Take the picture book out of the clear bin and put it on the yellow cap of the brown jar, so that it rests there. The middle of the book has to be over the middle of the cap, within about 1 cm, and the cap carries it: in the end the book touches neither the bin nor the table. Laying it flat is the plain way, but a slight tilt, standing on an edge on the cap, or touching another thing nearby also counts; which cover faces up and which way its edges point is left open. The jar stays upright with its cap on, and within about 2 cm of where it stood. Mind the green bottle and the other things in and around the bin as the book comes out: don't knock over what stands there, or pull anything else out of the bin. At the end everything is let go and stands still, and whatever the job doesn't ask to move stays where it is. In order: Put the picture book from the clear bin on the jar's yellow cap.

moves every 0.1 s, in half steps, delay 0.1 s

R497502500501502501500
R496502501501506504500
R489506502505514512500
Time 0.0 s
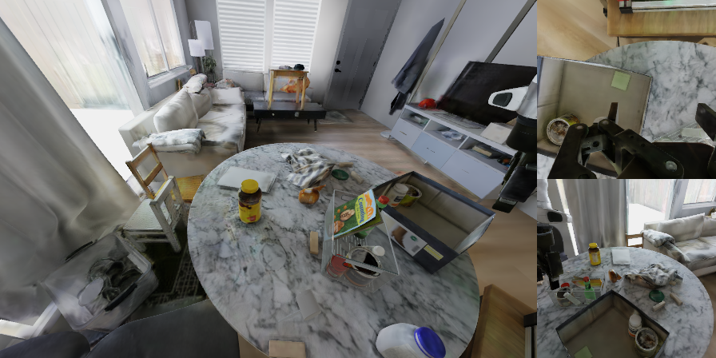C539 R624557310528596490423516438088e654462211

R481510503507522517500
R476514506513530526495
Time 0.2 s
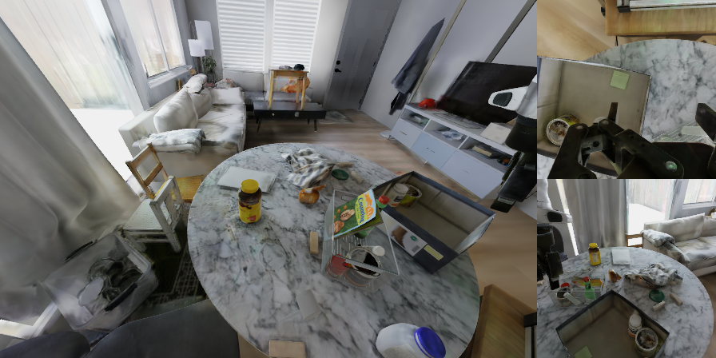C539 R623558310525596490421514441088e654462211

R474516504514536531495
R473514503516540534494
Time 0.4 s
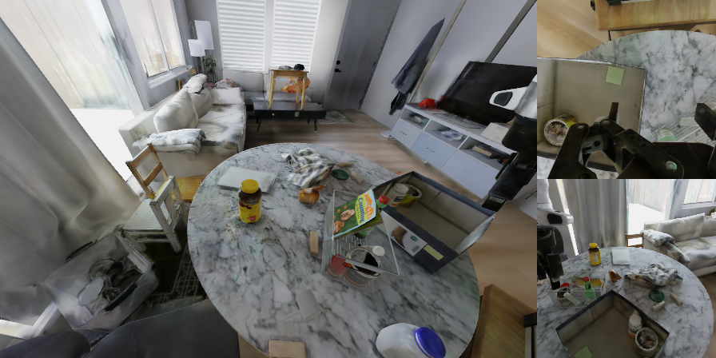C539 R621559311518598491415511448083e655463211

R472514501518542535500
R470512500518542535495
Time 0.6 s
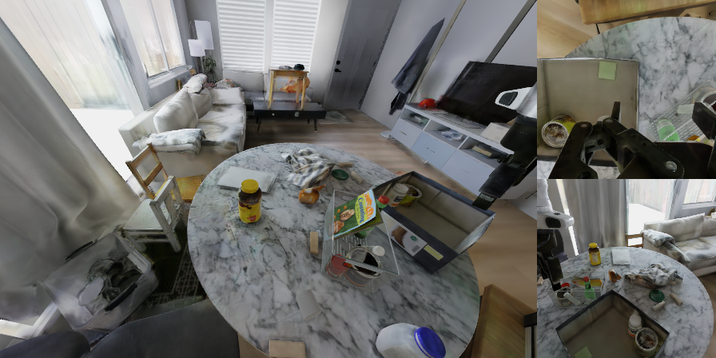C539 R618561312509599493410505457081e656463209

R472512498518542535500
R472512498518542535495
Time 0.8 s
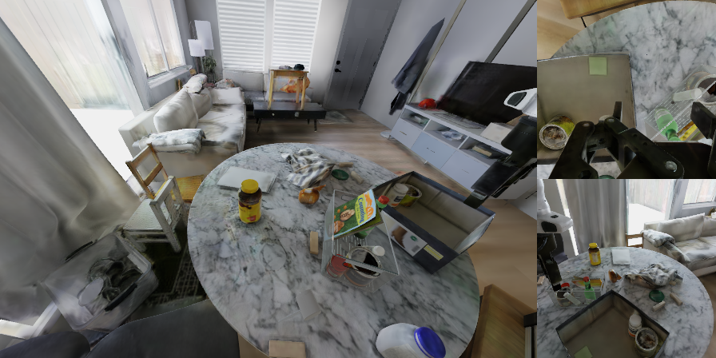C539 R616562313500600497406499466078e657464207

R472512498519544537500
R472512498518544538500
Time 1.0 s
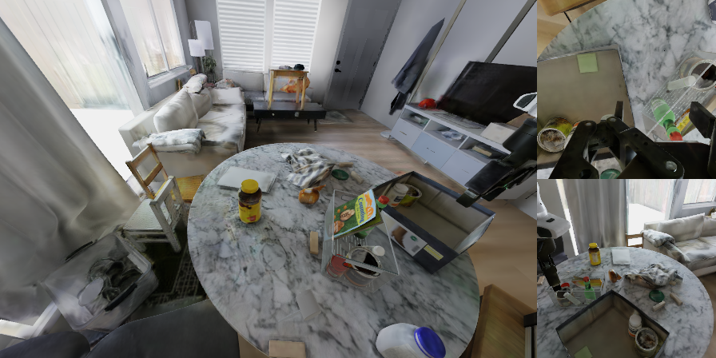C539 R613563313492600501403492475075e659465204

R473512497516544536500
R475512499516542536495
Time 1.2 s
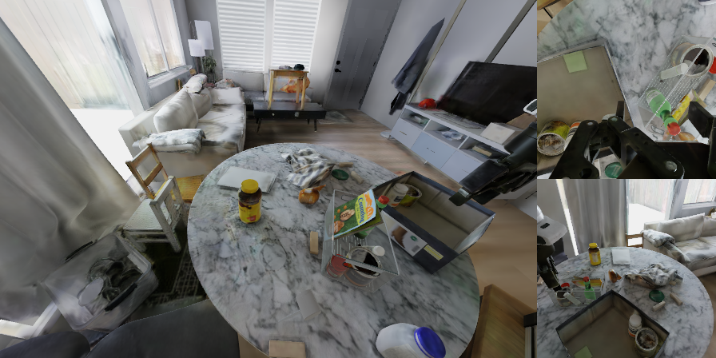C539 R611565314483598507402485485075e660466201

R475512499518542535495
R475512499518542535494
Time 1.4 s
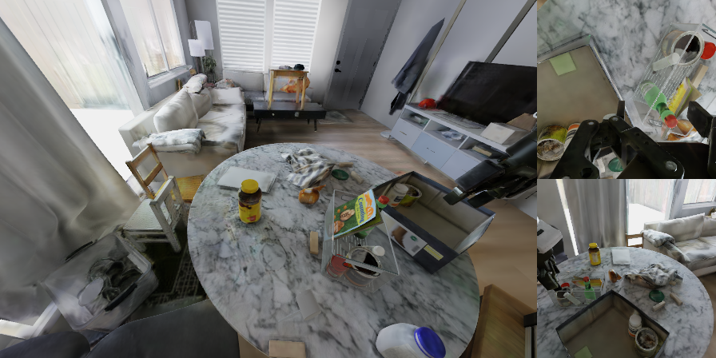C539 R608566314476596513403477494070e662467199

R475512499516544536500
R472512498516544536495
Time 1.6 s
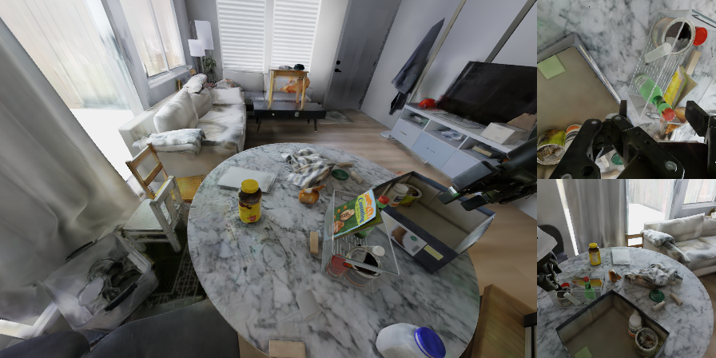C539 R606567315470593520405469503067e663468197

R469510498516542536500
R462514499515538535500
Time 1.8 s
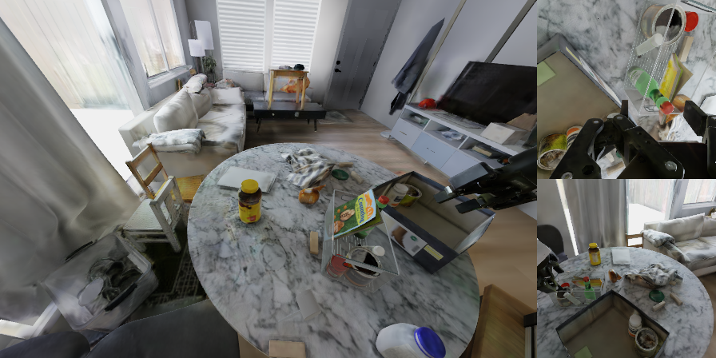C539 R604568316465590527409461512065e664469195

R457516500514536533500
R449526508510528526500
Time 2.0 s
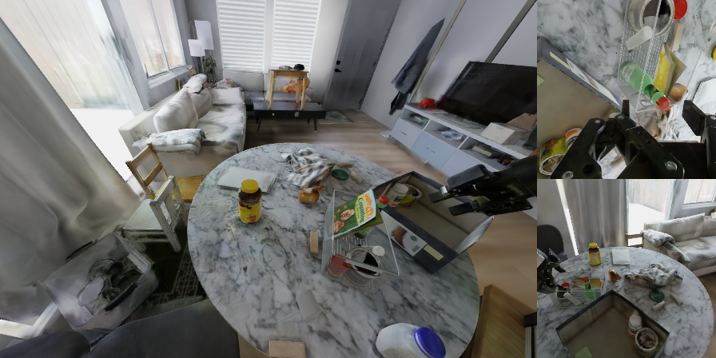C539 R602570316461585534414453518065e666469196

R447530515506520519500
R452532518504514513500
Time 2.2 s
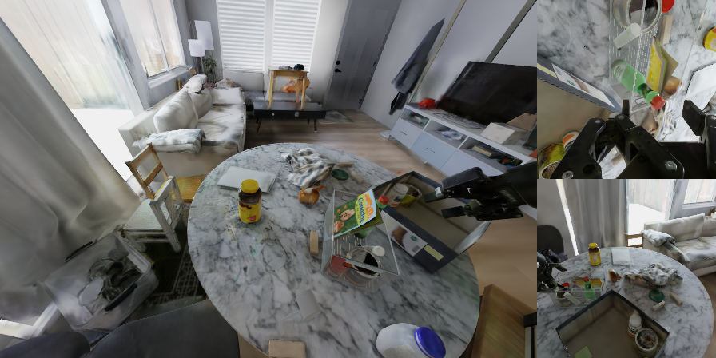C539 R598571317458582539418447522065e668469200

R459532523501510507500
R467530524498506504500
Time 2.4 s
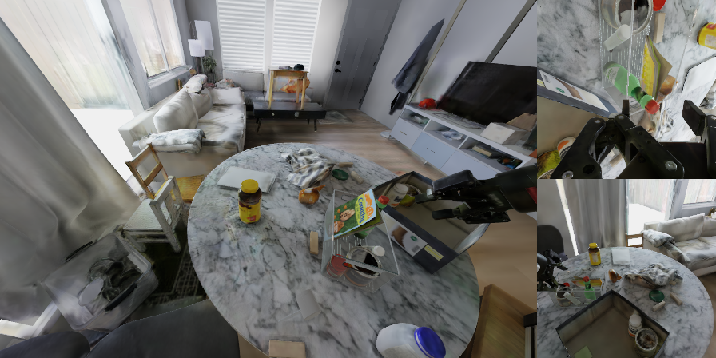C539 R594573317457581541419445523065e669467205

R472526525
R476516527e474482566
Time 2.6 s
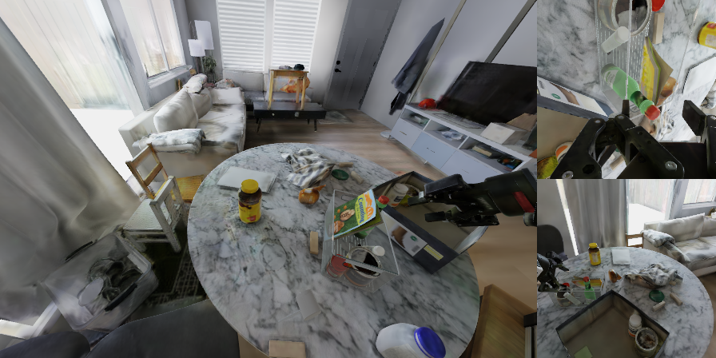C539 R592576318457581540420445524065e668466211

R479512527e473484557
R480508526
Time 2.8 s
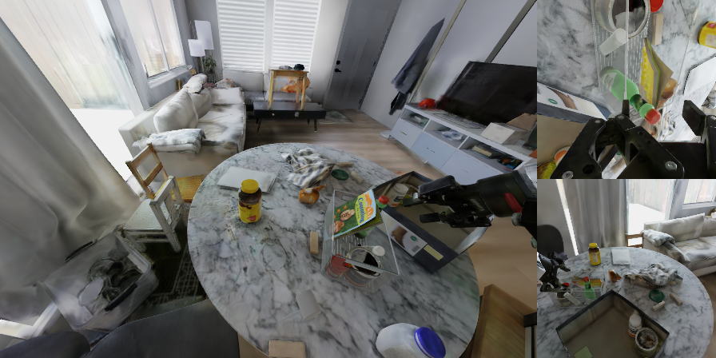C539 R591577319456581540421444525065e667465214

R482508524
R482508524
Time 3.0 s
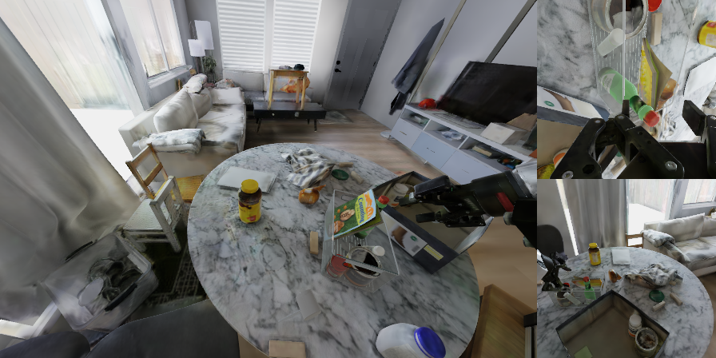C539 R590578319457581540421445526065e666464217

R484508525
R489506521
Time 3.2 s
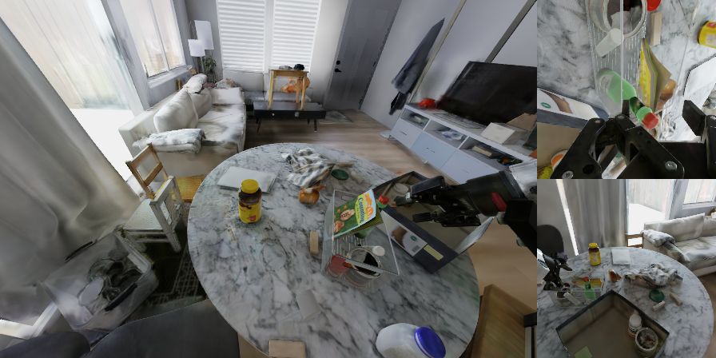C539 R588579320457581540421445526065e665464220

R493502519
R496498517
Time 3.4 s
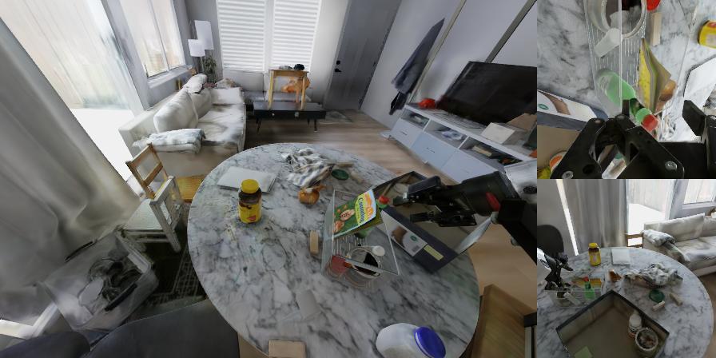C539 R588579321457581540421445526065e664463221

R498496515
R498496513
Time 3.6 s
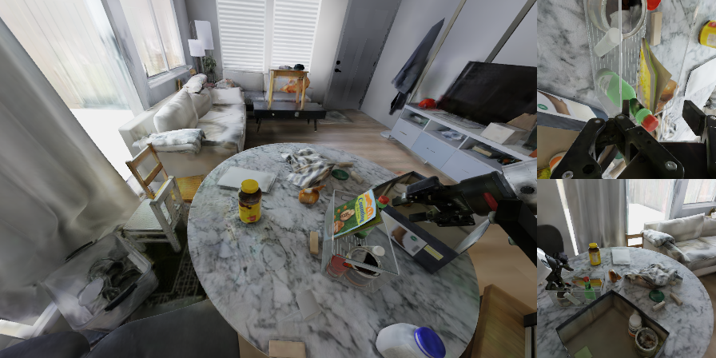C539 R588579321457581540421445526065e664463222

R498496513
R498496510
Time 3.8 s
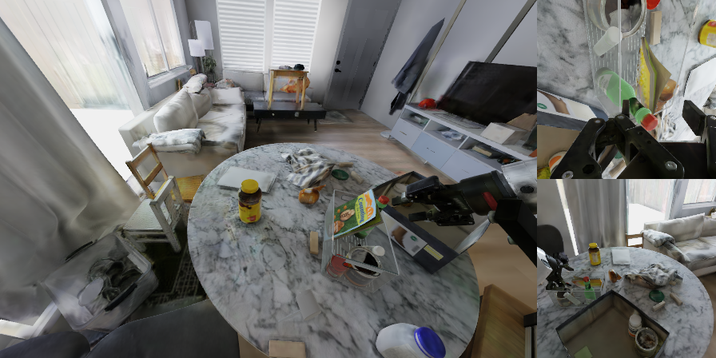C539 R588579321457581540421445525065e664463222

R498498507
R498500504
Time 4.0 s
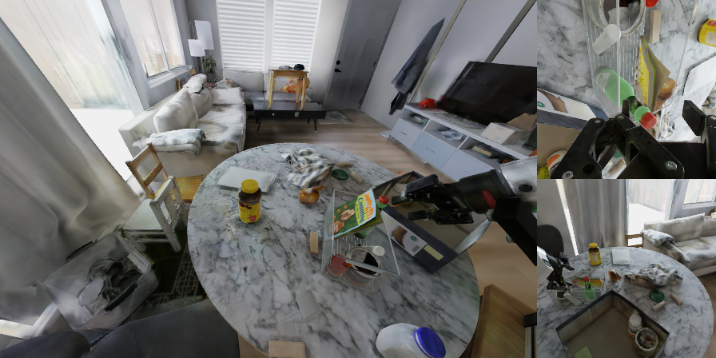C539 R588579322457580541421445525065e664463222

hold
hold
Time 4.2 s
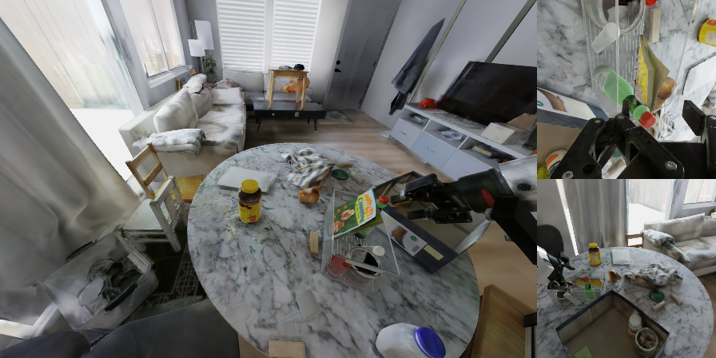C539 R588579323457581541420445525065e663463223

hold
hold
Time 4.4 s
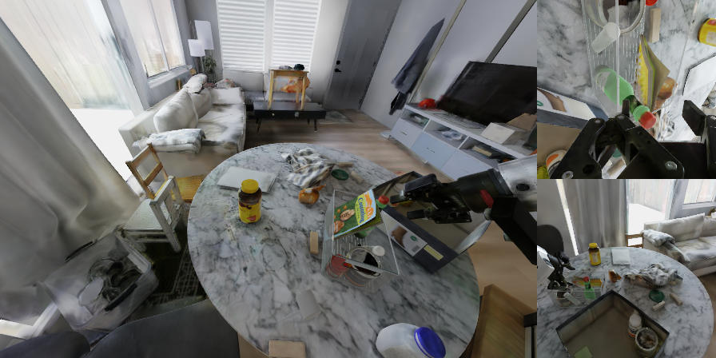C539 R588579323457581541420445525065e663463223

hold
R494502500
R489506499
R474516501
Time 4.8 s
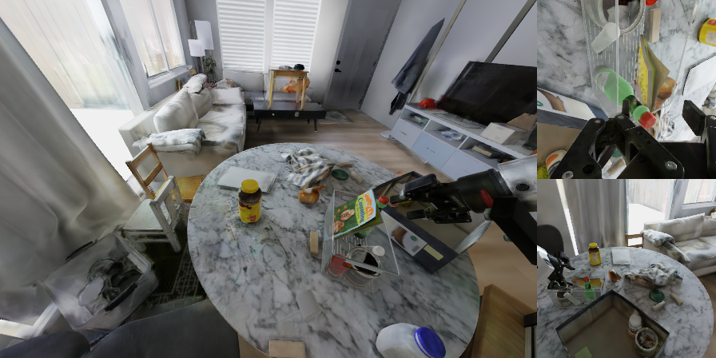C539 R587579322457580541421445525065e663463224

R464528505500502497500
R461540513
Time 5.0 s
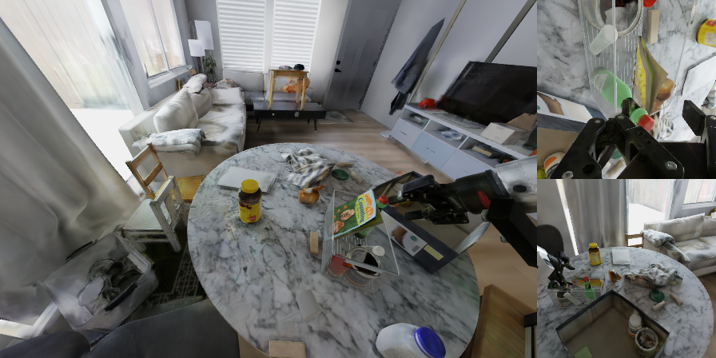C539 R585580322456580541421444525065e663463228

R462550520
R467552526
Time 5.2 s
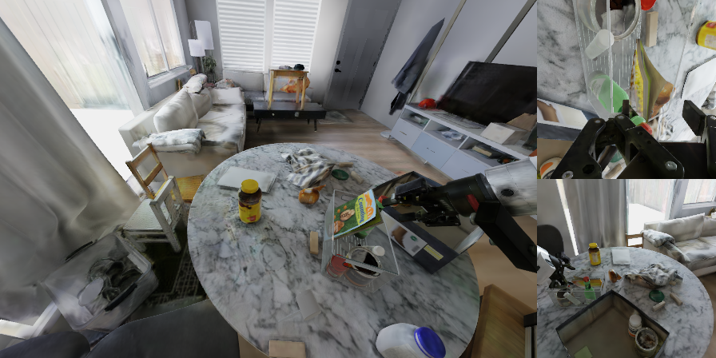C539 R582584323457580541421445525065e661463235

R471550531
R474540528
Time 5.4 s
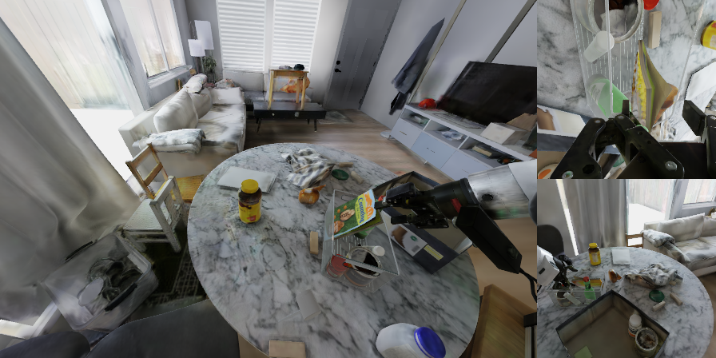C539 R580588325458581541420446525065e659464242

R475532523
R478520514
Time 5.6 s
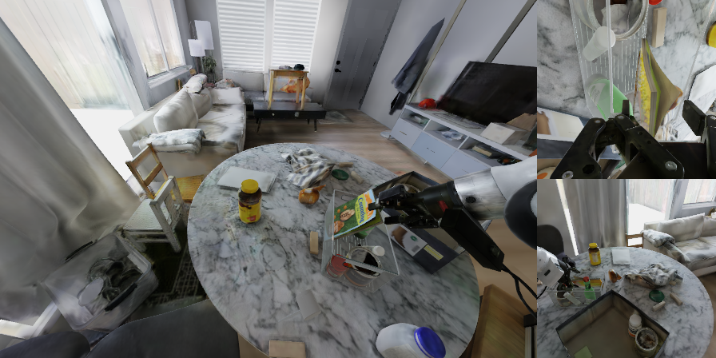C539 R579591327459581541419447525065e657465248

R483510507
R486502502498502504490
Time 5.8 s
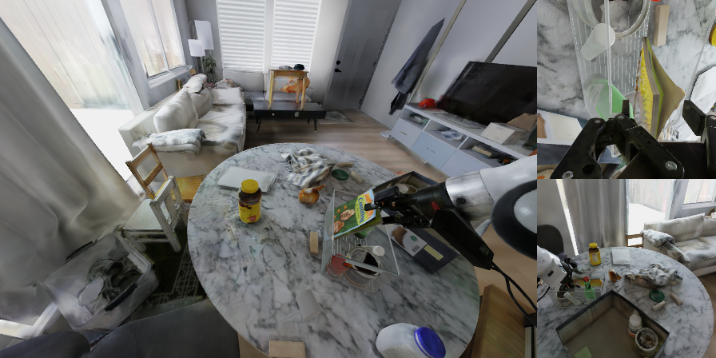C539 R578593328459581541419447524065e655465250

R489500499498502504490
R485496498497502503484
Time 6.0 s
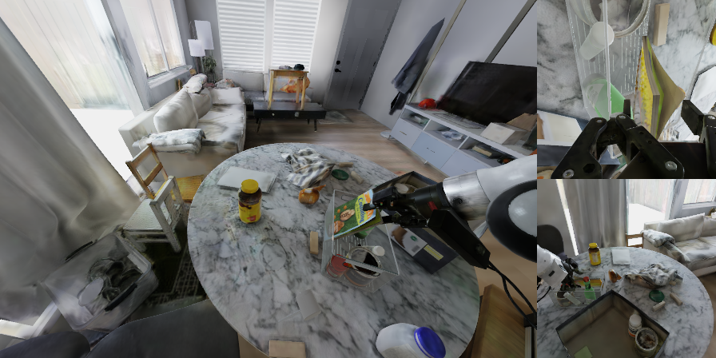C539 R578593329459581542419447525054e655466251

R482494498496500498492
R479492497496500496481
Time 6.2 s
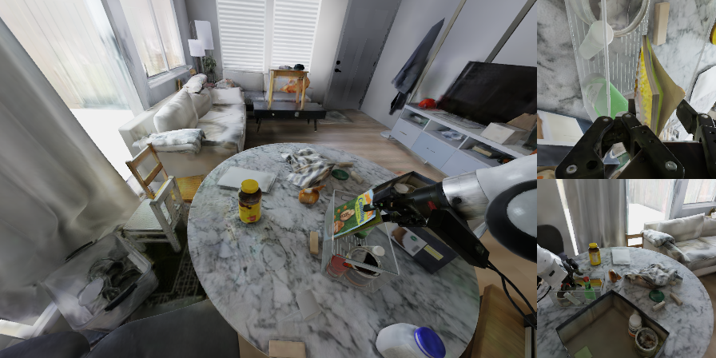C539 R578592329459581542419447524046e654465250

R478492496493502493488
R486498494492502494460
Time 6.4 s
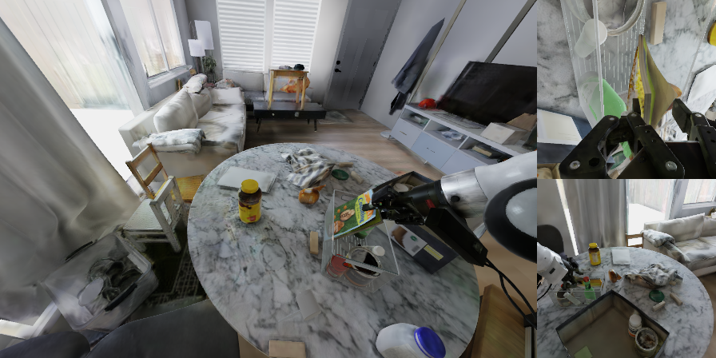C539 R576591329460581542418448523034e651464248

R492504494492502494466
R498508494492502497467
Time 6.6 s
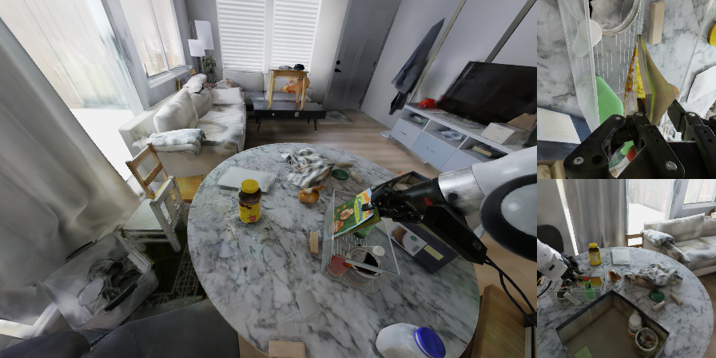C539 R575590329462582542417450523026e649464246

R498508494492502500475
R499508493493502501475
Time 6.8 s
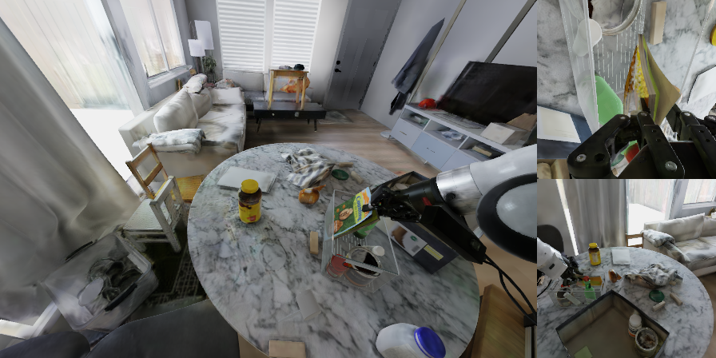C539 R575590329463583542416450523025e647463246

R499508493493502501475
R499508493493502501490
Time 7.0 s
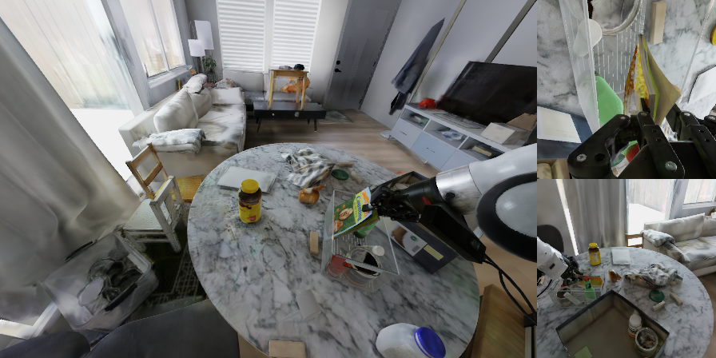C539 R575590329463583542417450524025e647463245

R498506491493502501490
R498506491
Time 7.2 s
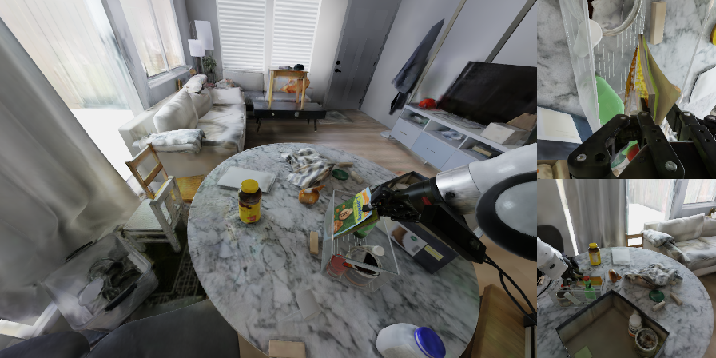C539 R575591329463583542417450525025e647463245

R498506491
R496504493496500498490
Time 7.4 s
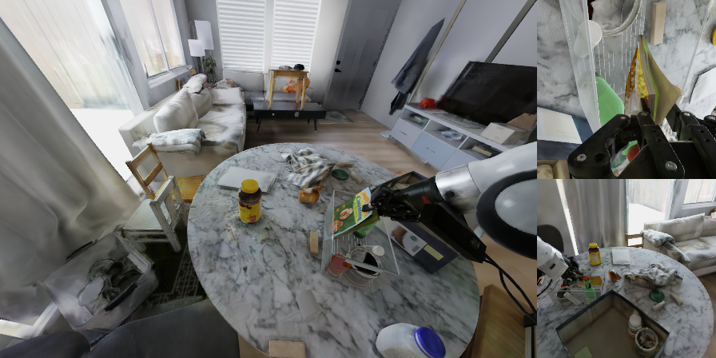C539 R575591329463583541417450525025e647463245

R492502494496500496490
R488494495495500488490
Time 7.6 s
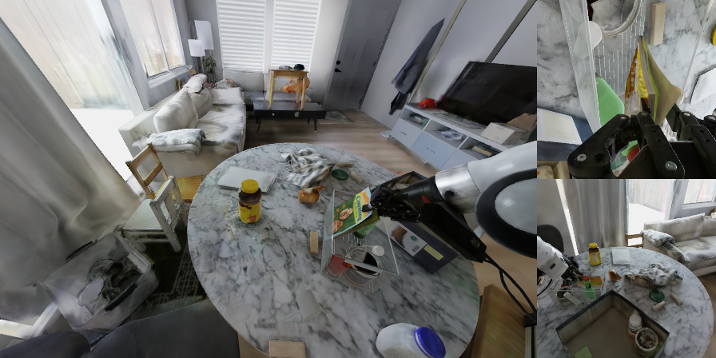C539 R575590329463584540417451526025e646463244

R482486498495500483490
R482466498495500480490e444488408
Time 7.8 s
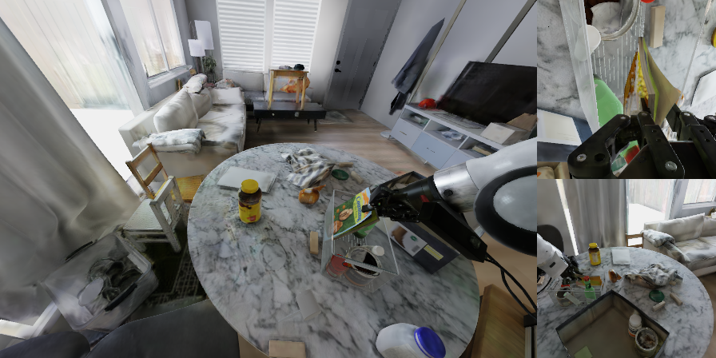C539 R574590328464585539416453527025e643462241

R485444498495500480490e462490394
R495408491498500483490e496492367
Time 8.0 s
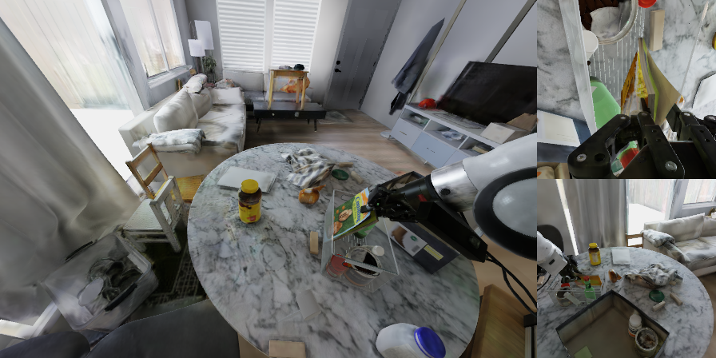C539 R573590327466586537415455527025e641462237

R505374485501500486490e526494340
R522336480505500493490e559502314
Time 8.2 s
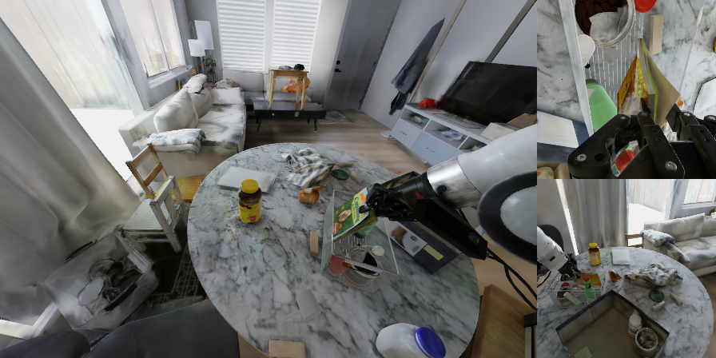C539 R571588326468588534414458528025e640461233

R531344486510502496490e561504331
R545330487515502502490
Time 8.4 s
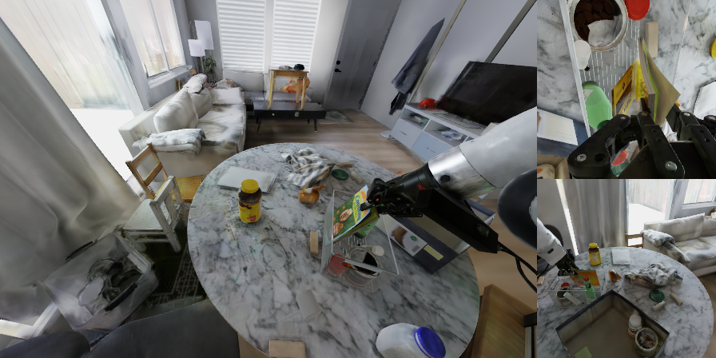C539 R571579325470590532413460530025e642461224

R546338486518500511490
R546342483516500515490
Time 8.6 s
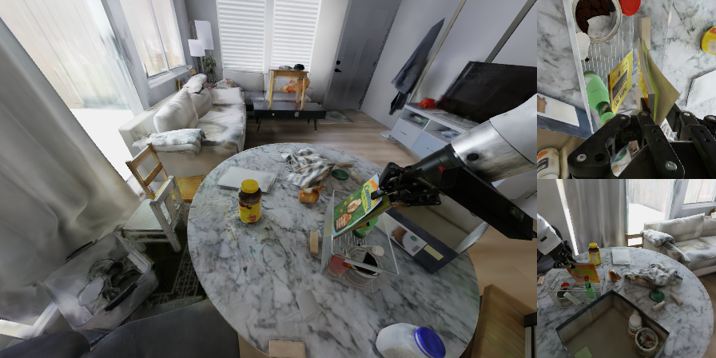C539 R573569324469589534414458530025e647462214

R539366484516498515490
R533390486515498514490
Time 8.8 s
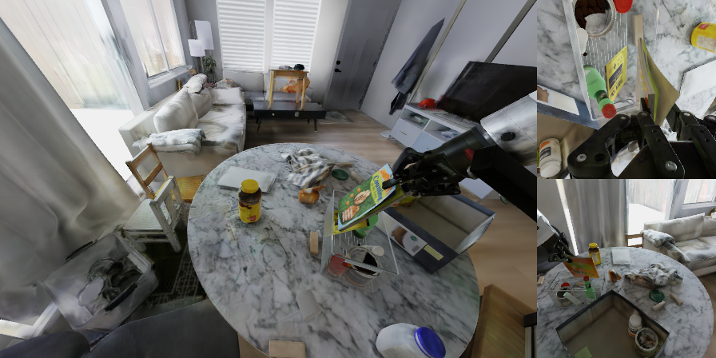C539 R576559324466587535416455530025e651463207

R523426490514496509490
R516454494512496508490
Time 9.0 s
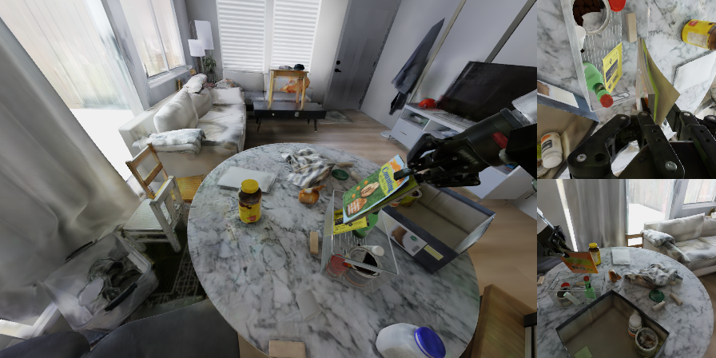C539 R577554323465586537417453530025e654465202

R510468499510496505490
R507474502510496505490
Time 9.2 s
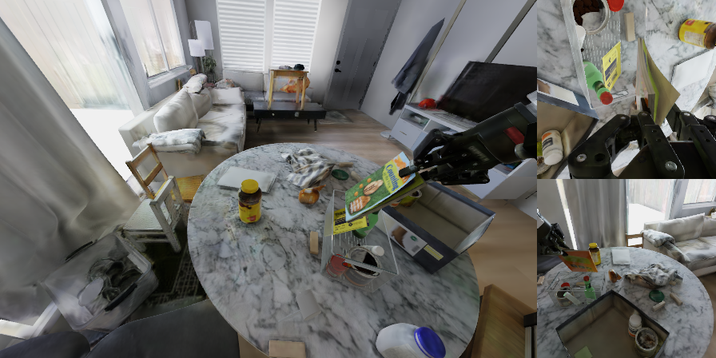C539 R578554322464586537417453530025e655465201

R505472503510496505490
R505470506510496505490
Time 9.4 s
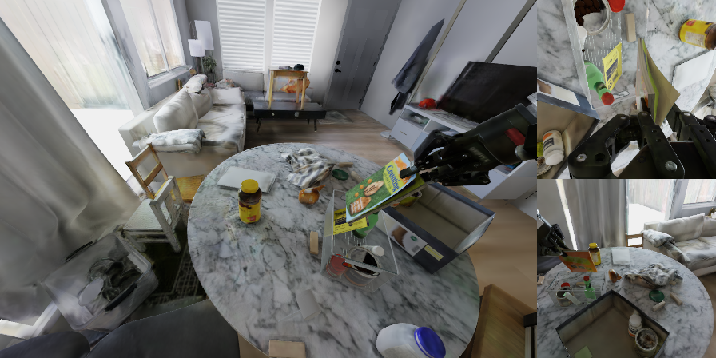C539 R578554322464586537417453530025e656465200

R504472504510496505490
R501480501508496503490
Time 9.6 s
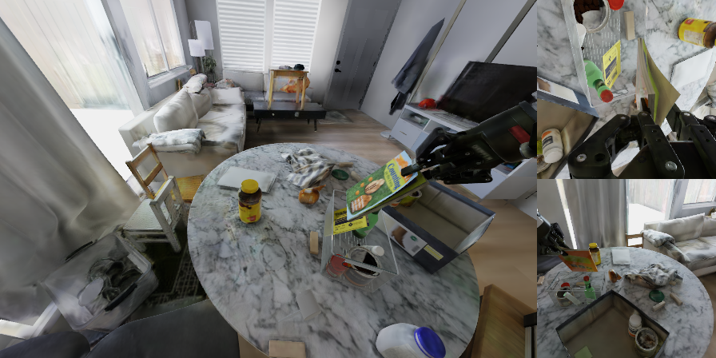C539 R579552323463585538417451528025e656466199

R497490497505496503490
R496498498
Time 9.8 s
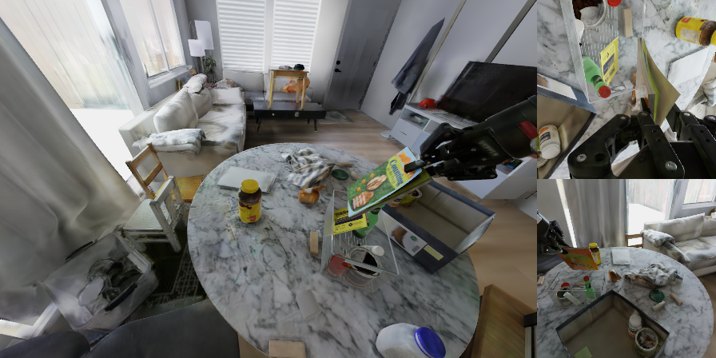C539 R579550322462584539417450527025e657466198

R496502501
R497502503
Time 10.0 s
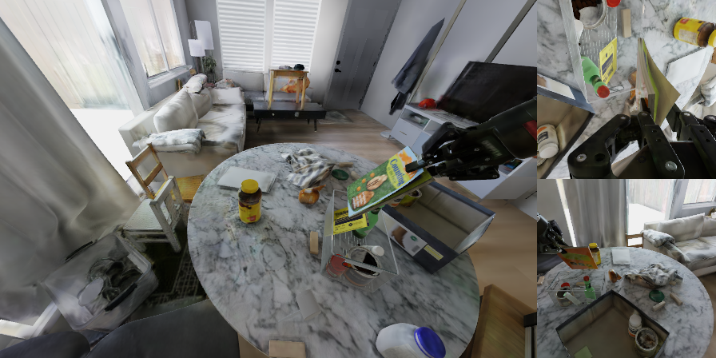C539 R579550322462583540417450526025e658467198

R498502504
R498502504
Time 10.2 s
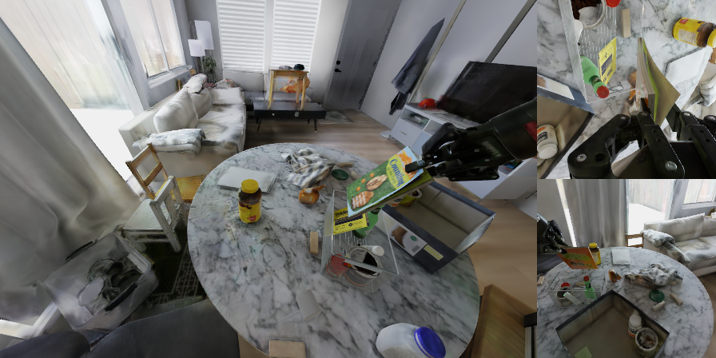C539 R579550322462583540418450526025e658467198

R498502504
hold
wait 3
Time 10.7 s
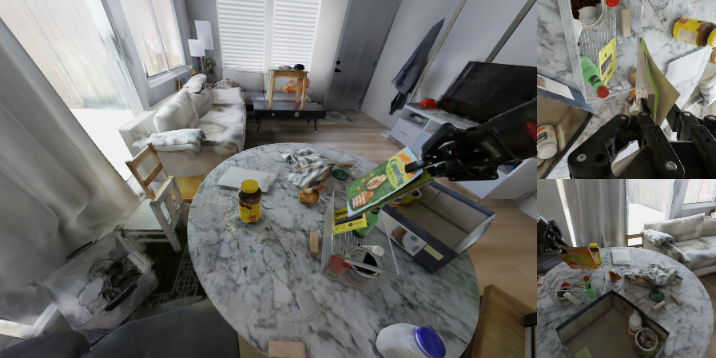C539 R579550322462583540418450526025e658467198

hold
hold
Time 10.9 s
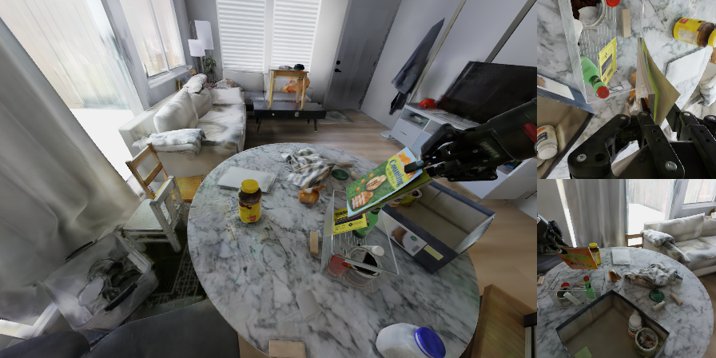C539 R579551322462583540418450526025e658466199

R499496501
R499496501
R499496501
R499496501
R490494504500498503490
R484492506500496506490
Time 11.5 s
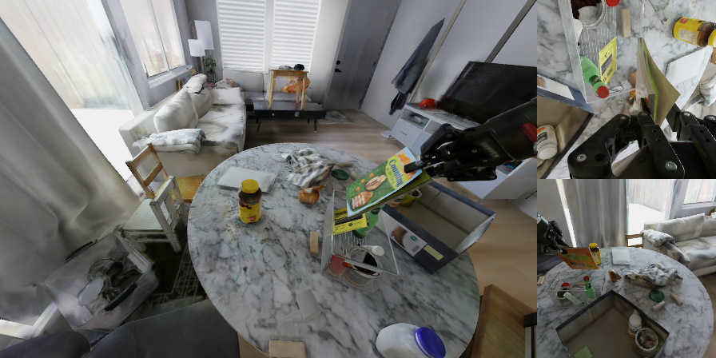C539 R579550322461583540418449526025e658466199

R462484515499490514490
R442478522497484521490
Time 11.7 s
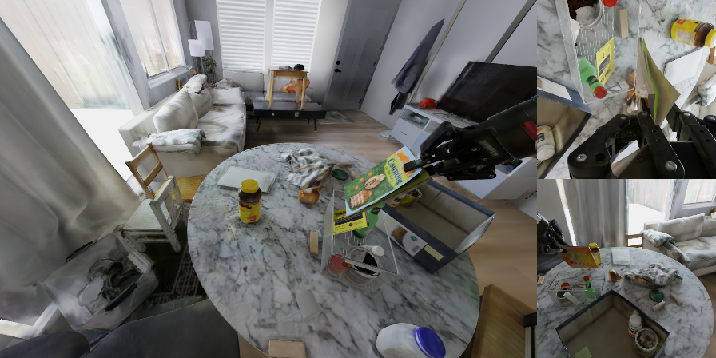C539 R577549323459582539419447524025e659466200

R425474530497480527490
R414470536495476531490
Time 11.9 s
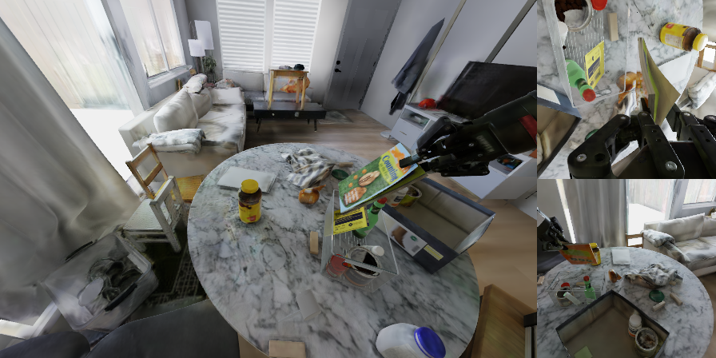C539 R572547324451579537422441521025e661465205

R424476535496480525490
R420480536496480525490
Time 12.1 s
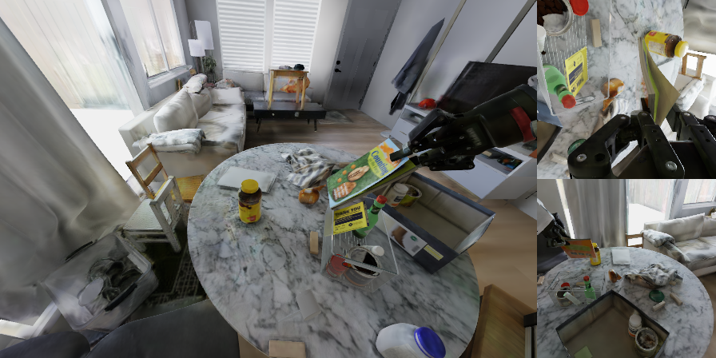C539 R566545326442575532426435517025e663464212

R414480539497478527490
R422484532499480525490
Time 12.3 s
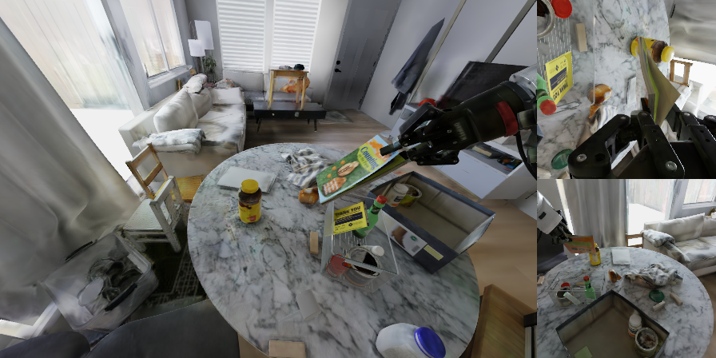C539 R561543328435571528430430514025e664463219

R419494535499482523490
R414506536499482523490
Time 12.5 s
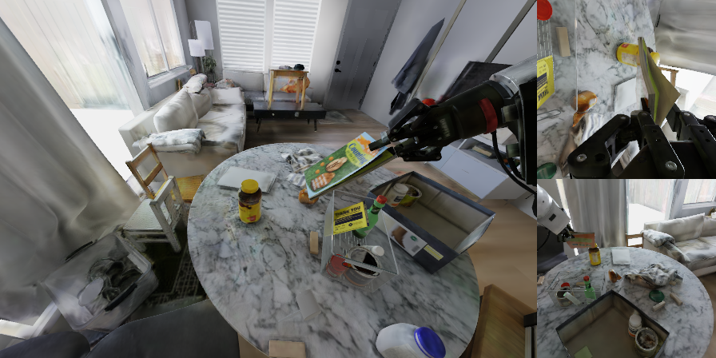C539 R556543331429566525434426511025e663463226

R416510535499482523490
R412522536497482521490
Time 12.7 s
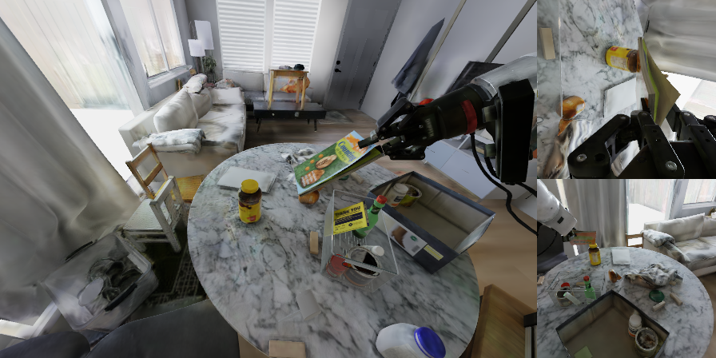C539 R550544333425562522438422509025e660463232

R410528537499480520490
R407532537499480520490
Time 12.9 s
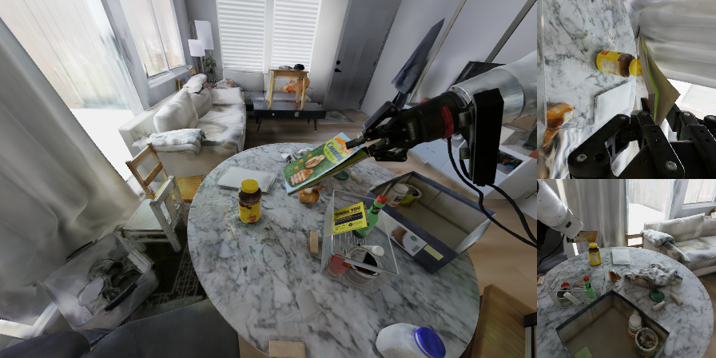C539 R544546335420557518443418507025e654462237

R429524531499486514490
R427526533499486514490
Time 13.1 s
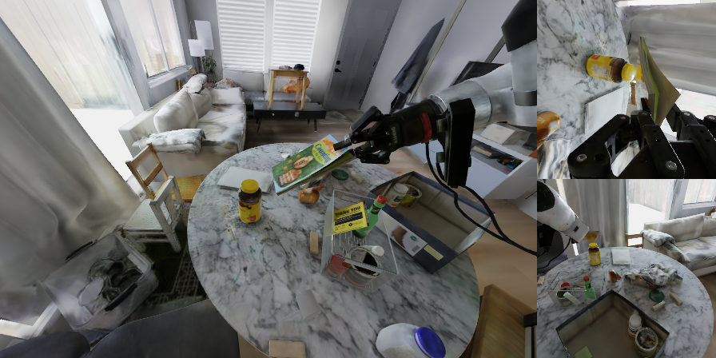C539 R539549337417554515446416505025e647462240

R422530532499486517490
R413534532497484521490
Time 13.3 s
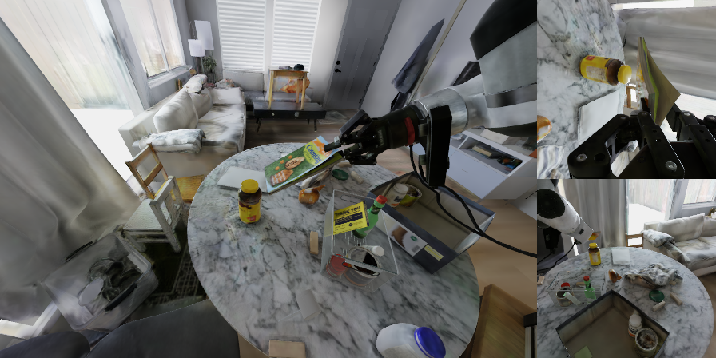C539 R534550339414550512450413503025e639463242

R432532529499486514490
R430538530498486513490
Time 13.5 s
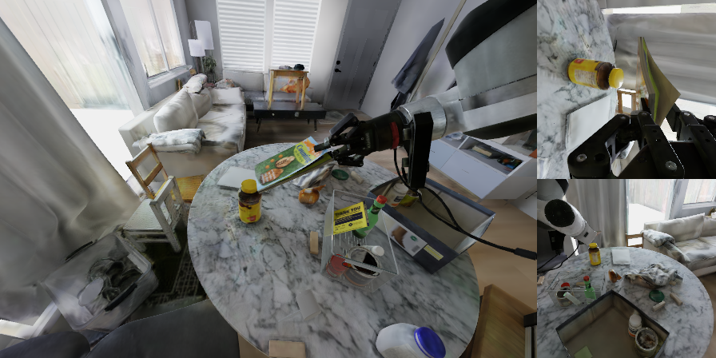C539 R529553341411545509455411501025e631464244

R426540531496486514490
R419542535495484518490
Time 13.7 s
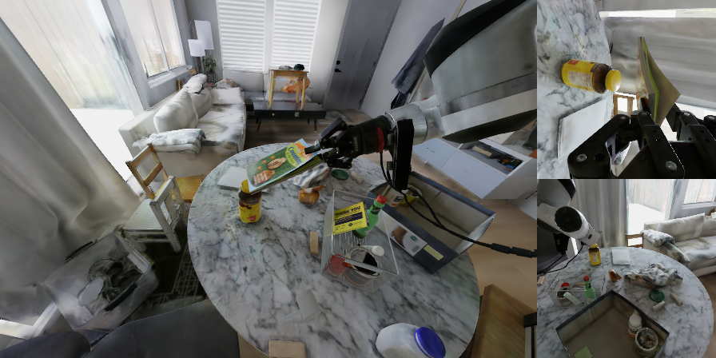C539 R524555342410542507458409500025e623466246

R440538532496488514490
R440548532495486512490
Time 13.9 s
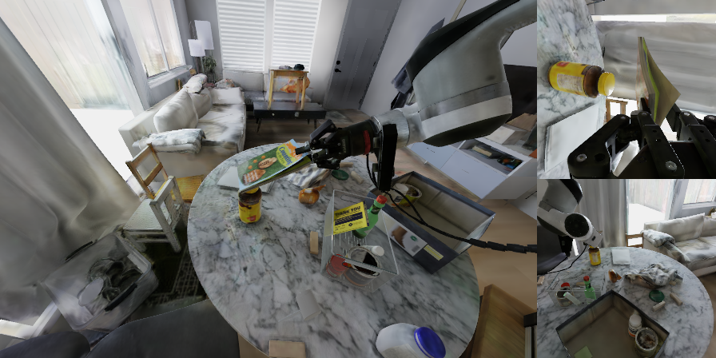C539 R518557345408538504462408498025e615470248

R440550526494486514490
R442546525492486515490
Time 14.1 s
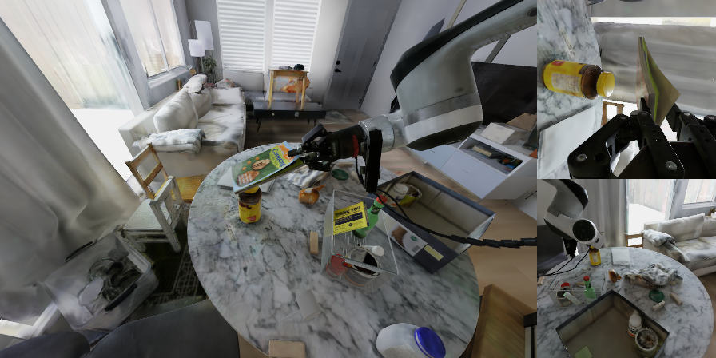C539 R514560346406535501465407497025e609473251

R452542521492490512490
R464540516494492511490
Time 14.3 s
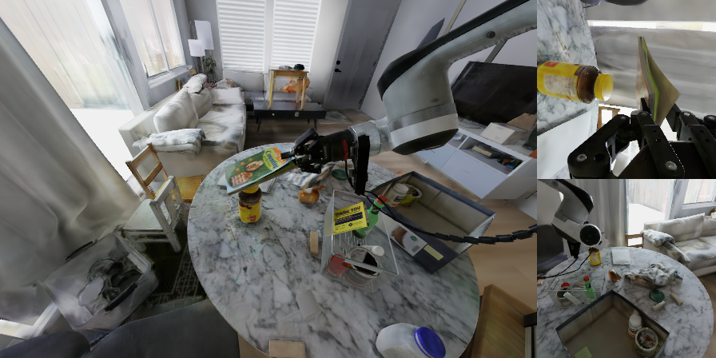C539 R511564348406533498467406496025e604477253

R472534511494494508490
R478526509494494508490
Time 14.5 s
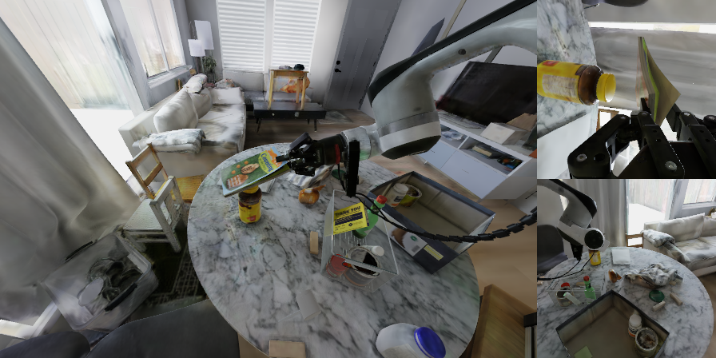C539 R508567349405532497469405496025e600480255

R484520506493494507490
R487516504491494508490
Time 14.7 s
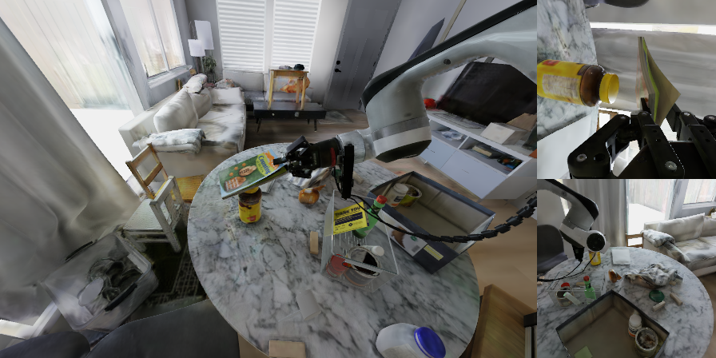C539 R507569350405531497469405495025e598482257

R490514504491496508490
R493514501493496507490
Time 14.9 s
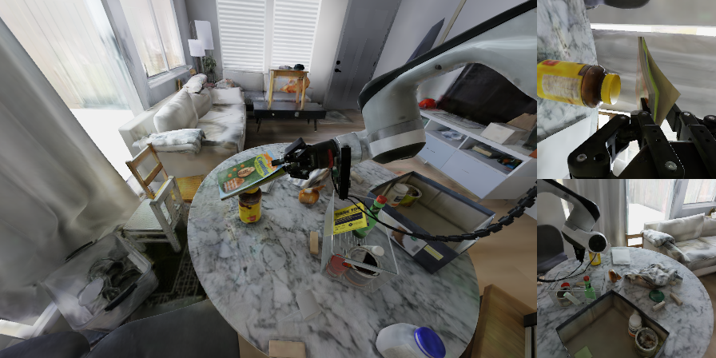C539 R506570350405530496470405495025e597484258

R497516500493498507490
R499514499493498507490
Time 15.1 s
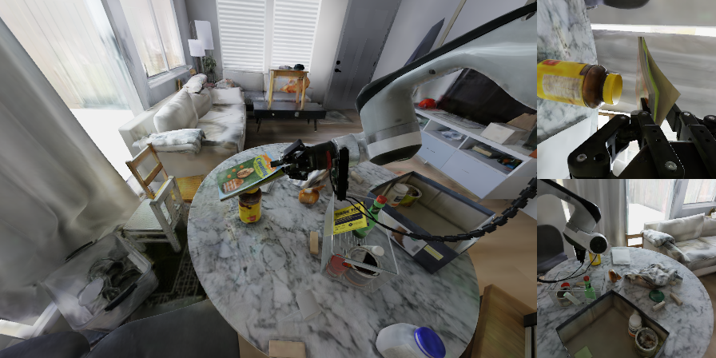C539 R506572350405530496470405495025e597485258

R500508497491498505490
R500502497491498505490
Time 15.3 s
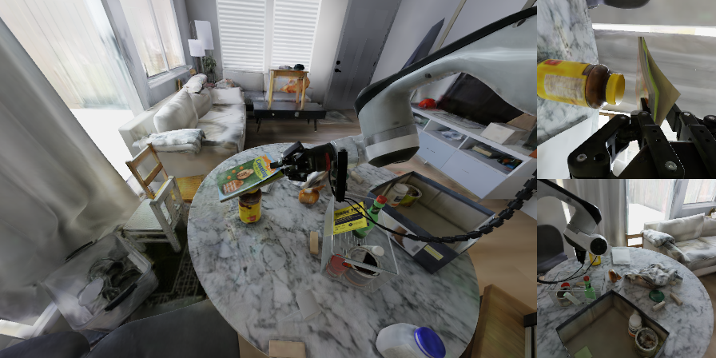C539 R506573350405530496470405495025e596485259

R500498497493498504490
R499494496491498505490
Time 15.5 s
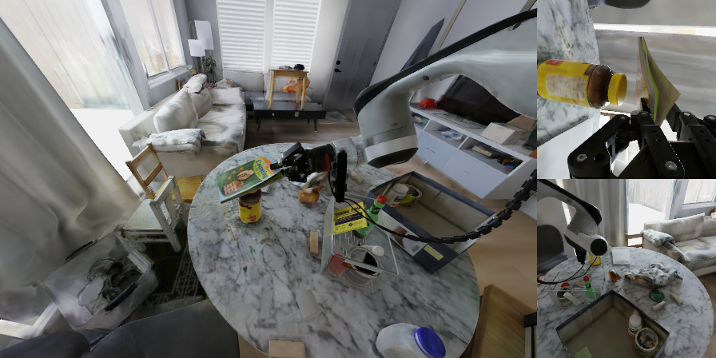C539 R506573351405530496470405495025e596486259

R500496494491498505490
R502496496493498504490
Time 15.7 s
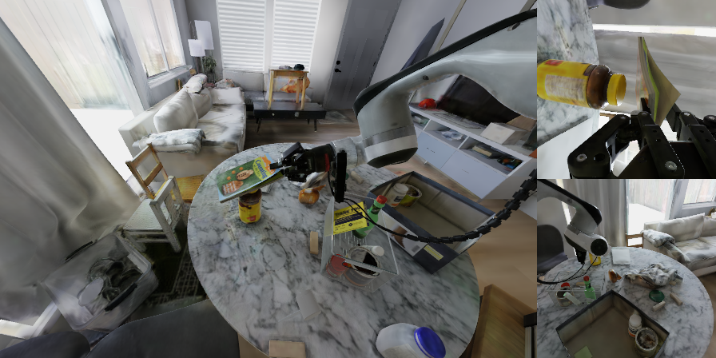C539 R505573350404529495471404496025e596486260

R503498497494498502490
hold
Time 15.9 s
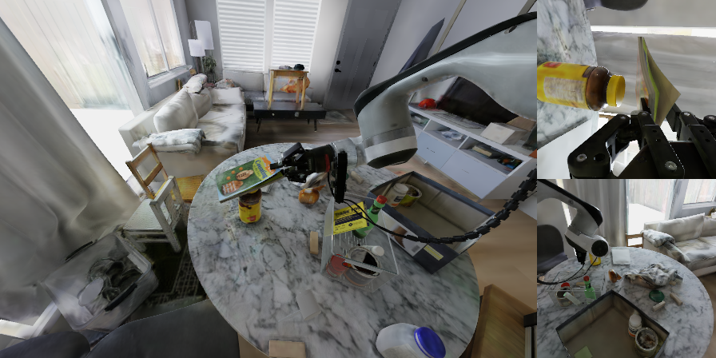C539 R506573350404527494473404497025e597486260

hold
hold
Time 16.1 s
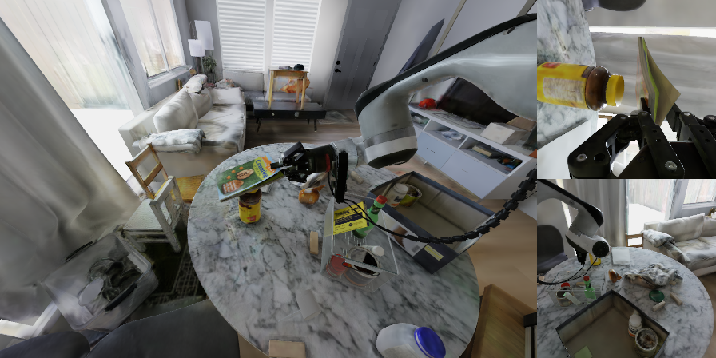C539 R506573351404527494473404497025e597486261

hold
hold
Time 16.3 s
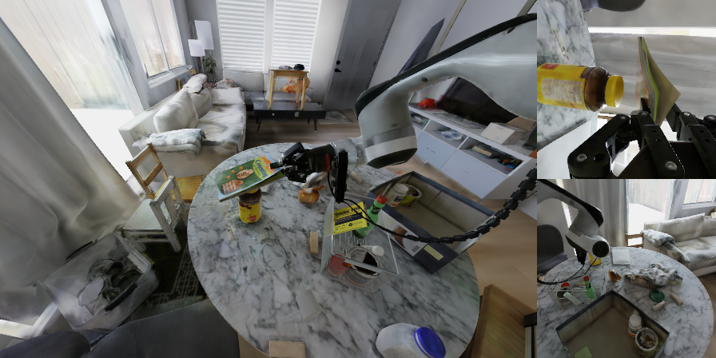C539 R505572350404527494473404498025e597486261

hold
hold
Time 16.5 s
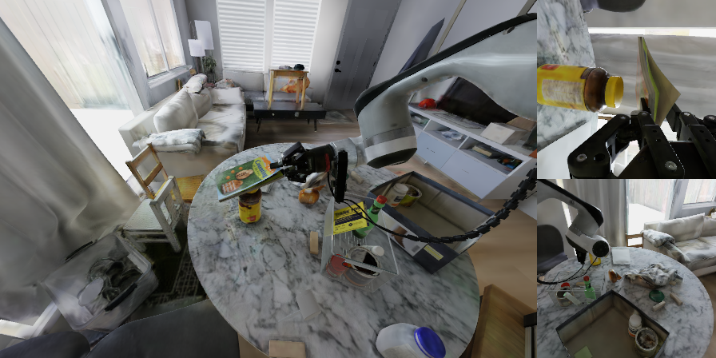C539 R505573350404527493473404498025e597486261

hold
hold
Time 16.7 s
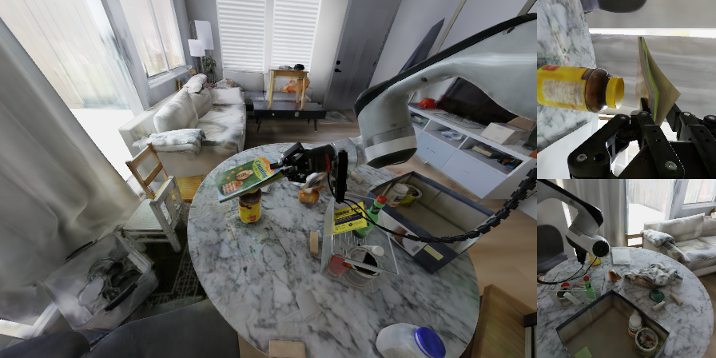C539 R505573350404527493473404498025e597486261

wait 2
R501502501
R500508503
R501516504
R500522506
R500526506
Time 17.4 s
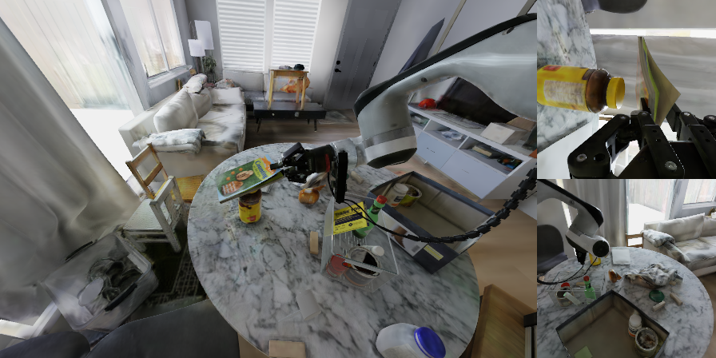C539 R506574350404528493472404498025e597486261

R500524506
R497522505
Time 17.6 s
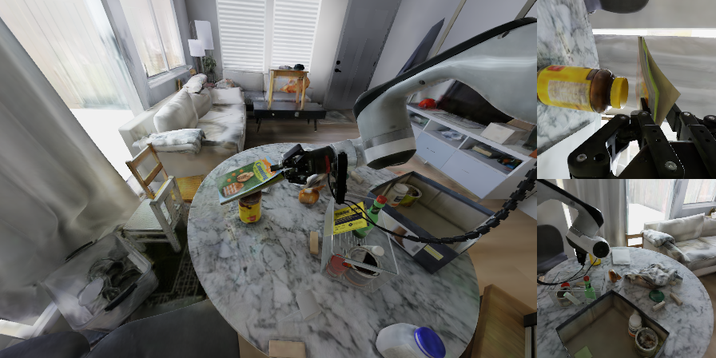C539 R506575350404529493471404498025e596487261

R495522507
R495518507
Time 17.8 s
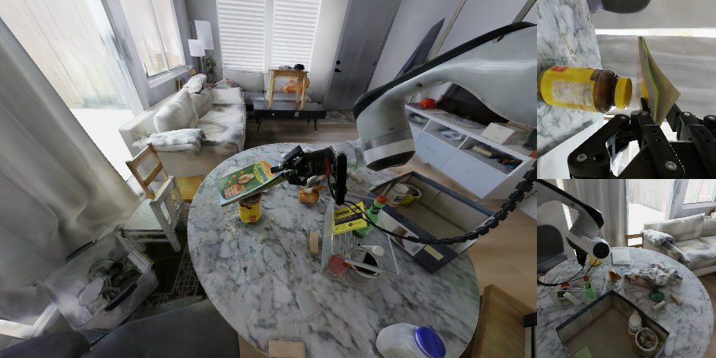C539 R506577350405529493471404499025e596487261

R495516507
R495514507
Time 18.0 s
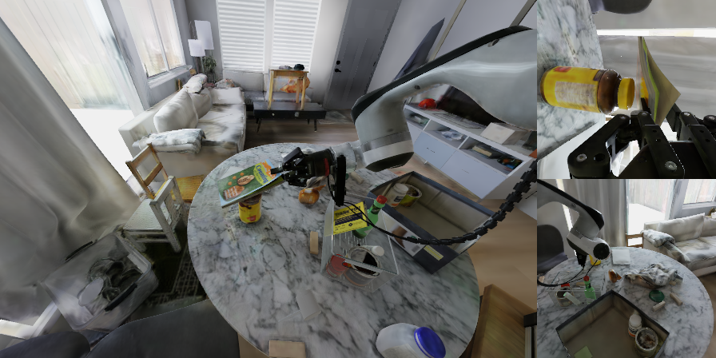C539 R506578350405529493471404499025e596488262

R494510505
R494506505
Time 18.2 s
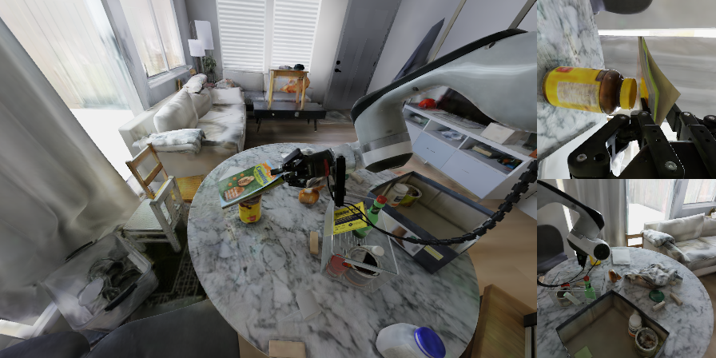C539 R506578350405529493470404499025e595488262

R494504505504502504490
R495504507504502504490
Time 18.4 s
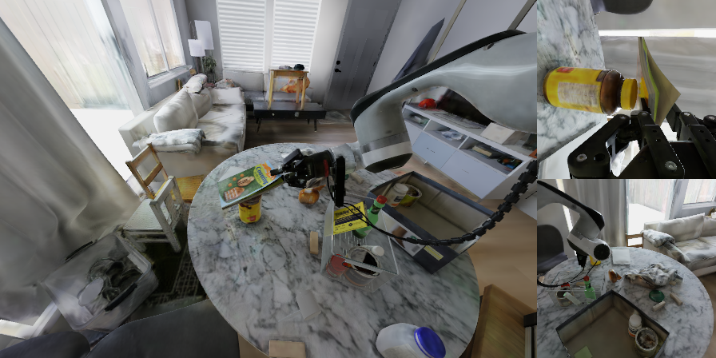C539 R506578350405529493471404499025e595488262

R495504507504502504490
R495504507
R497504505
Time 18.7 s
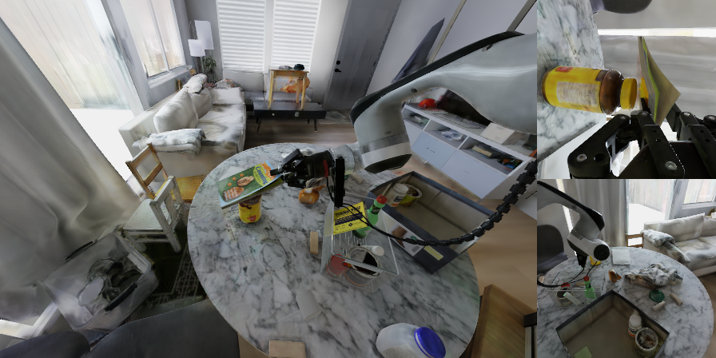C539 R506579350404528493472404499025e595489262

R498502504
hold
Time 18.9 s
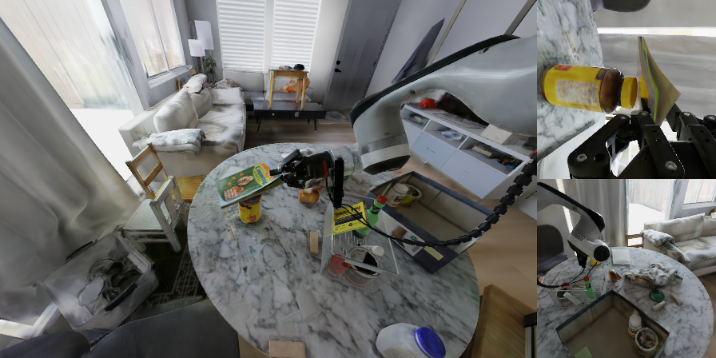C539 R505579351404528494472404498025e595489263

hold
R500498500500500500521
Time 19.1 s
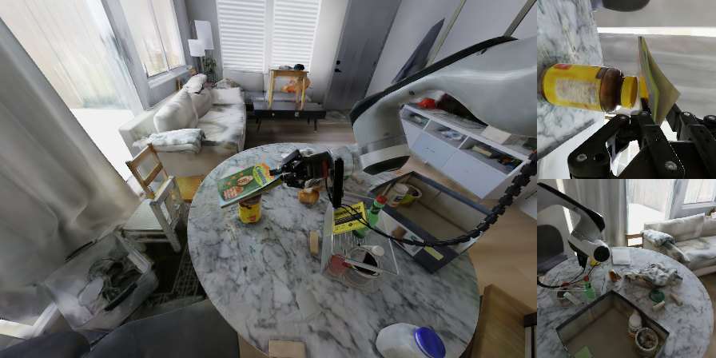C539 R505579351404528494472404498025e595489263

R499500499500500500520
R499502499500500500540
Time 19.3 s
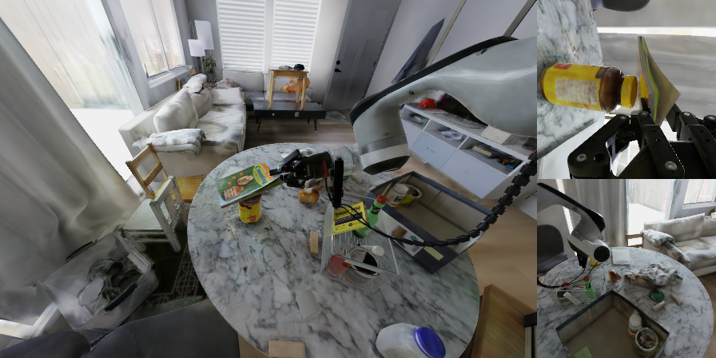C539 R505579351404527494473404498032e595489263

R501506499499500499533
R503512497499500499540
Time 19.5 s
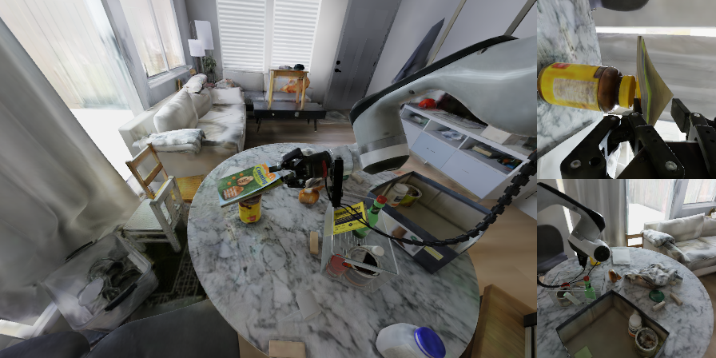C539 R505578351404527494473404498049e595489263

R503514497499500499539
R503514497499500499530
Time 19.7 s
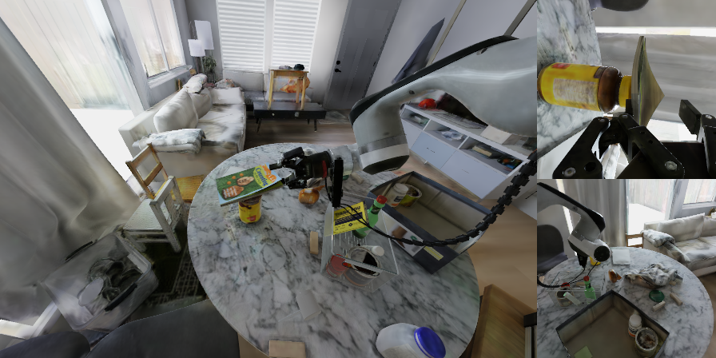C539 R505579351404527494473404498067e595489263

R503516497499500499521
R507512499499500499513
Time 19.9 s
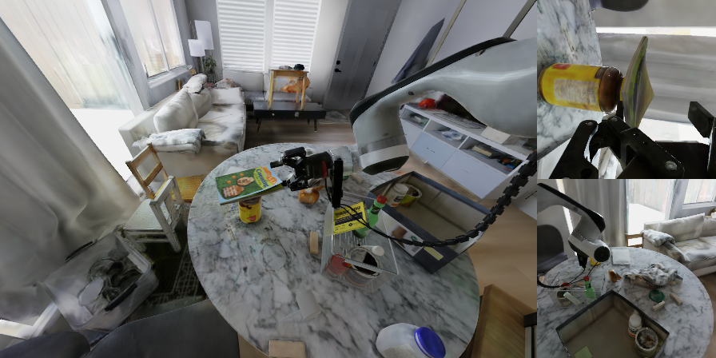C539 R505579351404527494473404498084e595489263

R513510499
R527508500
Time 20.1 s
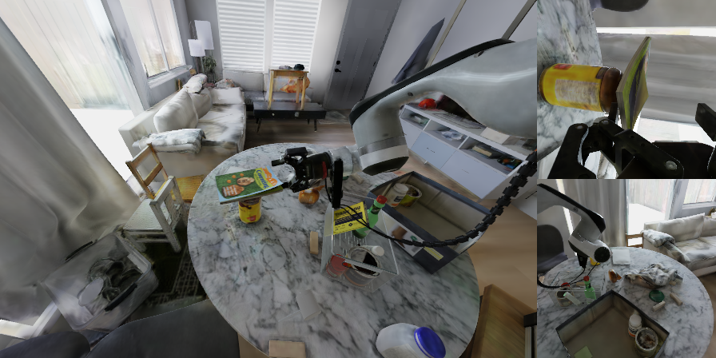C539 R506579351404527494473404498088e595490263

R543506500
R558494496
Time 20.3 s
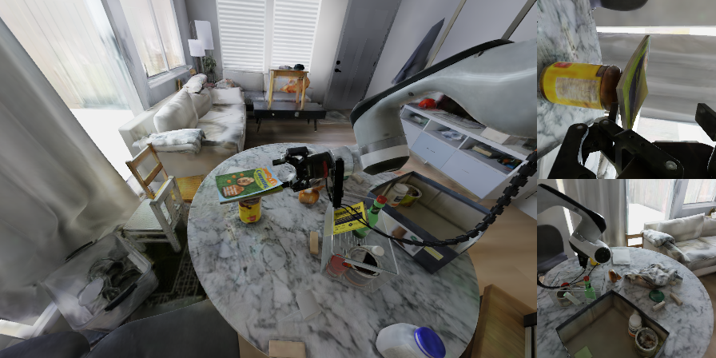C539 R507579352404526494474403498088e595490264

R571482493
R580456488
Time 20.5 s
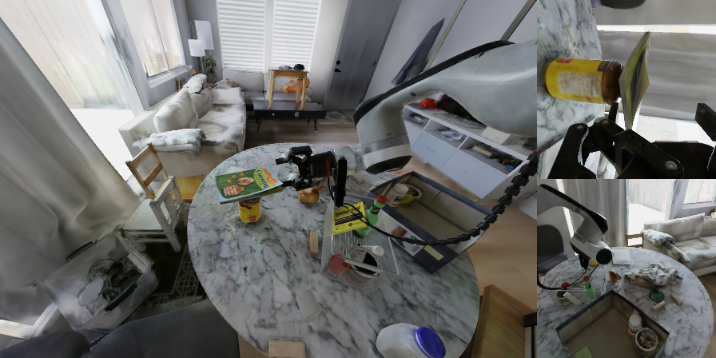C539 R510579354404526495474403498088e597489265

R583432482
R571432477
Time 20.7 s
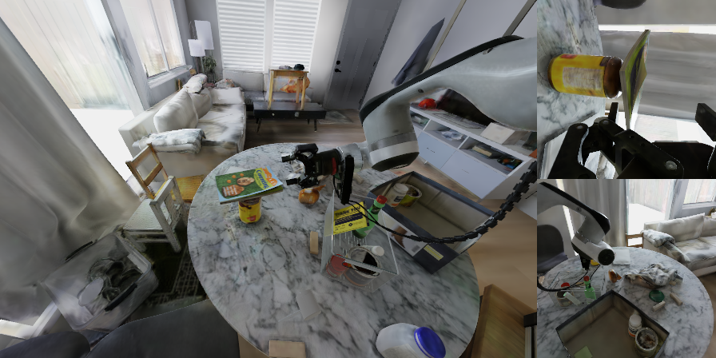C539 R515575355404526495474404497088e599487264

R557442474
R540468470495498497500
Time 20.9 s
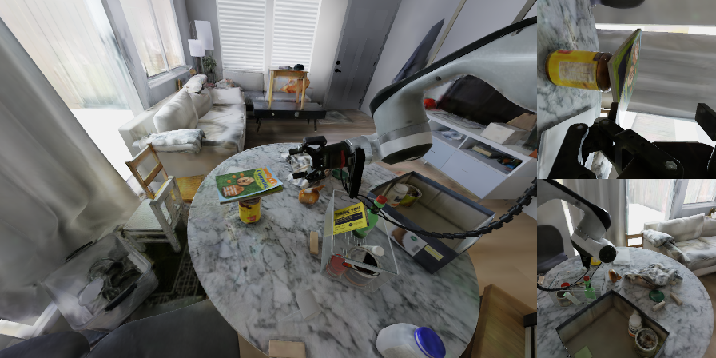C539 R519569356404526495474403495088e602483263

R526490469493498495500
R520504471493498495500
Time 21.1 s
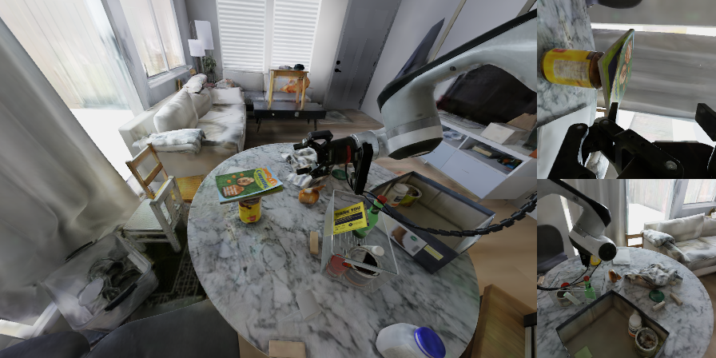C539 R520567355403525495475403495088e604482263

R517508474492500494500
R516508475495500494500
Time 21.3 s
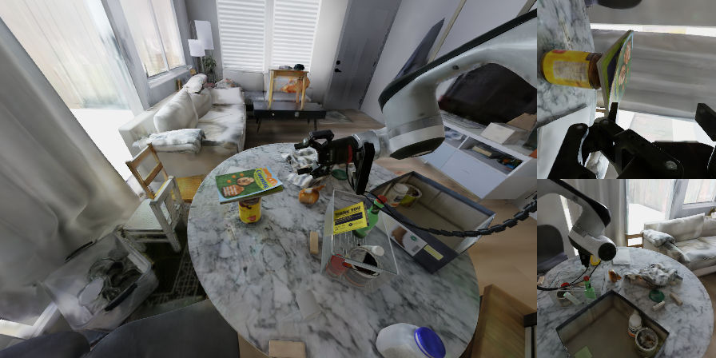C539 R520567355403525495475403496088e604481262

R516506475495498494500
R511502479495500494500
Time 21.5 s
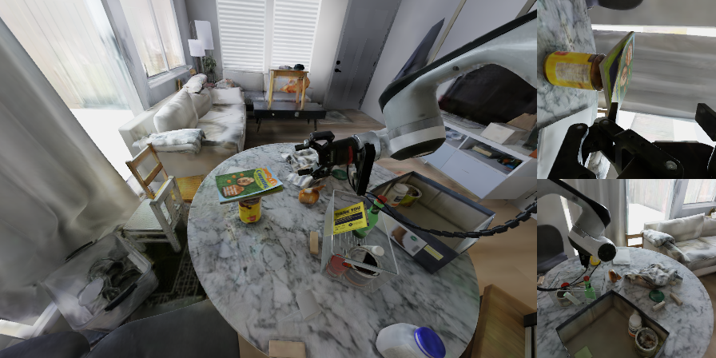C539 R521568354404526494474404496088e605481262

R508498485
R503498492
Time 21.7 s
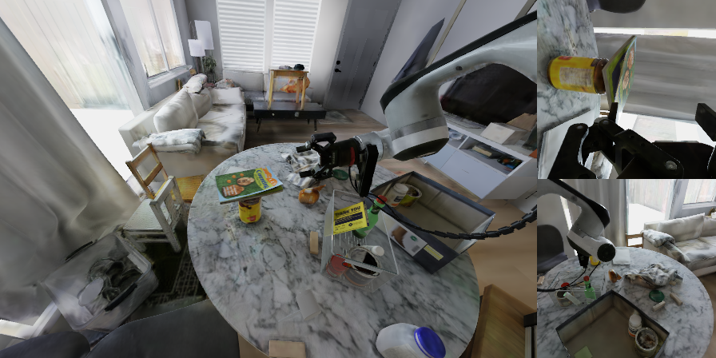C539 R522568352404527493473404498088e606480262

hold
R500504503
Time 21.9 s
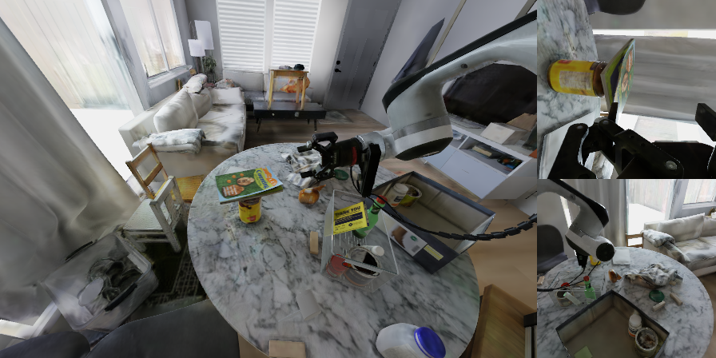C539 R522567351404527493473404498088e606479261

R500506506
R500504506
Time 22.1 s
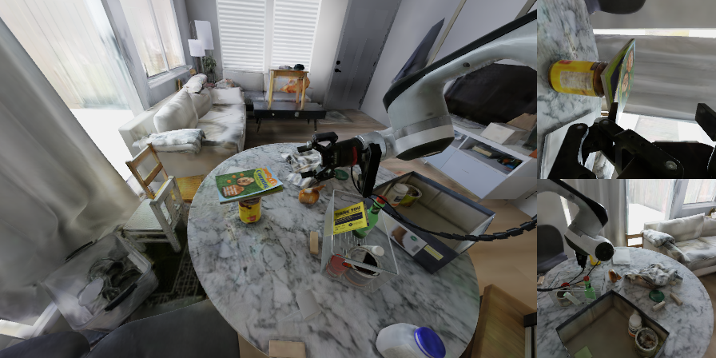C539 R522567351404528494473404498088e606479261

R500504506
R498502504
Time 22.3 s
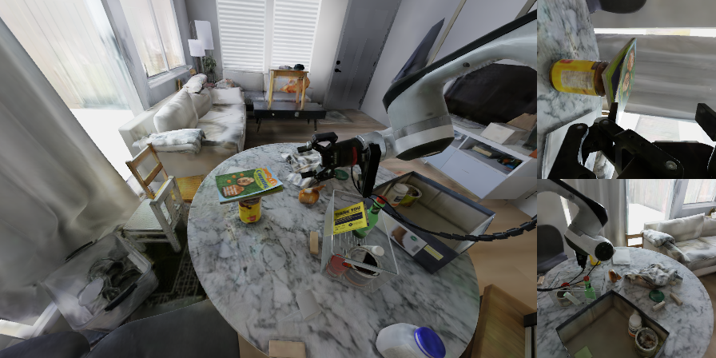C539 R523568351404528494472404498088e606479260

R498502504
hold
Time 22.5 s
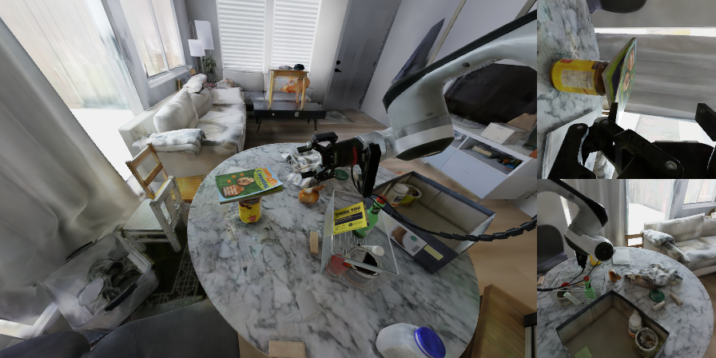C539 R523568352404528494472404498088e606479260

hold
hold
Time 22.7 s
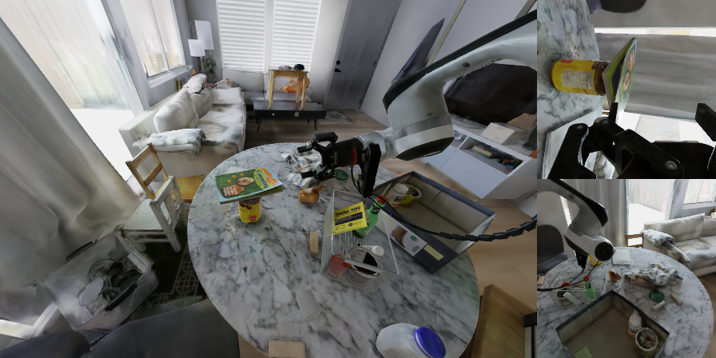C539 R523568352404528494472404498088e606479260

hold
hold
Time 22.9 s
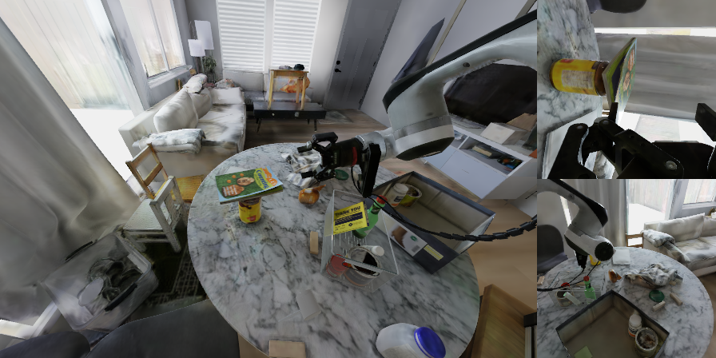C539 R523568352404528494472404498088e606479260

hold
hold
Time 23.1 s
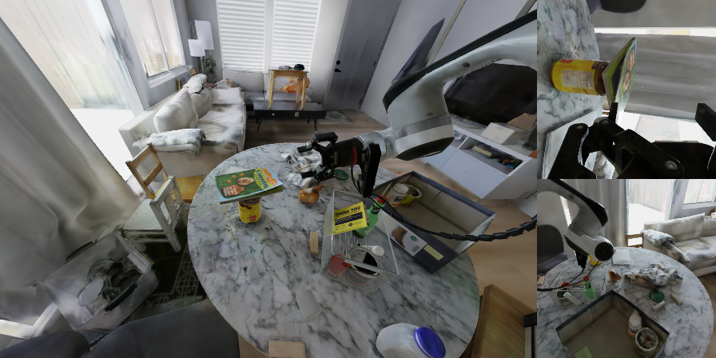C539 R523568352404528494472404498088e606479260

hold
hold
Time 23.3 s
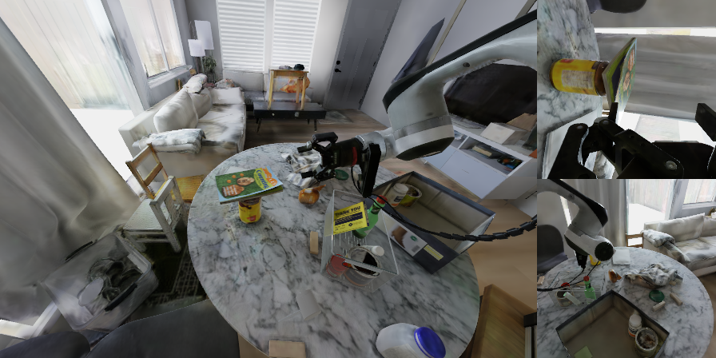C539 R523568352404528494472404498088e606479260

hold
hold
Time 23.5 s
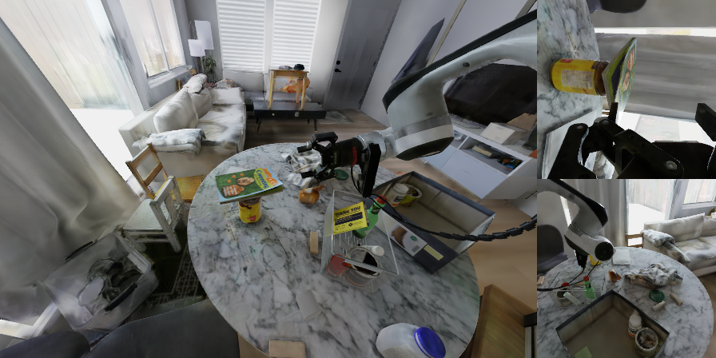C539 R522568352404528494472404498088e606479261

done
